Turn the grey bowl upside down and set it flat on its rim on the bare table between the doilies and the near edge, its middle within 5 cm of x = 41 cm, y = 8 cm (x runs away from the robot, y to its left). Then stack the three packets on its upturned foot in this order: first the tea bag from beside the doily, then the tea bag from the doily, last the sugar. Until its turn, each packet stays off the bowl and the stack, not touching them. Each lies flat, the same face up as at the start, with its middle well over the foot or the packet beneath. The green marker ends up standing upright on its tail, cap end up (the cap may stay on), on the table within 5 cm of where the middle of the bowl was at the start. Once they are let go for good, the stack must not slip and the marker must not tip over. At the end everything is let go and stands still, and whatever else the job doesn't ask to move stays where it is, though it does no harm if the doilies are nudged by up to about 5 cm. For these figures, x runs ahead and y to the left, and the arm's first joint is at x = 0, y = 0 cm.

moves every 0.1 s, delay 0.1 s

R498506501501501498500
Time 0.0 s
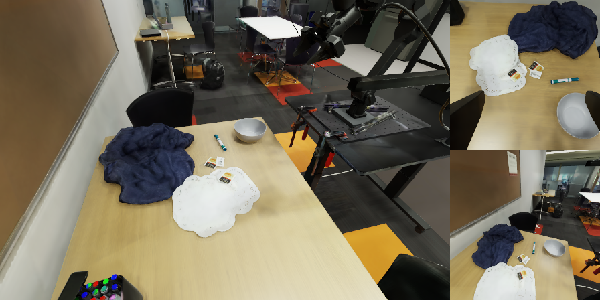C541 R566559433426565482473496596085

R496512502502501497500
R490525505504503493494
R486536507506504489494
R482548510508505486491
R480554511509505484500
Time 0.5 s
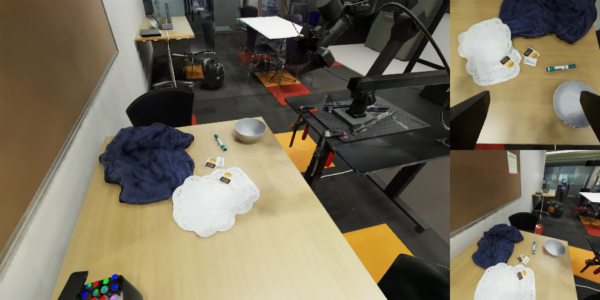C541 R561571435434574489477493597077

R479557511509506483489
R479556512509506483500
R479555511509506484490
R479555512509506484500
R479556512509507483489
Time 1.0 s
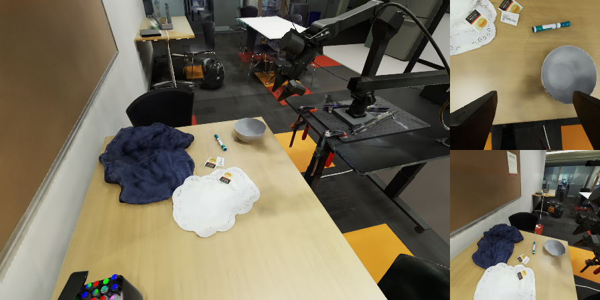C541 R551599441458590508483483597060

R479555511509507483500
R478555511509506484489
R479555512509506484500
R481548510508506486491
R483542509507505487500
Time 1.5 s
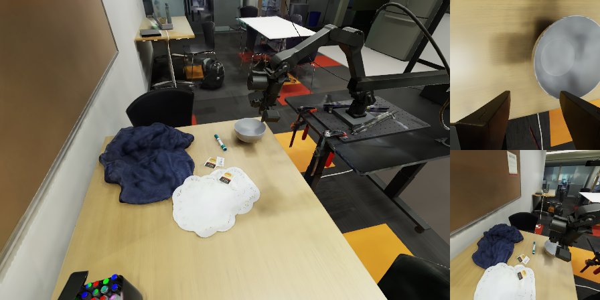C541 R541627446487595527486472595043

R488529506505503491500
R493518504503502495500
R496508501
R498502500
hold
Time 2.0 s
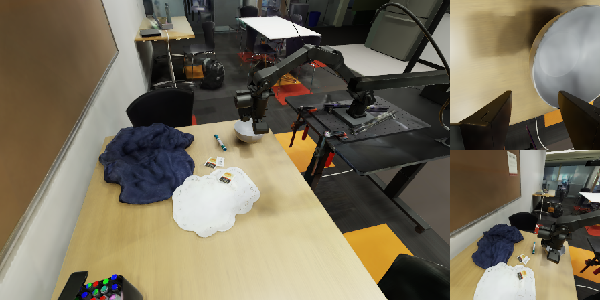C541 R537639449499594533487467593039

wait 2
R500505502
R500510504
R500522508500500500496
R500530511
R500535513500500499494
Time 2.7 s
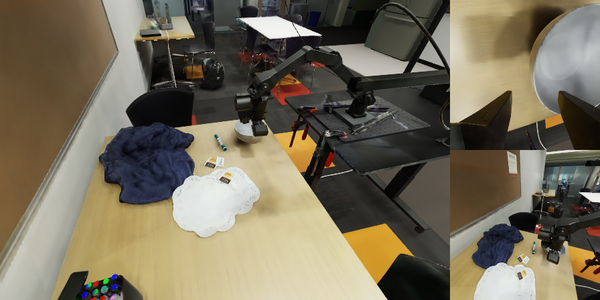C541 R537645451499594533487467594036

R500535512
R499530511
R499528509
R499525508500501500494
R500524507500500500494
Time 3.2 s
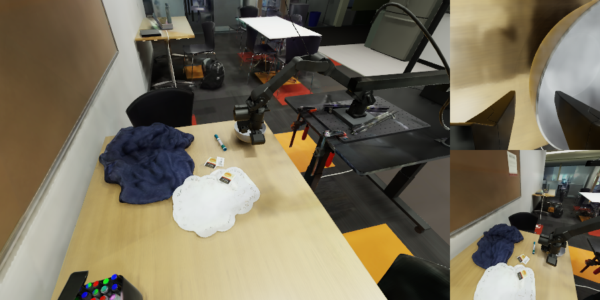C541 R537660456500594533487467594031

R500517506
R500511504
R499504502500500501474
R499501500500501501474
R500500500500500500487
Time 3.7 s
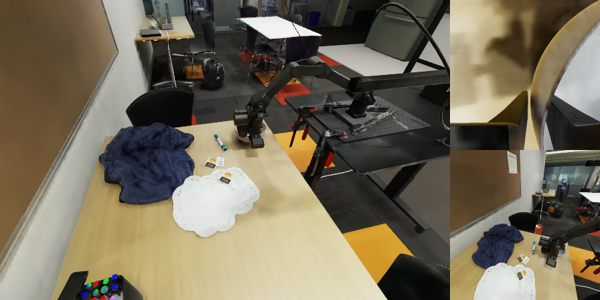C541 R537667458499594533487467594007

hold
hold
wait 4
R500494500
R500489499
R496479495498502503499
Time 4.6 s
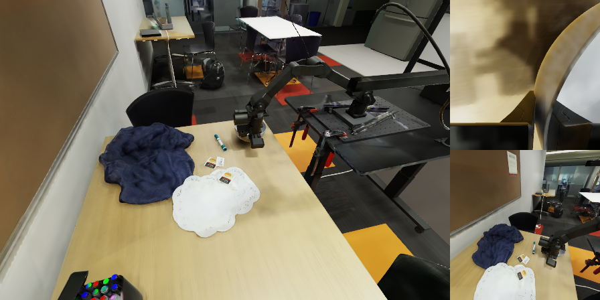C541 R537666458500594533487467594001

R493473491496505506499
R486472482491509513499
R480474475488512518499
R477478468485514521499
R476478466484515522499
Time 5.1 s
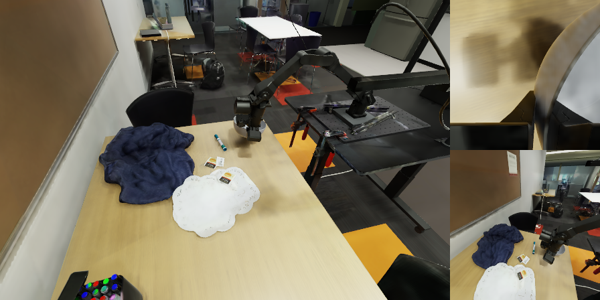C541 R531654450485597522505479598001

R478478466482515522499
R480478465480514521499
R483477464478512520499
R485476463477511519499
R489476463475510517499
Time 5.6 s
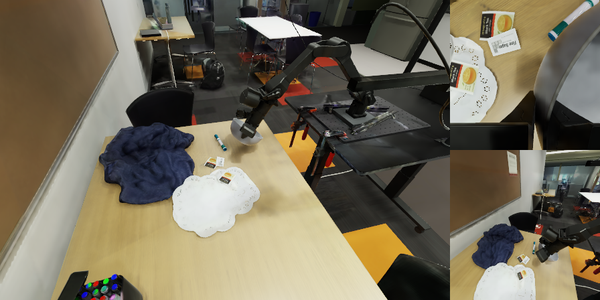C541 R521643433454589498531518593001

R492477464474509516499
R498478464473507515499
R502478465472505514499
R507481465471502513499
R510482466470501512499
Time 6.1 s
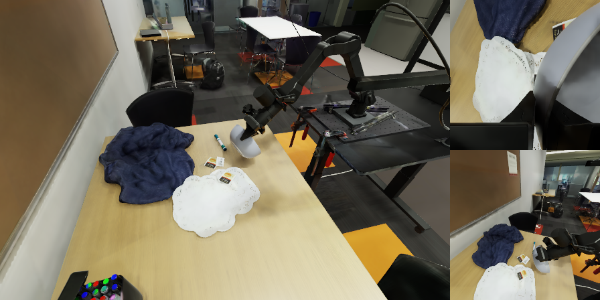C541 R519633415431566470532565569001

R517487467470499510499
R522491469470497509499
R525496473472495508499
R526499475473495507499
R520504482480496505499
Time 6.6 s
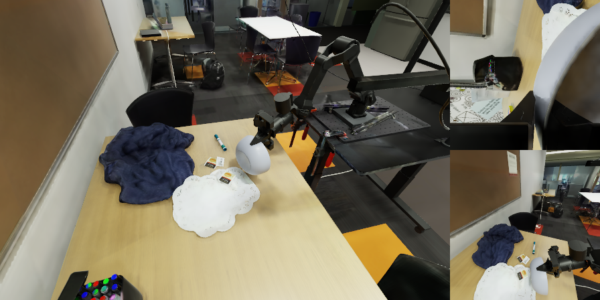C541 R528628400424532443519594528001

R514508488487497504499
R506512495494499502499
R503513498
R500510499
R500508500
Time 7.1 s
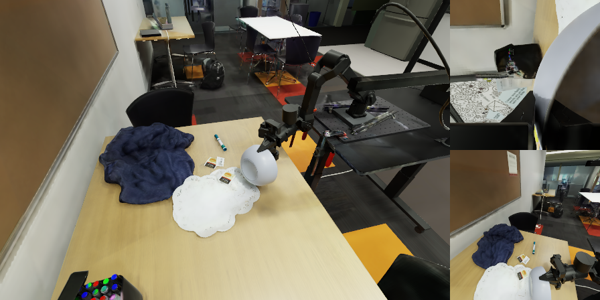C541 R533632395425519437514598512001

R500506500
R500503500
hold
hold
hold
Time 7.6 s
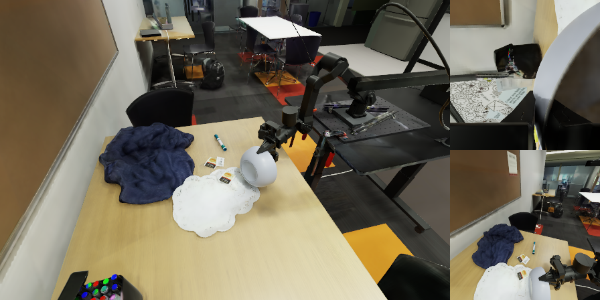C541 R533633395425518436513598512001

hold
R501502501501500500514
R502503502501500499505
R504505502501500499505
R504503503
R507507505501500498507
R508506507501500497500
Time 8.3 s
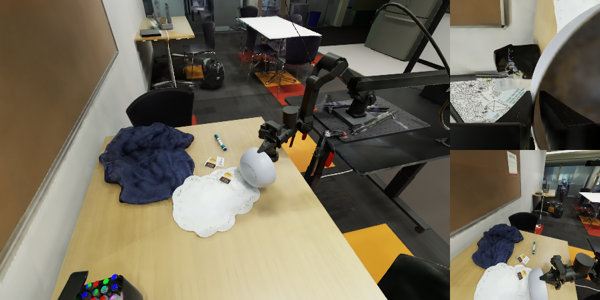C541 R533634396425518437513598512007

R511507508502500497500
R512507509503500497500
R513508509503500496504
R512507509503500496500
R512508509503500495506
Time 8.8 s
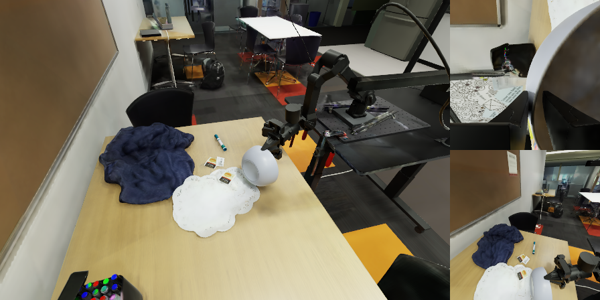C541 R538634400425521437515598515015

R512506510503500495500
R514508511504500494507
R514508511505500494500
R516509511506500493511
R516508512505500493506
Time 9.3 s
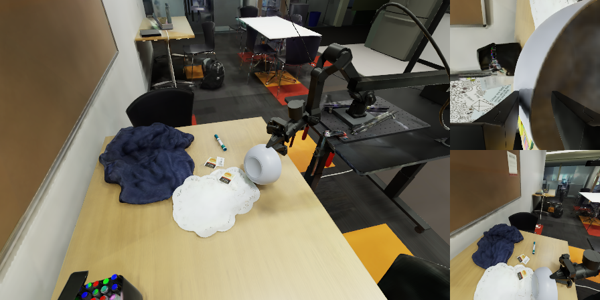C541 R544637405428531438523595521028

R517511513505500493516
R516512513506500493509
R516516512507500492521
R514517511506500492513
R514521511506500492523
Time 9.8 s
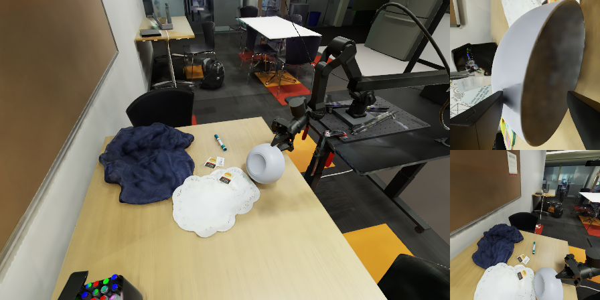C541 R552642411432546442535589530059

R512520509505500493513
R510519509504500495516
R509518507503500496505
R509517507503500497506
R508516506503499497500
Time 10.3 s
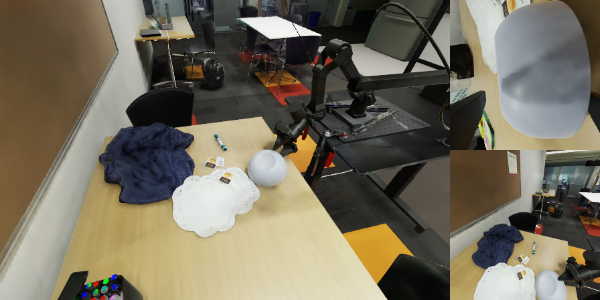C541 R558653416438558447544582537084

R508514506502500498500
R507512506502500498500
R507509506502500498500
R507508506503500498500
R509506507504500496500
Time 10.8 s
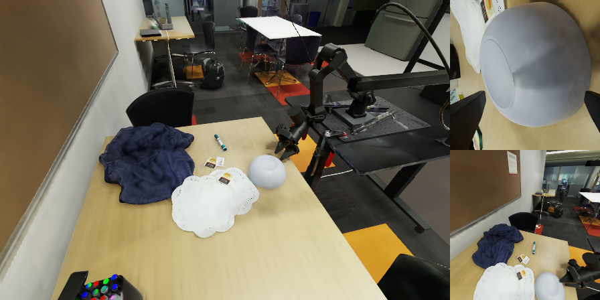C541 R561659419441562449548578540084

R509504508504500495500
R507492507504502494500
R504479505504504495500
R498467502506503497500
R494460501507501499500
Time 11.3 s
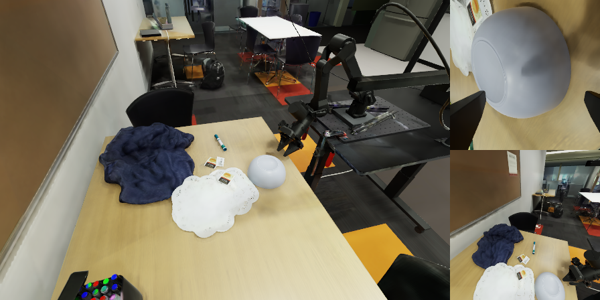C541 R565655422445571456555571544084

R482462499514493507500
R472467497521486513500
R465472499524483515500
R464475501524484514500
R460491513521492507496
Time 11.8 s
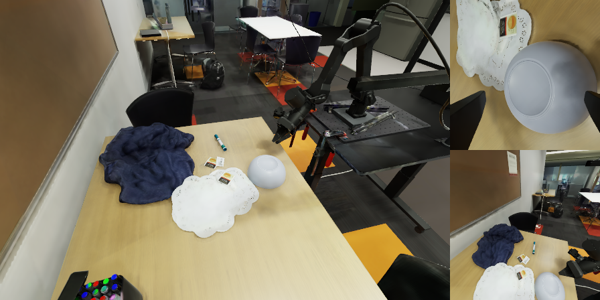C541 R553640422441574467535560572084

R457504523518500501500
R455514532517506498492
R455516532517506497500
R455517533516507496494
R454516533516507496500
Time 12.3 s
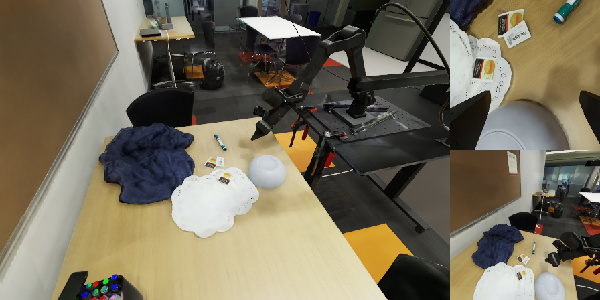C541 R531644434441580492535535587074

R454516533516507497493
R455516533516507497500
R455516533517507496492
R455515533517507496500
R463512527514506497494
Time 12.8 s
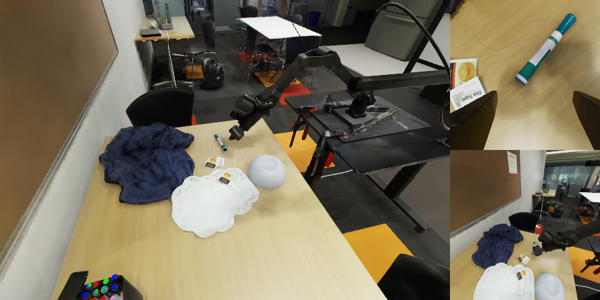C541 R511653449446582519546510588064

R471509521510505498500
R485504510505502499500
R495500503
hold
hold
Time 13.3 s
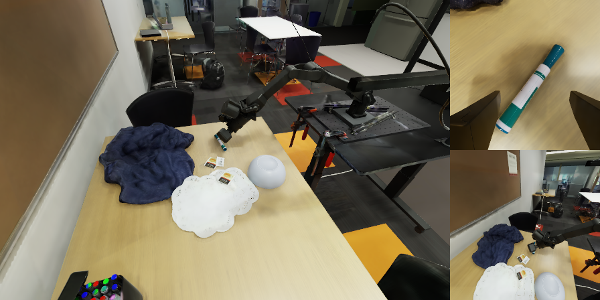C541 R500658457451580535551495586059

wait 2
R495505502
R491510506500498501500
R486517509500497501500
R484524511500496500500
R487523507
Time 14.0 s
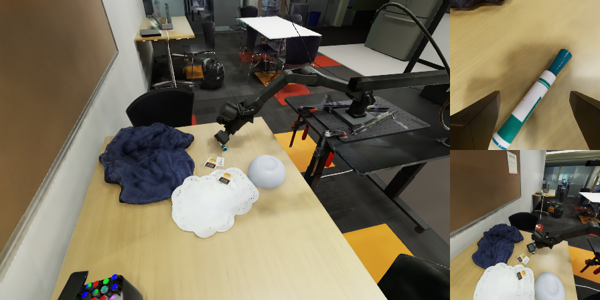C541 R496663459449580533549495587059

R493520503
R498516501
R499512499
R500507500500499500460
R499501500500499500460
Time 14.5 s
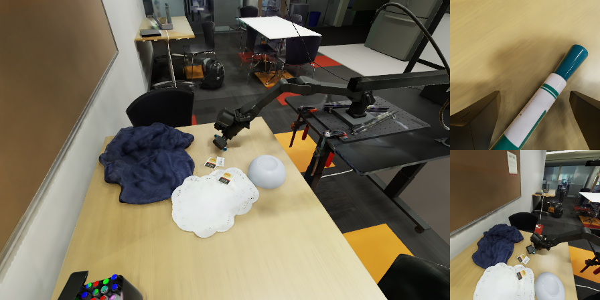C541 R493672461449580532547495588051

R500500500500500500466
R500499500500500500488
R501501500500500499495
hold
hold
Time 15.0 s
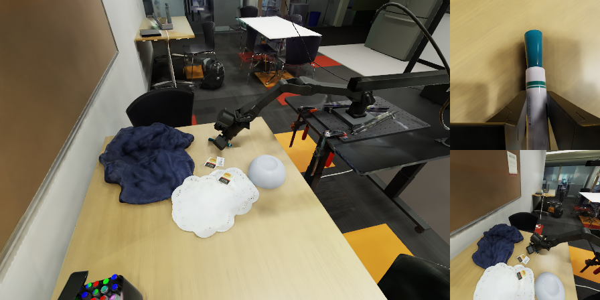C541 R493672461449580531547495588015

R500500500500500500506
hold
hold
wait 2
R507500500498503498500
R513500500497507495500
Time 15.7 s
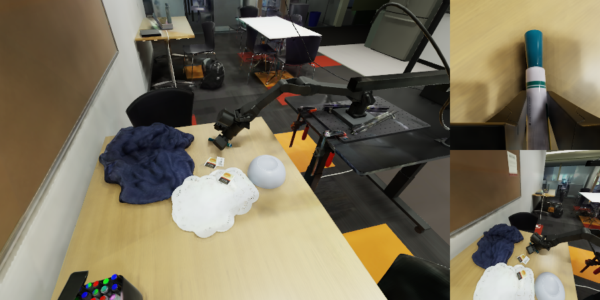C541 R494672461450580531547495588015

R525503499493513490500
R534503498490517487500
R538504498488520486500
R539505498488521486500
R538505498486524486500
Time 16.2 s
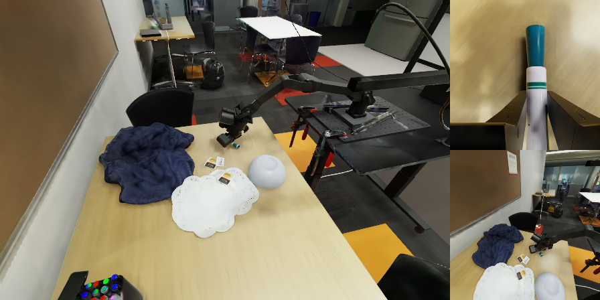C541 R507672461474592530568495573015

R537504498484526487500
R532503498482527489500
R529504498482528490500
R522503497481528493500
R518503497481528494500
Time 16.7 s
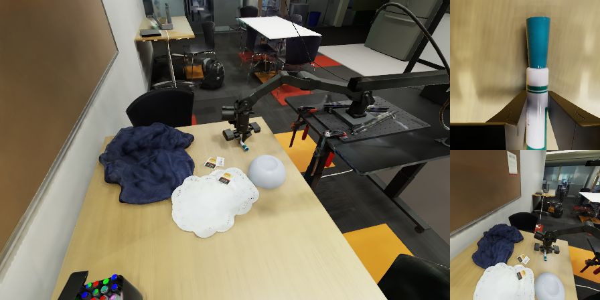C541 R523672460502600509593495536015

R512502497480528497500
R508501498480528499500
R506501498480529500500
R501501497481529502500
R500501498484531503500
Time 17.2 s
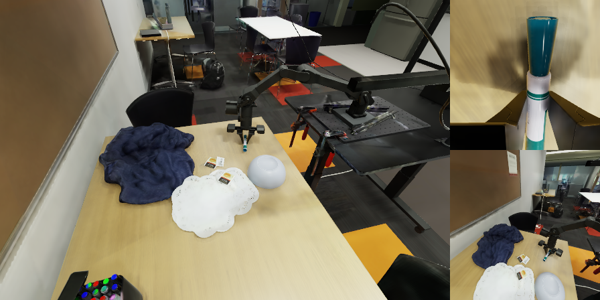C541 R527672459501596474599496488015

R500501499486532504500
R500501499487532506500
R500501499488532508500
R500501499489532510500
R500501500489532510500
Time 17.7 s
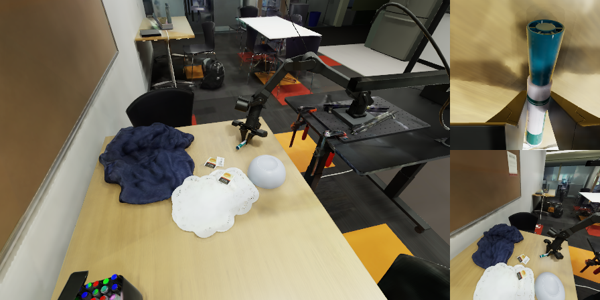C541 R526672458471587461578498437015

R500500500492524508500
R500498500494517505500
R500490501499506504500
R501483501503499503500
R500479504512489506500
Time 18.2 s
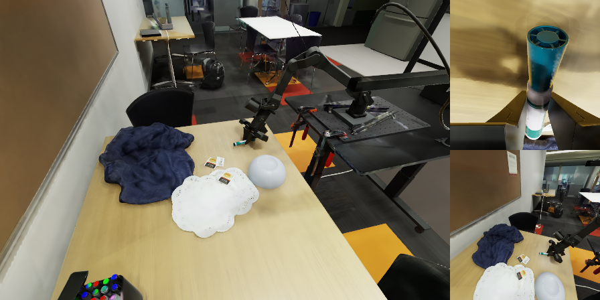C541 R526670459450579465555498417015

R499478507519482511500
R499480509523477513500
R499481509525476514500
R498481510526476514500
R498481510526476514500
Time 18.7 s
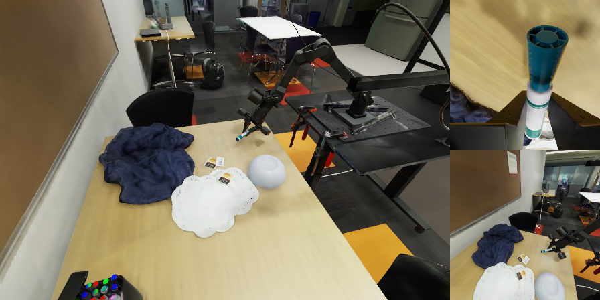C541 R526660462445579474576535446015

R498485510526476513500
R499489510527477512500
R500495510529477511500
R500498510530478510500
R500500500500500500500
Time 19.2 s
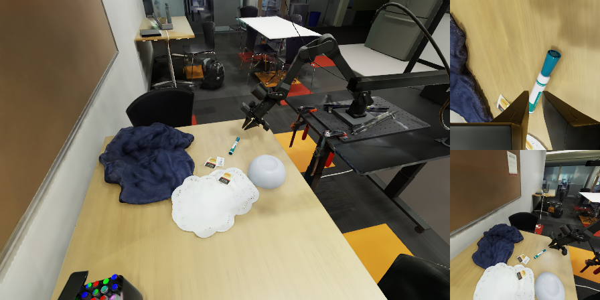C541 R525654466437576482577563497011

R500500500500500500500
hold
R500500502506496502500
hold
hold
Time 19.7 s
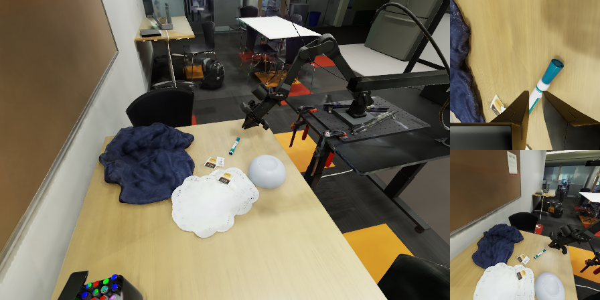C541 R525654468435575486574566510011

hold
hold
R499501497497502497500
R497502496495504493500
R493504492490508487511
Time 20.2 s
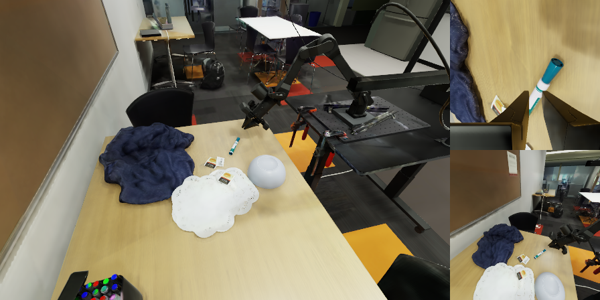C541 R524654467437576485576564508011

R491505489486512483511
R490506488484514480515
R490506488484514480507
R490505487485513480514
R490505488484514480508
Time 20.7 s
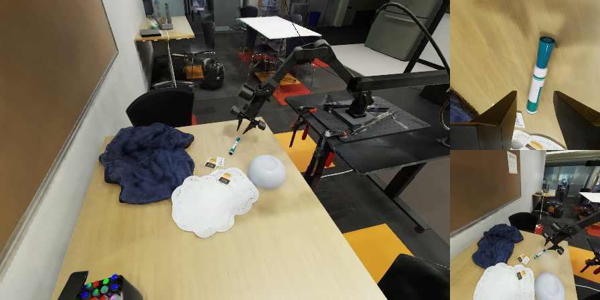C541 R520657462459588477591536478032

R490506488484514480513
R491506488484513480508
R493504490488510485509
R495502493492507490500
R497502497496503495500
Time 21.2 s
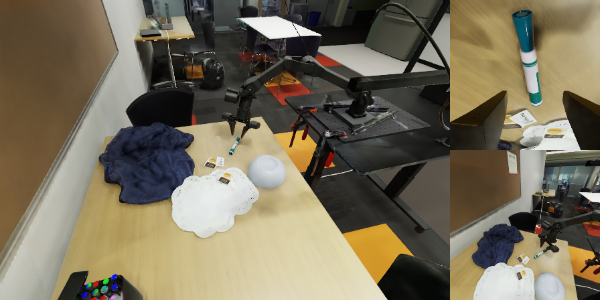C541 R516660456481591462589499454048

hold
hold
hold
hold
R499504498
R497509496500501500500
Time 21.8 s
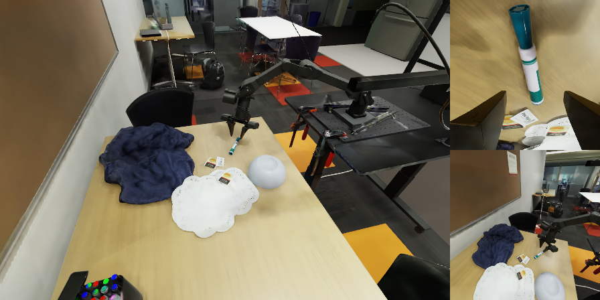C541 R515660455483590460588495453048

R495516492500502500500
R493521490
R495521493
R497518497
R498514499
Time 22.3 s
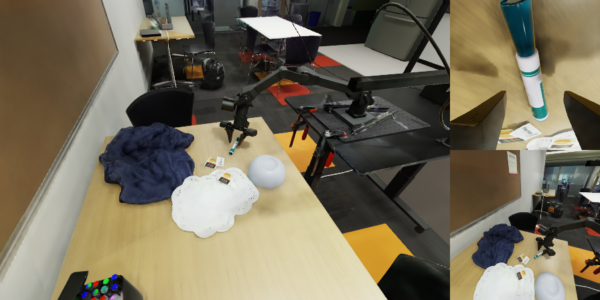C541 R513669452483590461587495451048

R499512500
R500508500
R500505500
R500502500500501500461
R501501499500501500461
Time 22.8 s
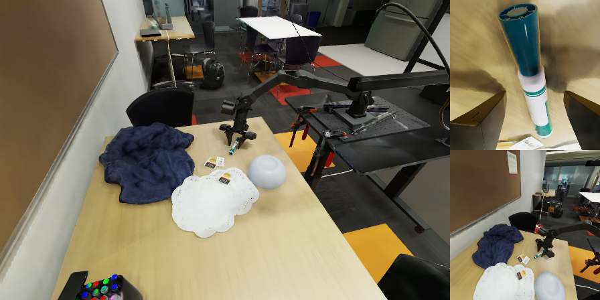C541 R513673452482590461587496451042

R502502499500500499475
R501501499500500499495
hold
hold
hold
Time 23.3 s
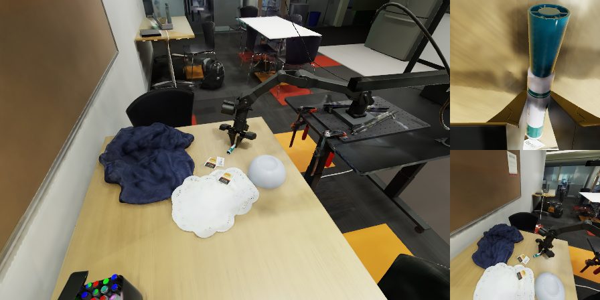C541 R513673452482590461587495450014

R501500500500500500506
hold
hold
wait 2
R500499501499504501500
R501499502497509502500
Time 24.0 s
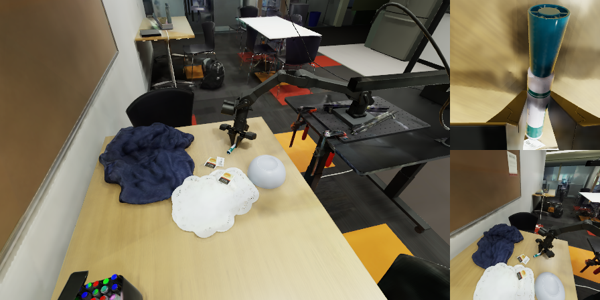C541 R513673452482590461586496450014

R502498504494517505500
R503497506493522507500
R503498508492523508500
R504499508492522509500
R504499506494515507500
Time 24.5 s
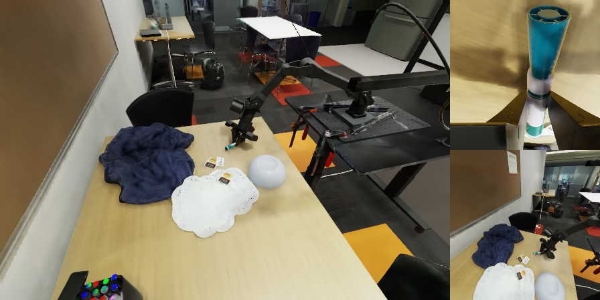C541 R513671454460583461567498426014

R503497503496508504500
R502487503502500503500
R502480503506495504500
R500477507514487509500
R501477510520480513500
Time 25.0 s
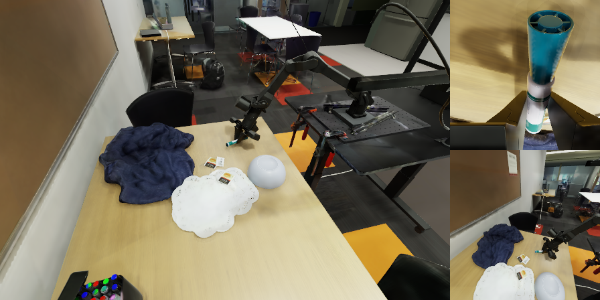C541 R515667457451580465563504422014

R502479511524477515500
R502479512526476516500
R502480512526476515500
R502481512526476515500
R504486511526477514500
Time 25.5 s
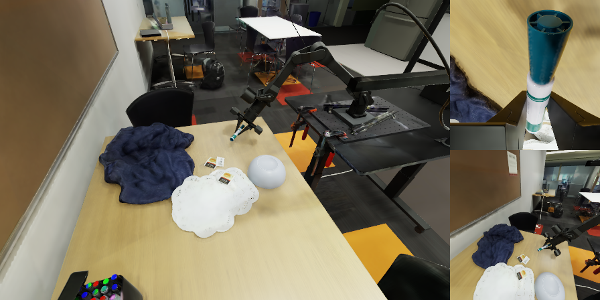C541 R516658461444579474580543459014

R504490511527477513500
R505496512529478511500
R505497511529479511500
R506498511530479511500
R506498511529479510500
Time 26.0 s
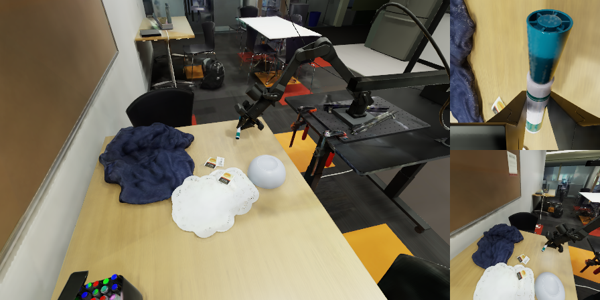C541 R518655467435574486571567523014

R506498512530479510500
R506498511530480509500
R507498511531481507500
R508497511532482506500
R509498511532483506500
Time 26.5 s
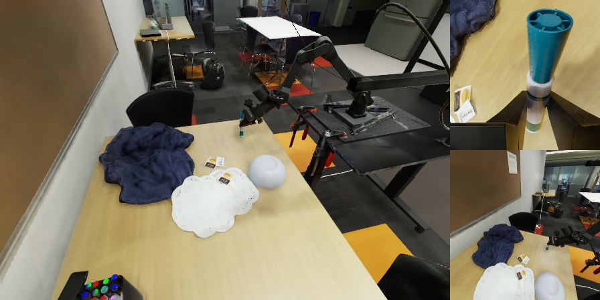C541 R522654473427568497542549576014

R509497511533483506500
R509498511532483506500
R509499510531483505500
R507504507522488503500
R503508505514493503500
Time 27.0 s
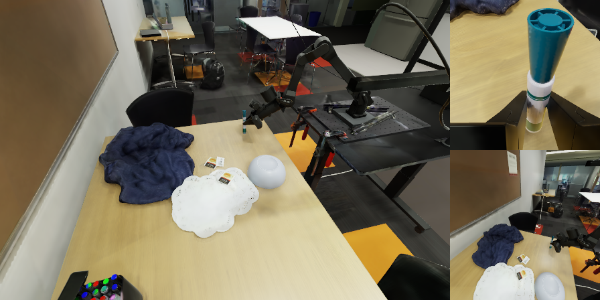C541 R526654478419558507511504599014

R502510503505498501500
R501509501
R499506501
R499503501
hold
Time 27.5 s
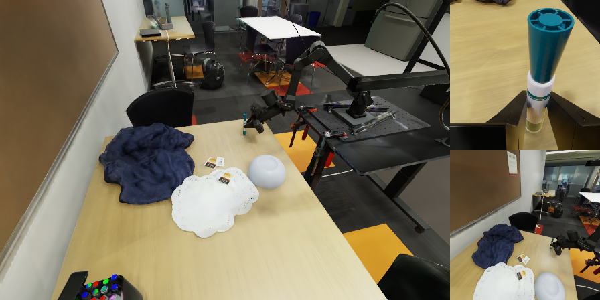C541 R526658479418557507507497600014

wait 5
R500501500
R500503500
R500502500
hold
hold
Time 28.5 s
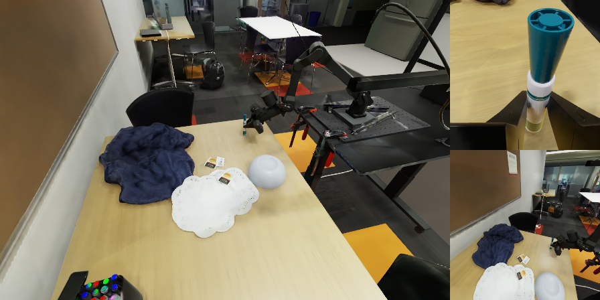C541 R526659479418557508507497600014

hold
hold
hold
R500502500
R500503500
R500503500
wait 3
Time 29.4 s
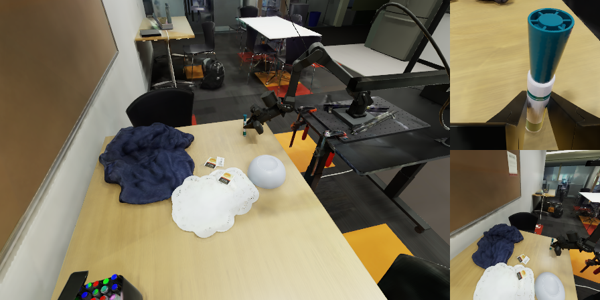C541 R526660479418556508507497600014

R500501500
R500503501
R500503500
hold
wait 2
R501501500500500500534
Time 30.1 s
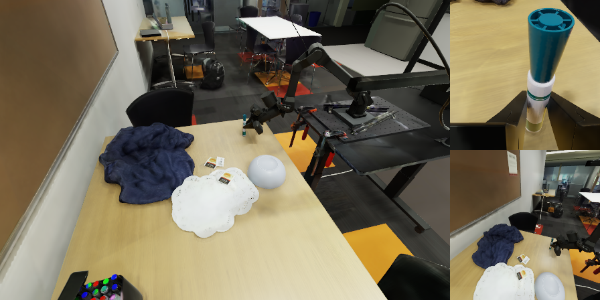C541 R526660479417556508507497600014

R501501500500500500534
R500501499500500500522
R499498499
R502495500
R503491500
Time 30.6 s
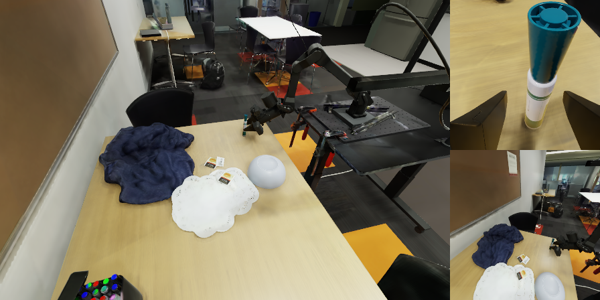C541 R527661479418556508507497600047

R507483499500499500510
R509476500500500500510
R509466499500500500508
R507459499
R504457495500499499500
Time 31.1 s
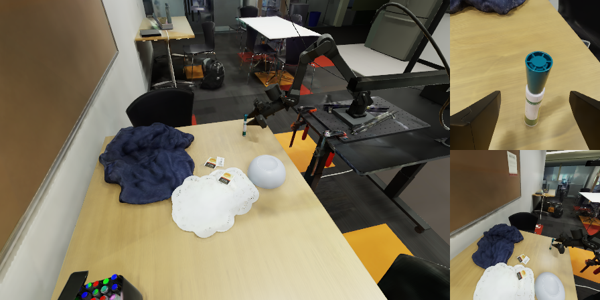C541 R530649479418556508507497600058

R502458490
R497471475500496497500
R494484463500494496500
R490495453500493495500
R488499449500493495500
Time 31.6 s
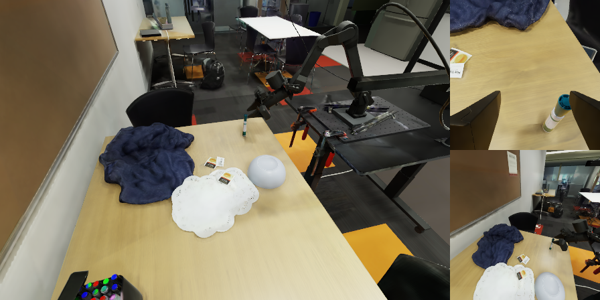C541 R529634468420560503501496600058

R484506450500495494500
R482513454500497492500
R477520459500501491506
R473524462500503490506
R472527464500504489507
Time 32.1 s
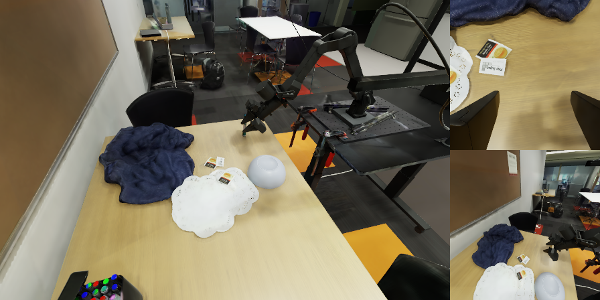C541 R520640445429570499495496600062

R472528464500504489500
R473527465500504489506
R474526466501504490500
R481518475500503493500
R488512484500502495500
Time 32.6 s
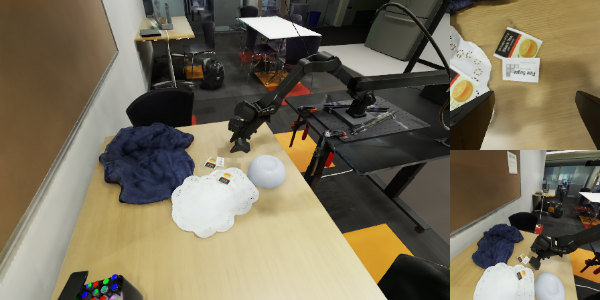C541 R508654428443582504501495600069

R494505493
R498502497
hold
hold
hold
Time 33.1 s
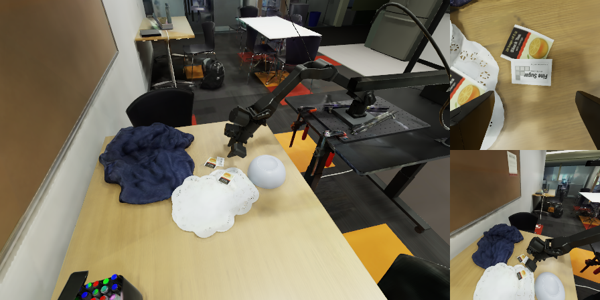C541 R505656425446584505502495600069

hold
R496505500500500501500
R492510500500500502500
R487518500500501504500
R483522501500501505500
R482523501500501505505
R483523501501500504505
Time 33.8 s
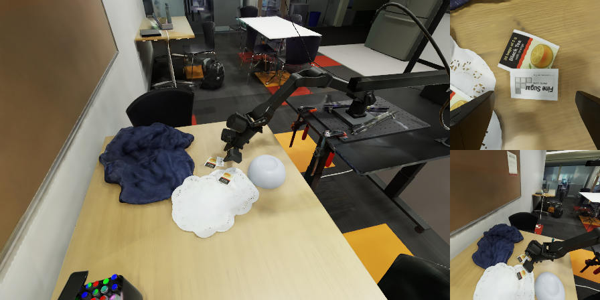C541 R500664425441581506503496600070

R488520500
R492516500
R497512500
R499509501
R500505500
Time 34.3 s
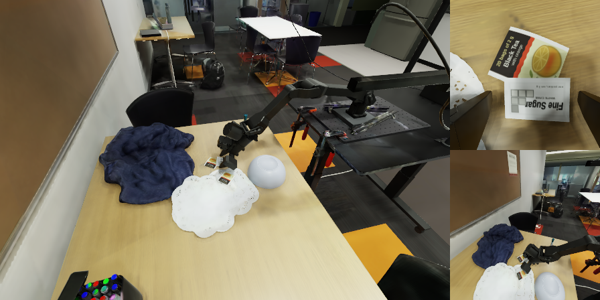C541 R496672425439579506504495600073

R500503500
R501502500500500500476
R501502500500500500476
R501503500500500500488
R501503502
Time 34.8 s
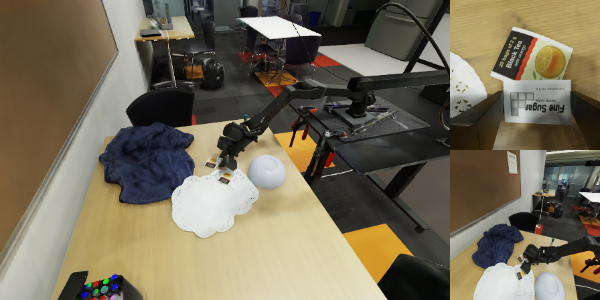C541 R495673424438579505503496600053

R501502502
R501502501
R501501500500500500507
R502499501
R503498503
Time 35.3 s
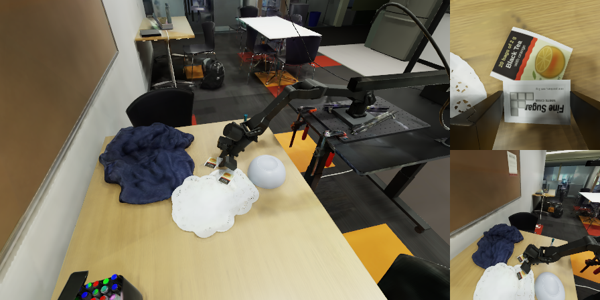C541 R495673425438578505503496600053

R510497506
R516497508
R519500510
R519500511
R514501507
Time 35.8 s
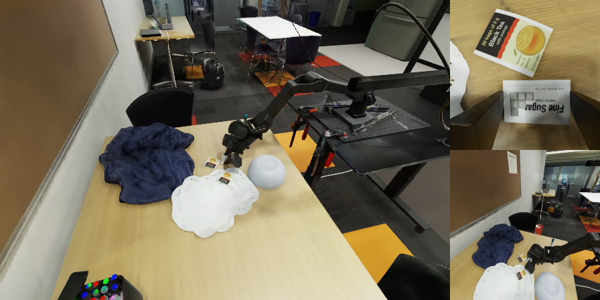C541 R502673429439579506504495600053

R509500504
R503499500500500500517
R502500499500500500517
R499492497500500501511
R499486497
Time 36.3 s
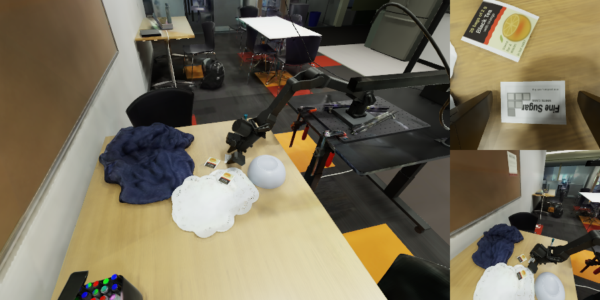C541 R505673432439579507505495600072

R491483492500500504504
R482482489500501508500
R474485484500502511511
R471489482501503513508
R475492484501503511508
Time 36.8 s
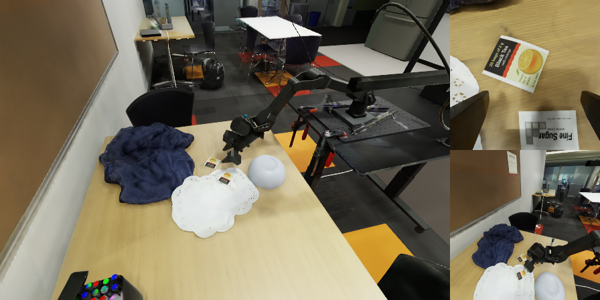C541 R498666427431572509507495600080

R480493488500502509500
R489496492500501505500
R496497497
R499498499
R500498498
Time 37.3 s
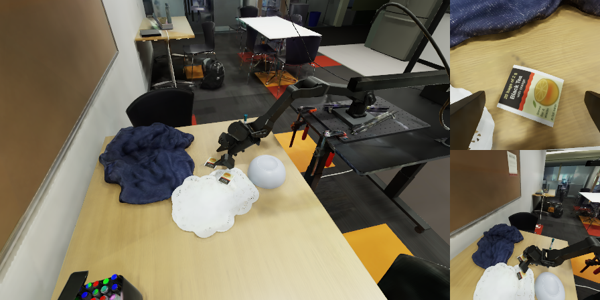C541 R491665424424564512511494599084

R499497498
R499498498
R499498498
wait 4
R496503500500500501500
R492506502500501502500
R488510502500501504500
R486513502501501504500
R490513502
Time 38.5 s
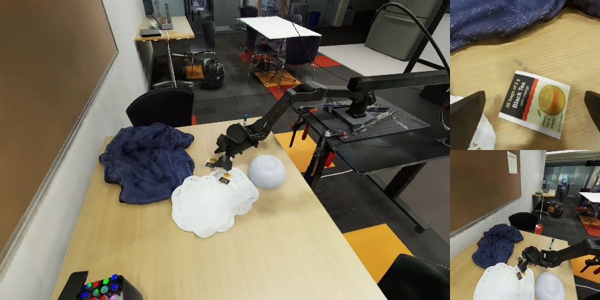C541 R488668423422561512511495599084

R495511501
R498509501
R499507500
R499504500
hold
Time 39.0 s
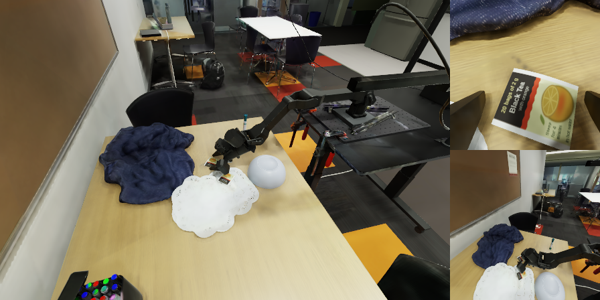C541 R485672424421560513512495599084

R500502501500500500472
R501502501500500500472
R501502501500500500484
R501502501500501499494
R501501501500501499494
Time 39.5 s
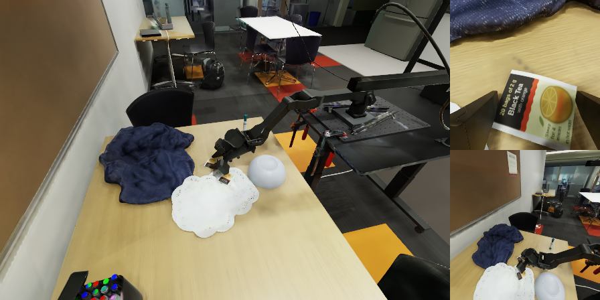C541 R485672424421560512512495599063

R500500501500500500494
R501502501500500500504
hold
hold
R500498500
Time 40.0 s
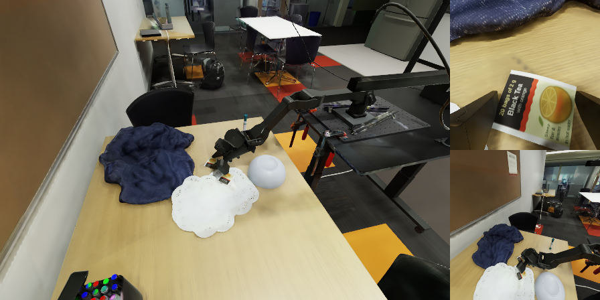C541 R485672424421560512512495599063

R500494501
R505485500
R508476500
R521471495500497501500
R531470492500494501500
R544477486499492500500
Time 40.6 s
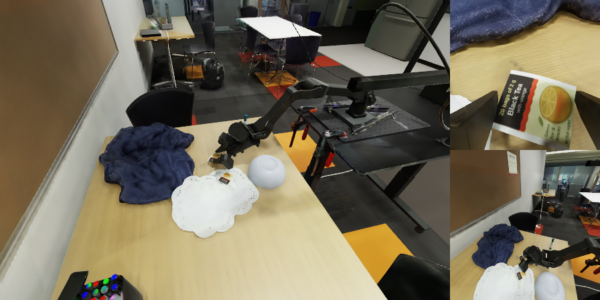C541 R492664424421561512511494599063

R549481484499490500500
R552482482500490501500
R553483483500490501500
R551485483500490501500
R550488483499490500500
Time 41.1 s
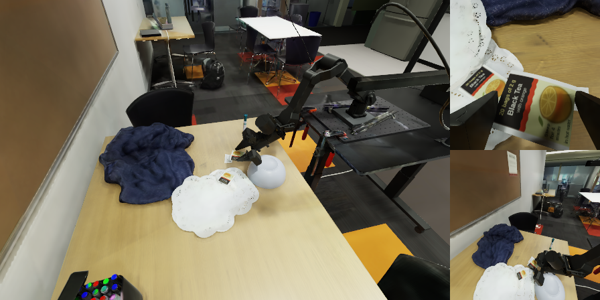C541 R517654416420560498494495600063

R547491485499491500500
R546495486500491500500
R544497487500491501500
R542497487500492501500
R530497491499494501500
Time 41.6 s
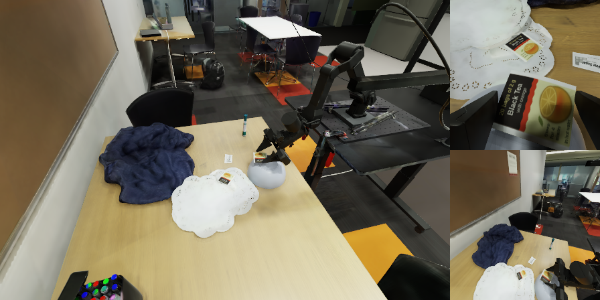C541 R538651410422561487479495598063

R520497494499496500500
R509498497
R502498498
R499498498
R498498499
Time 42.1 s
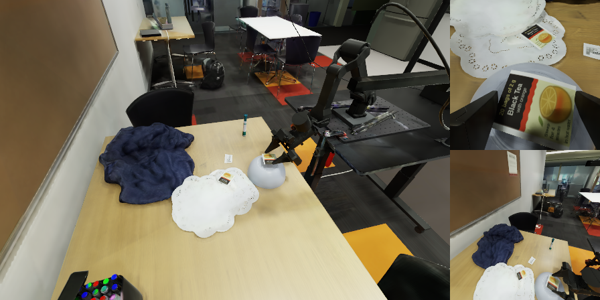C541 R548651408423561481473496596063

R499498499
hold
hold
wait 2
R500503500
R499505500
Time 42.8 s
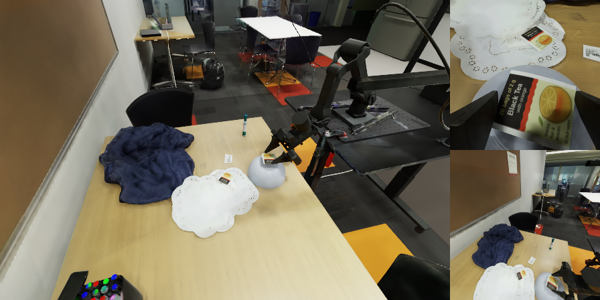C541 R547650408422560481473496596063

R499509499
R498511498
R499510499
R500507499
R500504500
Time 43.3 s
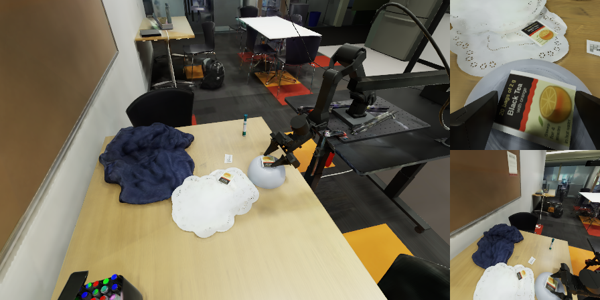C541 R547654407422560481473496596063

hold
R500501500500500500521
R500500500500500500521
R500494499500500500513
R500489500
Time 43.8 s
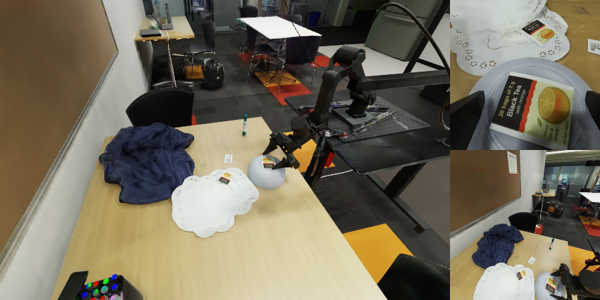C541 R547655407422560481473496596085

R490484500
R479481498501499500500
R462488497503494495500
R452496495504489491500
R447504496505485489500
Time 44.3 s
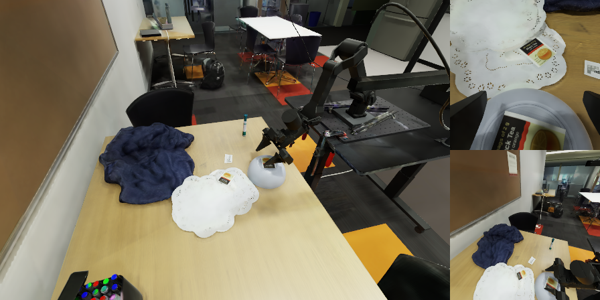C541 R536648406426564479469495595082

R449509496506484488500
R454519496507484487500
R458525495506484486500
R467522496505487489500
R475517498504490492500
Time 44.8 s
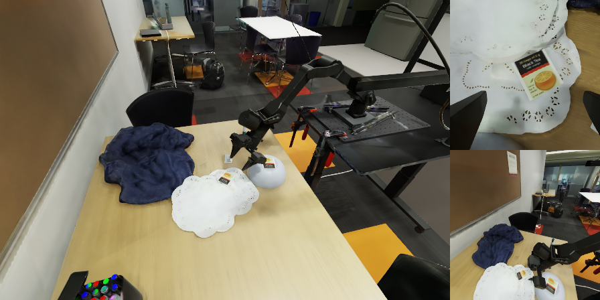C541 R513657404449580470444496583082

R487509499502495496500
R496503500
hold
hold
hold
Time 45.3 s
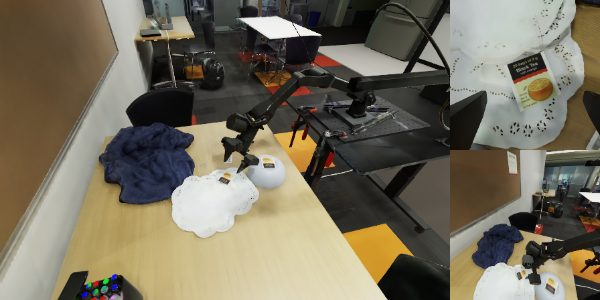C541 R508660404456584469439497579082

R497505497499498501500
R493511496498497503500
R489517493496496504500
R487522491496495505500
R490520493497497504496
R494518496
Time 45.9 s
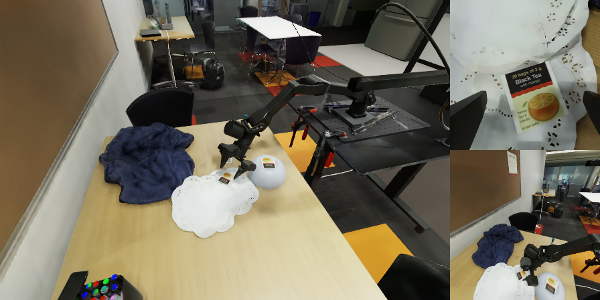C541 R504668401453580462435497576082

R497513498
R498508499
R501506500
R500503500
R501503500500499500471
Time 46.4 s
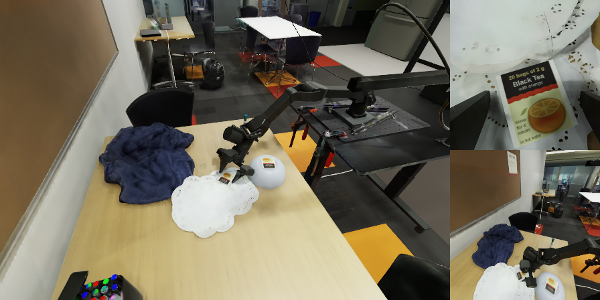C541 R503673400452579461434497575076

R500502500500499500471
R501501500500500499483
R501501500500500500493
R501502500500500500493
R501502500500500500493
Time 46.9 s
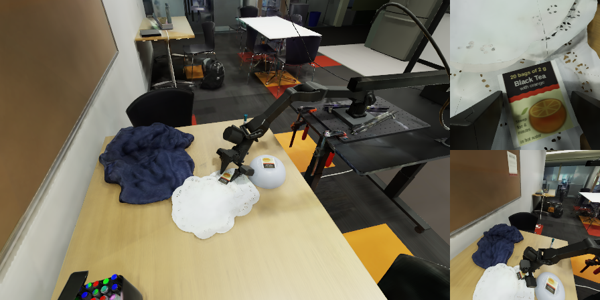C541 R503673400452579461434497575055

R500497500
R500493500
R502482501
R503471501
R503468501
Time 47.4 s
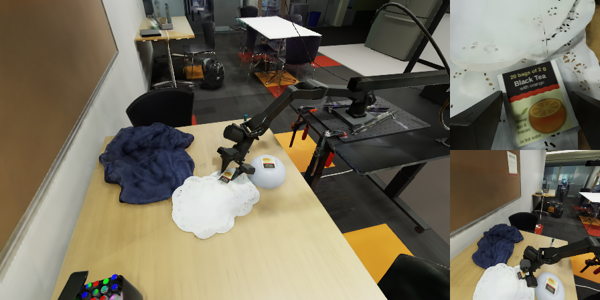C541 R504669400453579461434498575055

R502471501
R502484501
R500494500
hold
hold
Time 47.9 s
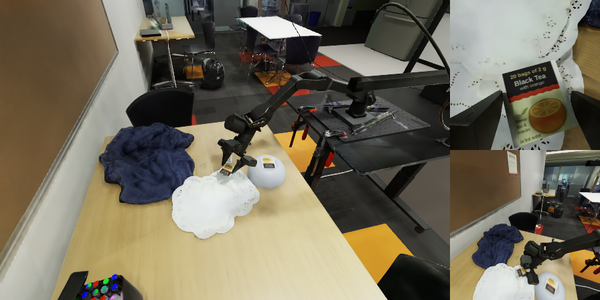C541 R504660400453579461434497575055

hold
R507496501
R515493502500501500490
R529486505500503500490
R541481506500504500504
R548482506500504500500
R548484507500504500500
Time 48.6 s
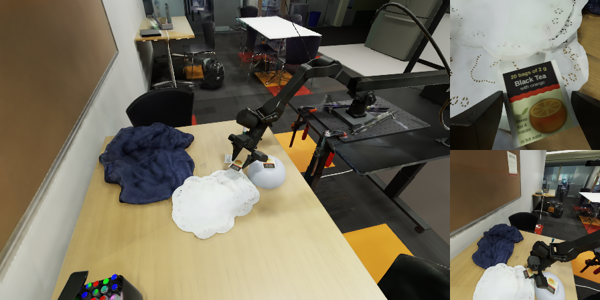C541 R517654403451579463437497577054

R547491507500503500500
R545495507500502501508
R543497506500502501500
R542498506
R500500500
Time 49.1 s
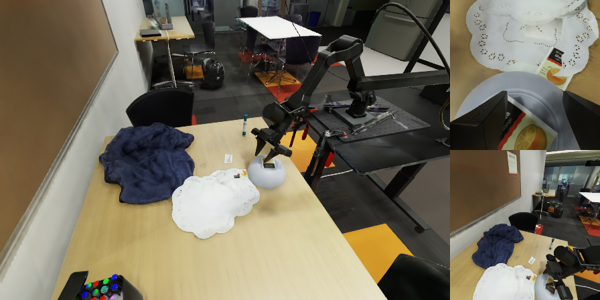C541 R540650406449579466440497580047

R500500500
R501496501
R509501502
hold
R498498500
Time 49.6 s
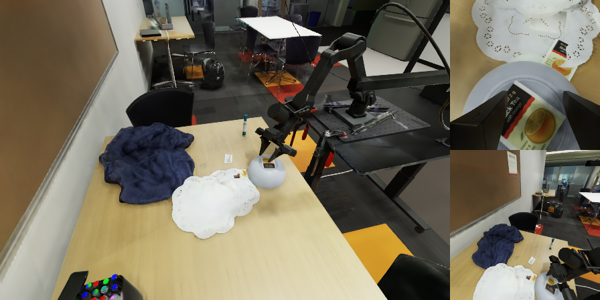C541 R542650407449579466440496580047

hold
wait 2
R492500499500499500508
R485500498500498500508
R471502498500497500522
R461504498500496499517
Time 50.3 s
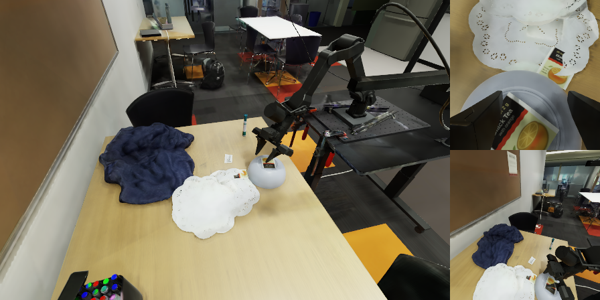C541 R537649406449578465439497579060

R459508498500497499514
R461510497499497500500
R465514498
R466516498
R468516498
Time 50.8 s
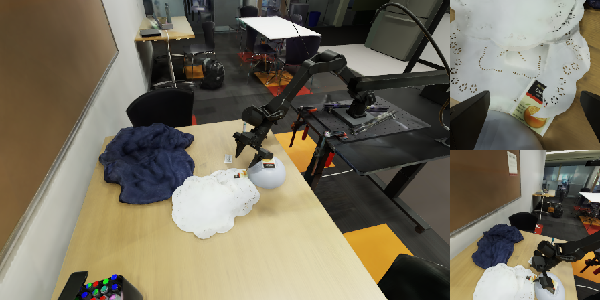C541 R518655404451578461436498577077

R469516497500499499500
R476512498
R483510500
R492505499
R499502499
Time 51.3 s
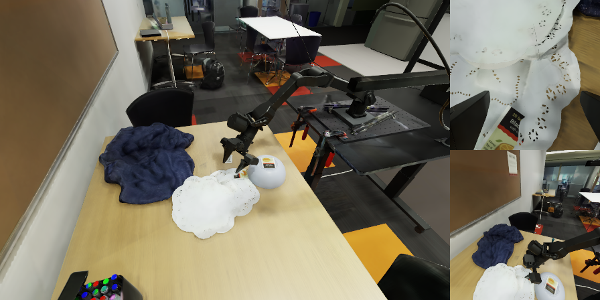C541 R506661404452579461435498576077

hold
hold
hold
hold
R502501500501502498500
R504502502502505496500
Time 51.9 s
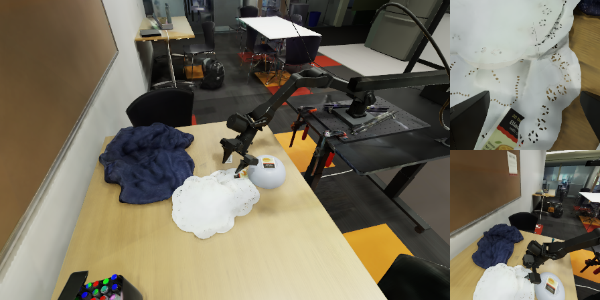C541 R506661404452579461435498576077

R509501502503512493500
R512501502504517490500
R514502502505519488500
R514502503505519487500
R515502503505519487496
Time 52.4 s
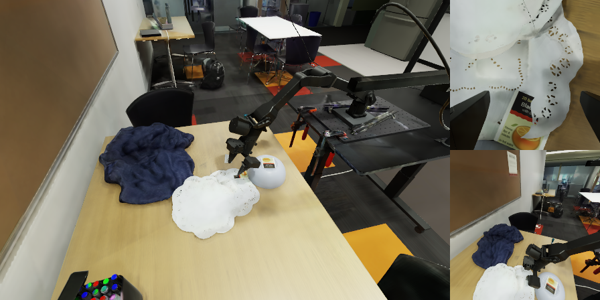C541 R511662404457587476452501588077

R514502503505520488500
R515503503506520488500
R515502502505519488500
R511501502504514491500
R507501502503509494500
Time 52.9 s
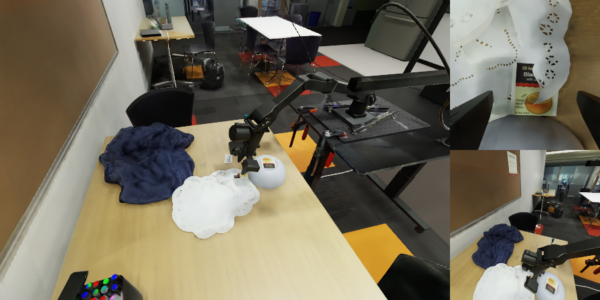C541 R519662405474596498486498599071

R503501501501504497500
hold
hold
hold
hold
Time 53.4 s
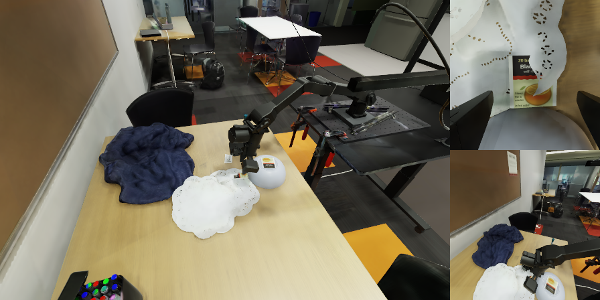C541 R520663406477597502491496600071

R500504500
R500508500
R501515500
R501519500
R500518500
R500517500
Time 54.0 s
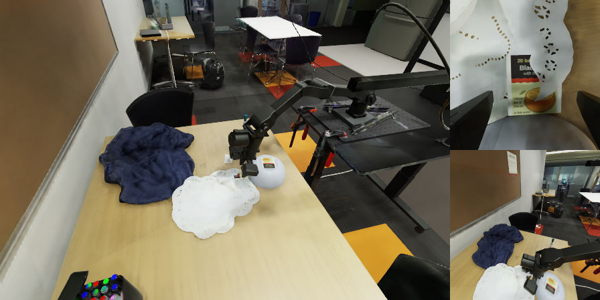C541 R520668406477597502492496600071

R500512499
R500509500
R500505500
R500503500
R500503500
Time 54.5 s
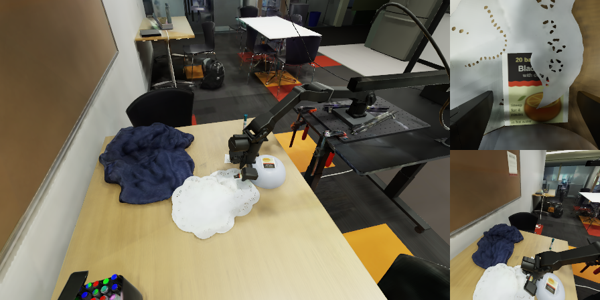C541 R520673406477597502492496600071

R501502500
hold
R501502500
R501502500
hold
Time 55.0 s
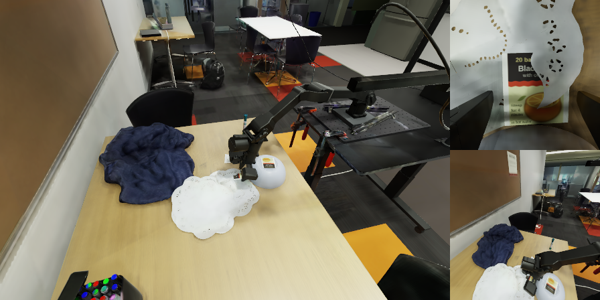C541 R520673406477597501492496600071

hold
hold
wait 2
R501500500500500500476
R500500500500500500476
R500501501501500500488
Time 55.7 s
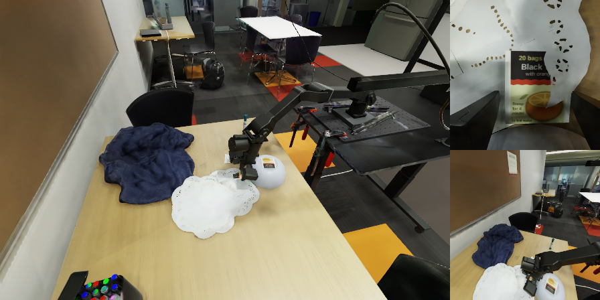C541 R520673405477597501491497600056

R500500502
hold
hold
R500500501500500500506
hold
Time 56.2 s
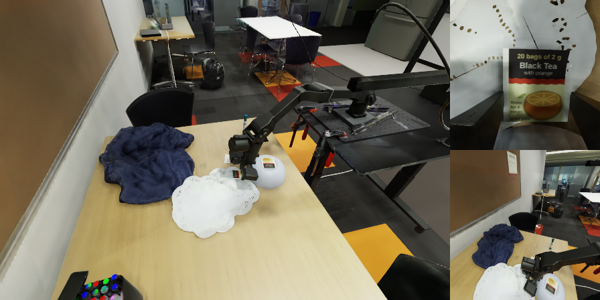C541 R520673405477597501491496600052

R500498500
R500496500
R500490500
R500484499
R500474498
R499467498
R500464498
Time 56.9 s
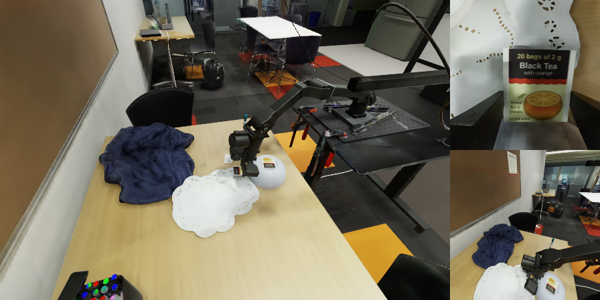C541 R521667406478598503492496600052

R500463498
R501470499
R500478499
R499489498
R499495498
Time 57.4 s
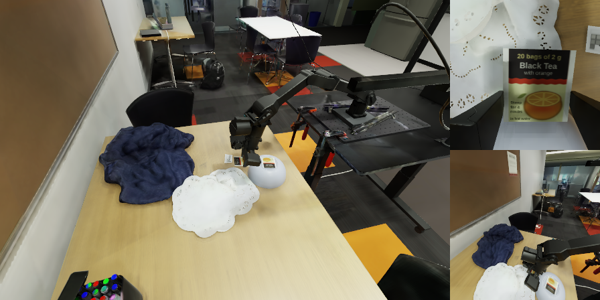C541 R521654407478597503492496600052

R498496497
R499497498
R498497499
R499497498
R499498498
R499498499
hold
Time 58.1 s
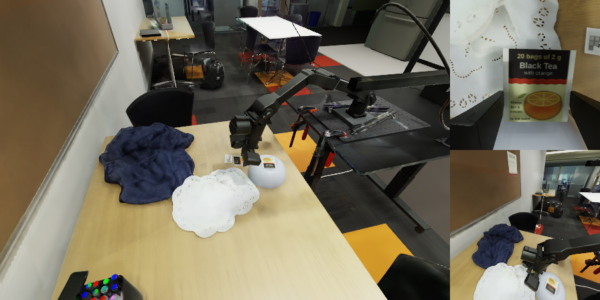C541 R521653406477597502492496600052

hold
hold
R506499500500499500500
R513497500500497500500
R526496501500493500500
R535494502500490500500
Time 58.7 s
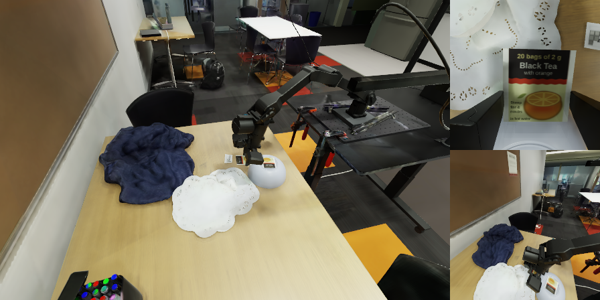C541 R525653407477597502489496599052

R540494502500491500500
R541496502500492500500
R539498502500494500500
R536499502500495500500
R525498501500496500500
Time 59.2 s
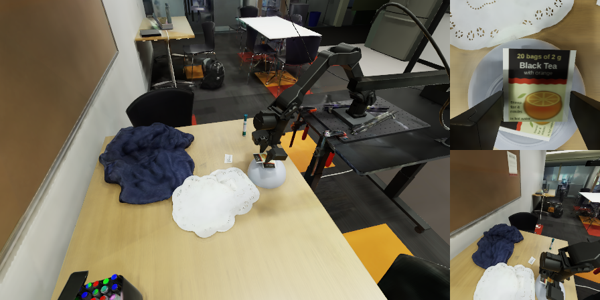C541 R544650408477597498475496597052

R517499501
R507500501
R502500500
hold
hold
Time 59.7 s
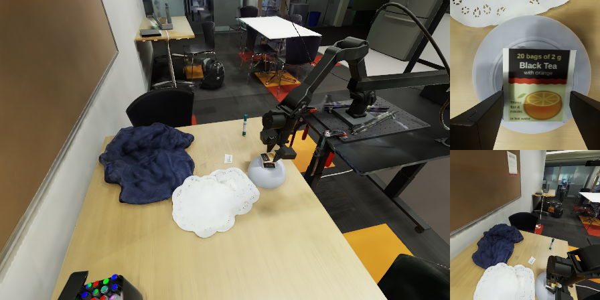C541 R550649408477597498472496596052

hold
R499503501
R500505500
R500509501
R500512501
R500510501
R500507500
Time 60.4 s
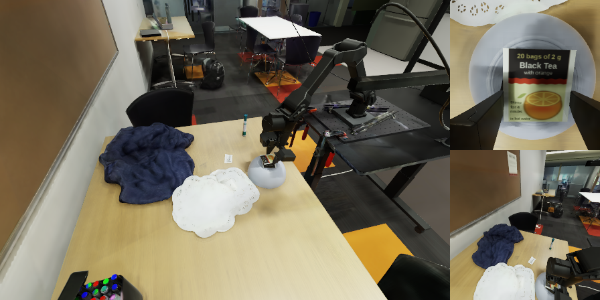C541 R550653408477597497472496596052

R501504500
R501502500
R500501501500500500517
R500500501500500500517
R500495500500500500511
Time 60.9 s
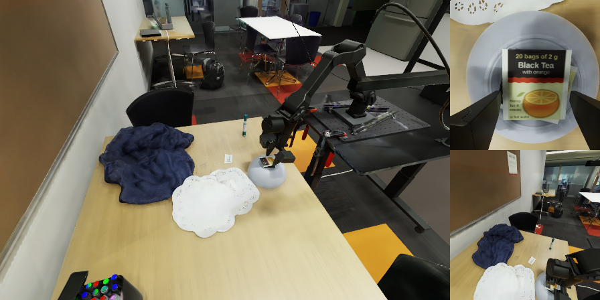C541 R550654408477597497472496596065

R500491500
R493484504
R486481508
R472486517499503504500
R462493523499506507500
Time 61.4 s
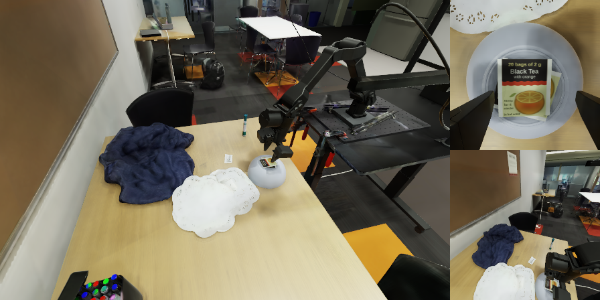C541 R546648410476597497473496596069

R457500527499509510500
R455504527499511512500
R458511525499511512500
R461517524499510512500
R463522522499510511500
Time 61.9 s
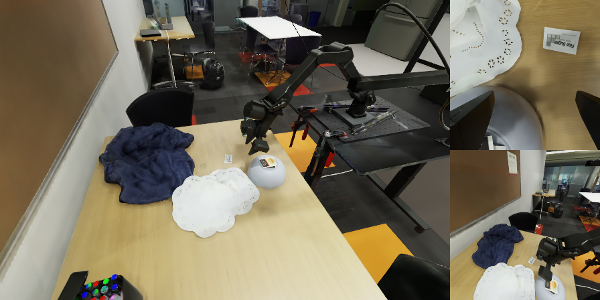C541 R525651422459591500490495599069

R463523522499510511500
R471519519499508509505
R478514514500506507505
R489507507500503503500
R497502501
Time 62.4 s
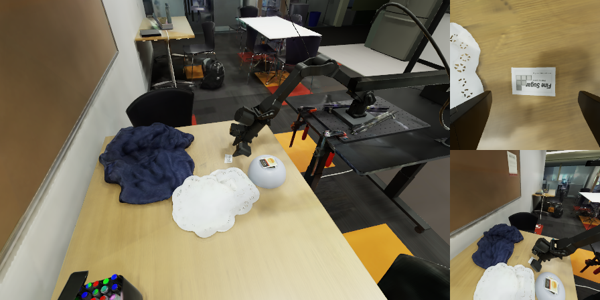C541 R511660431446584506504496600073

hold
hold
hold
R496505501
R493511501
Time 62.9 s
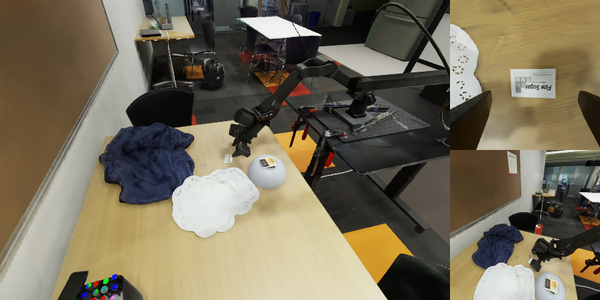C541 R510661431446584506504496600073

R489518502
R487523502
R489521502
R494518501
R497513500
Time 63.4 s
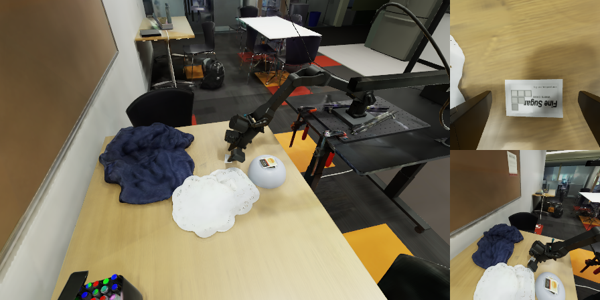C541 R506670432446584506504496600073

R499509501
R500505501
R500503500
R500502500500500500476
R500502500500500500476
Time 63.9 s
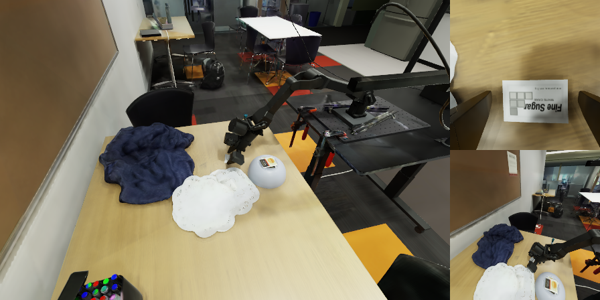C541 R505673432446584506504496600073

R500501500500500500488
hold
R501501502
hold
R500501502500501500507
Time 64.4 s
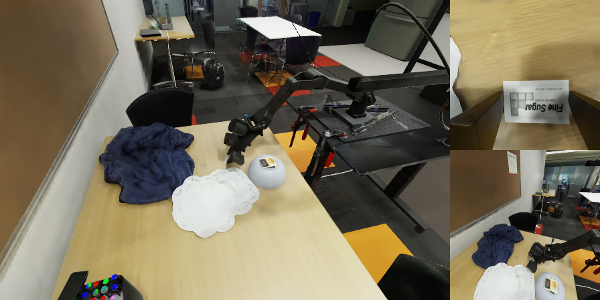C541 R505673431446584505504497600053

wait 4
R500498500
R501495500
R504485500
R506475499
R515467492500496501500
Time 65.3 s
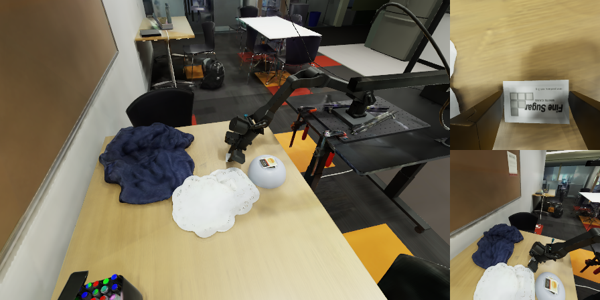C541 R506670432447584506505496600053

R523464486500494501500
R533466477500491500500
R537469472500489500500
R540474470500488501500
R540479471499489501500
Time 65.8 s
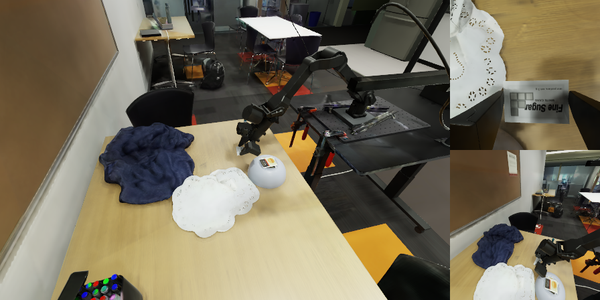C541 R520654424446584500492496600053

R540487473499490500500
R540492473500491500500
R539496474500493500500
R538498476500494500500
R528497482499495501500
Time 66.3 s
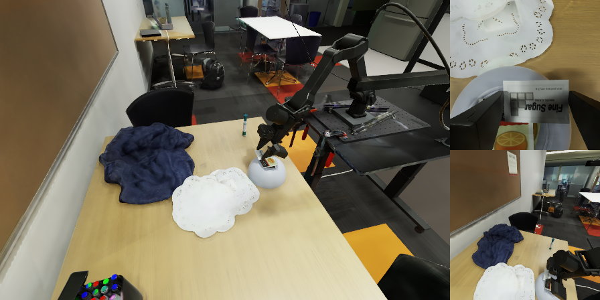C541 R541649411447584491477496597053

R519498487499496501500
R508498493
R503498497
R500498498
R499498499
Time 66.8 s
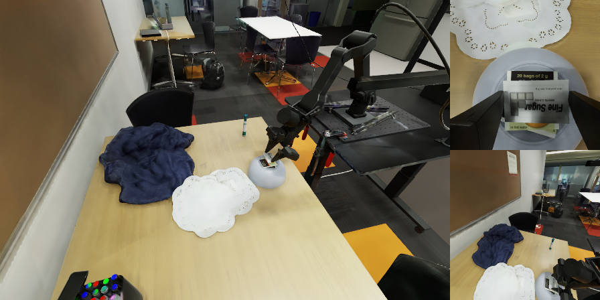C541 R547648407447584488473496596053

R499498498
R499498498
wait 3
R500503499
R500506500
R500509500
R501511500
R501510501
R501508500
R500504501
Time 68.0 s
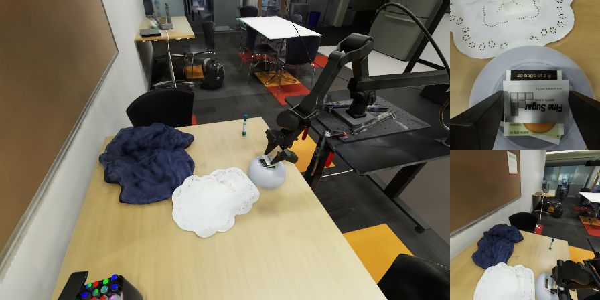C541 R547652407446583488473496596053

hold
R501501500500500500518
R501501500500500500518
R500497501500500499511
R500492500
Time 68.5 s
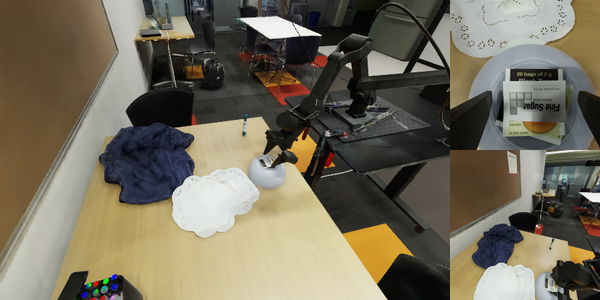C541 R547653407446584488473496596072

R502481500
R504472501
R508464503
R511459505
R510466504
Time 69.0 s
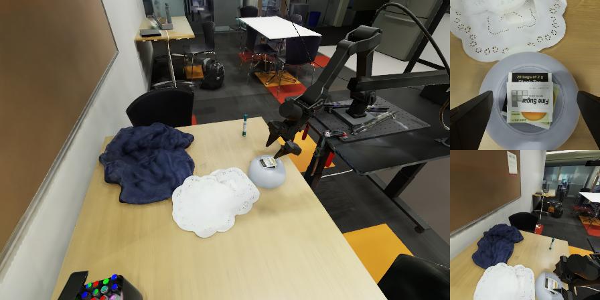C541 R549640408447584488473496596071

R508475503
R504488502
R501496501
hold
hold
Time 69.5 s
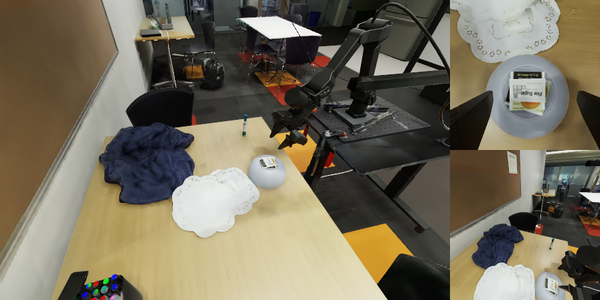C541 R551631409447584488473496596071

hold
hold
hold
hold
hold
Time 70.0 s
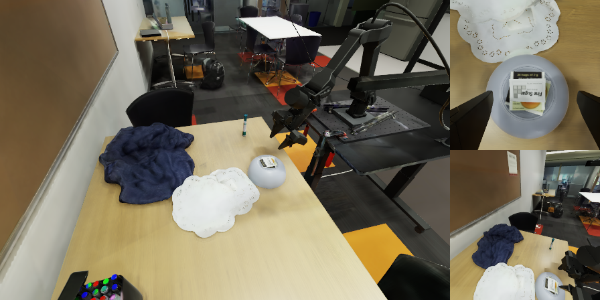C541 R551631409447584488473496596071

hold
hold
hold
hold
hold
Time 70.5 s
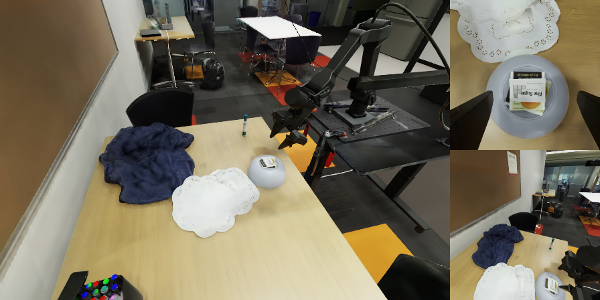C541 R551631409447584488473496596071

done
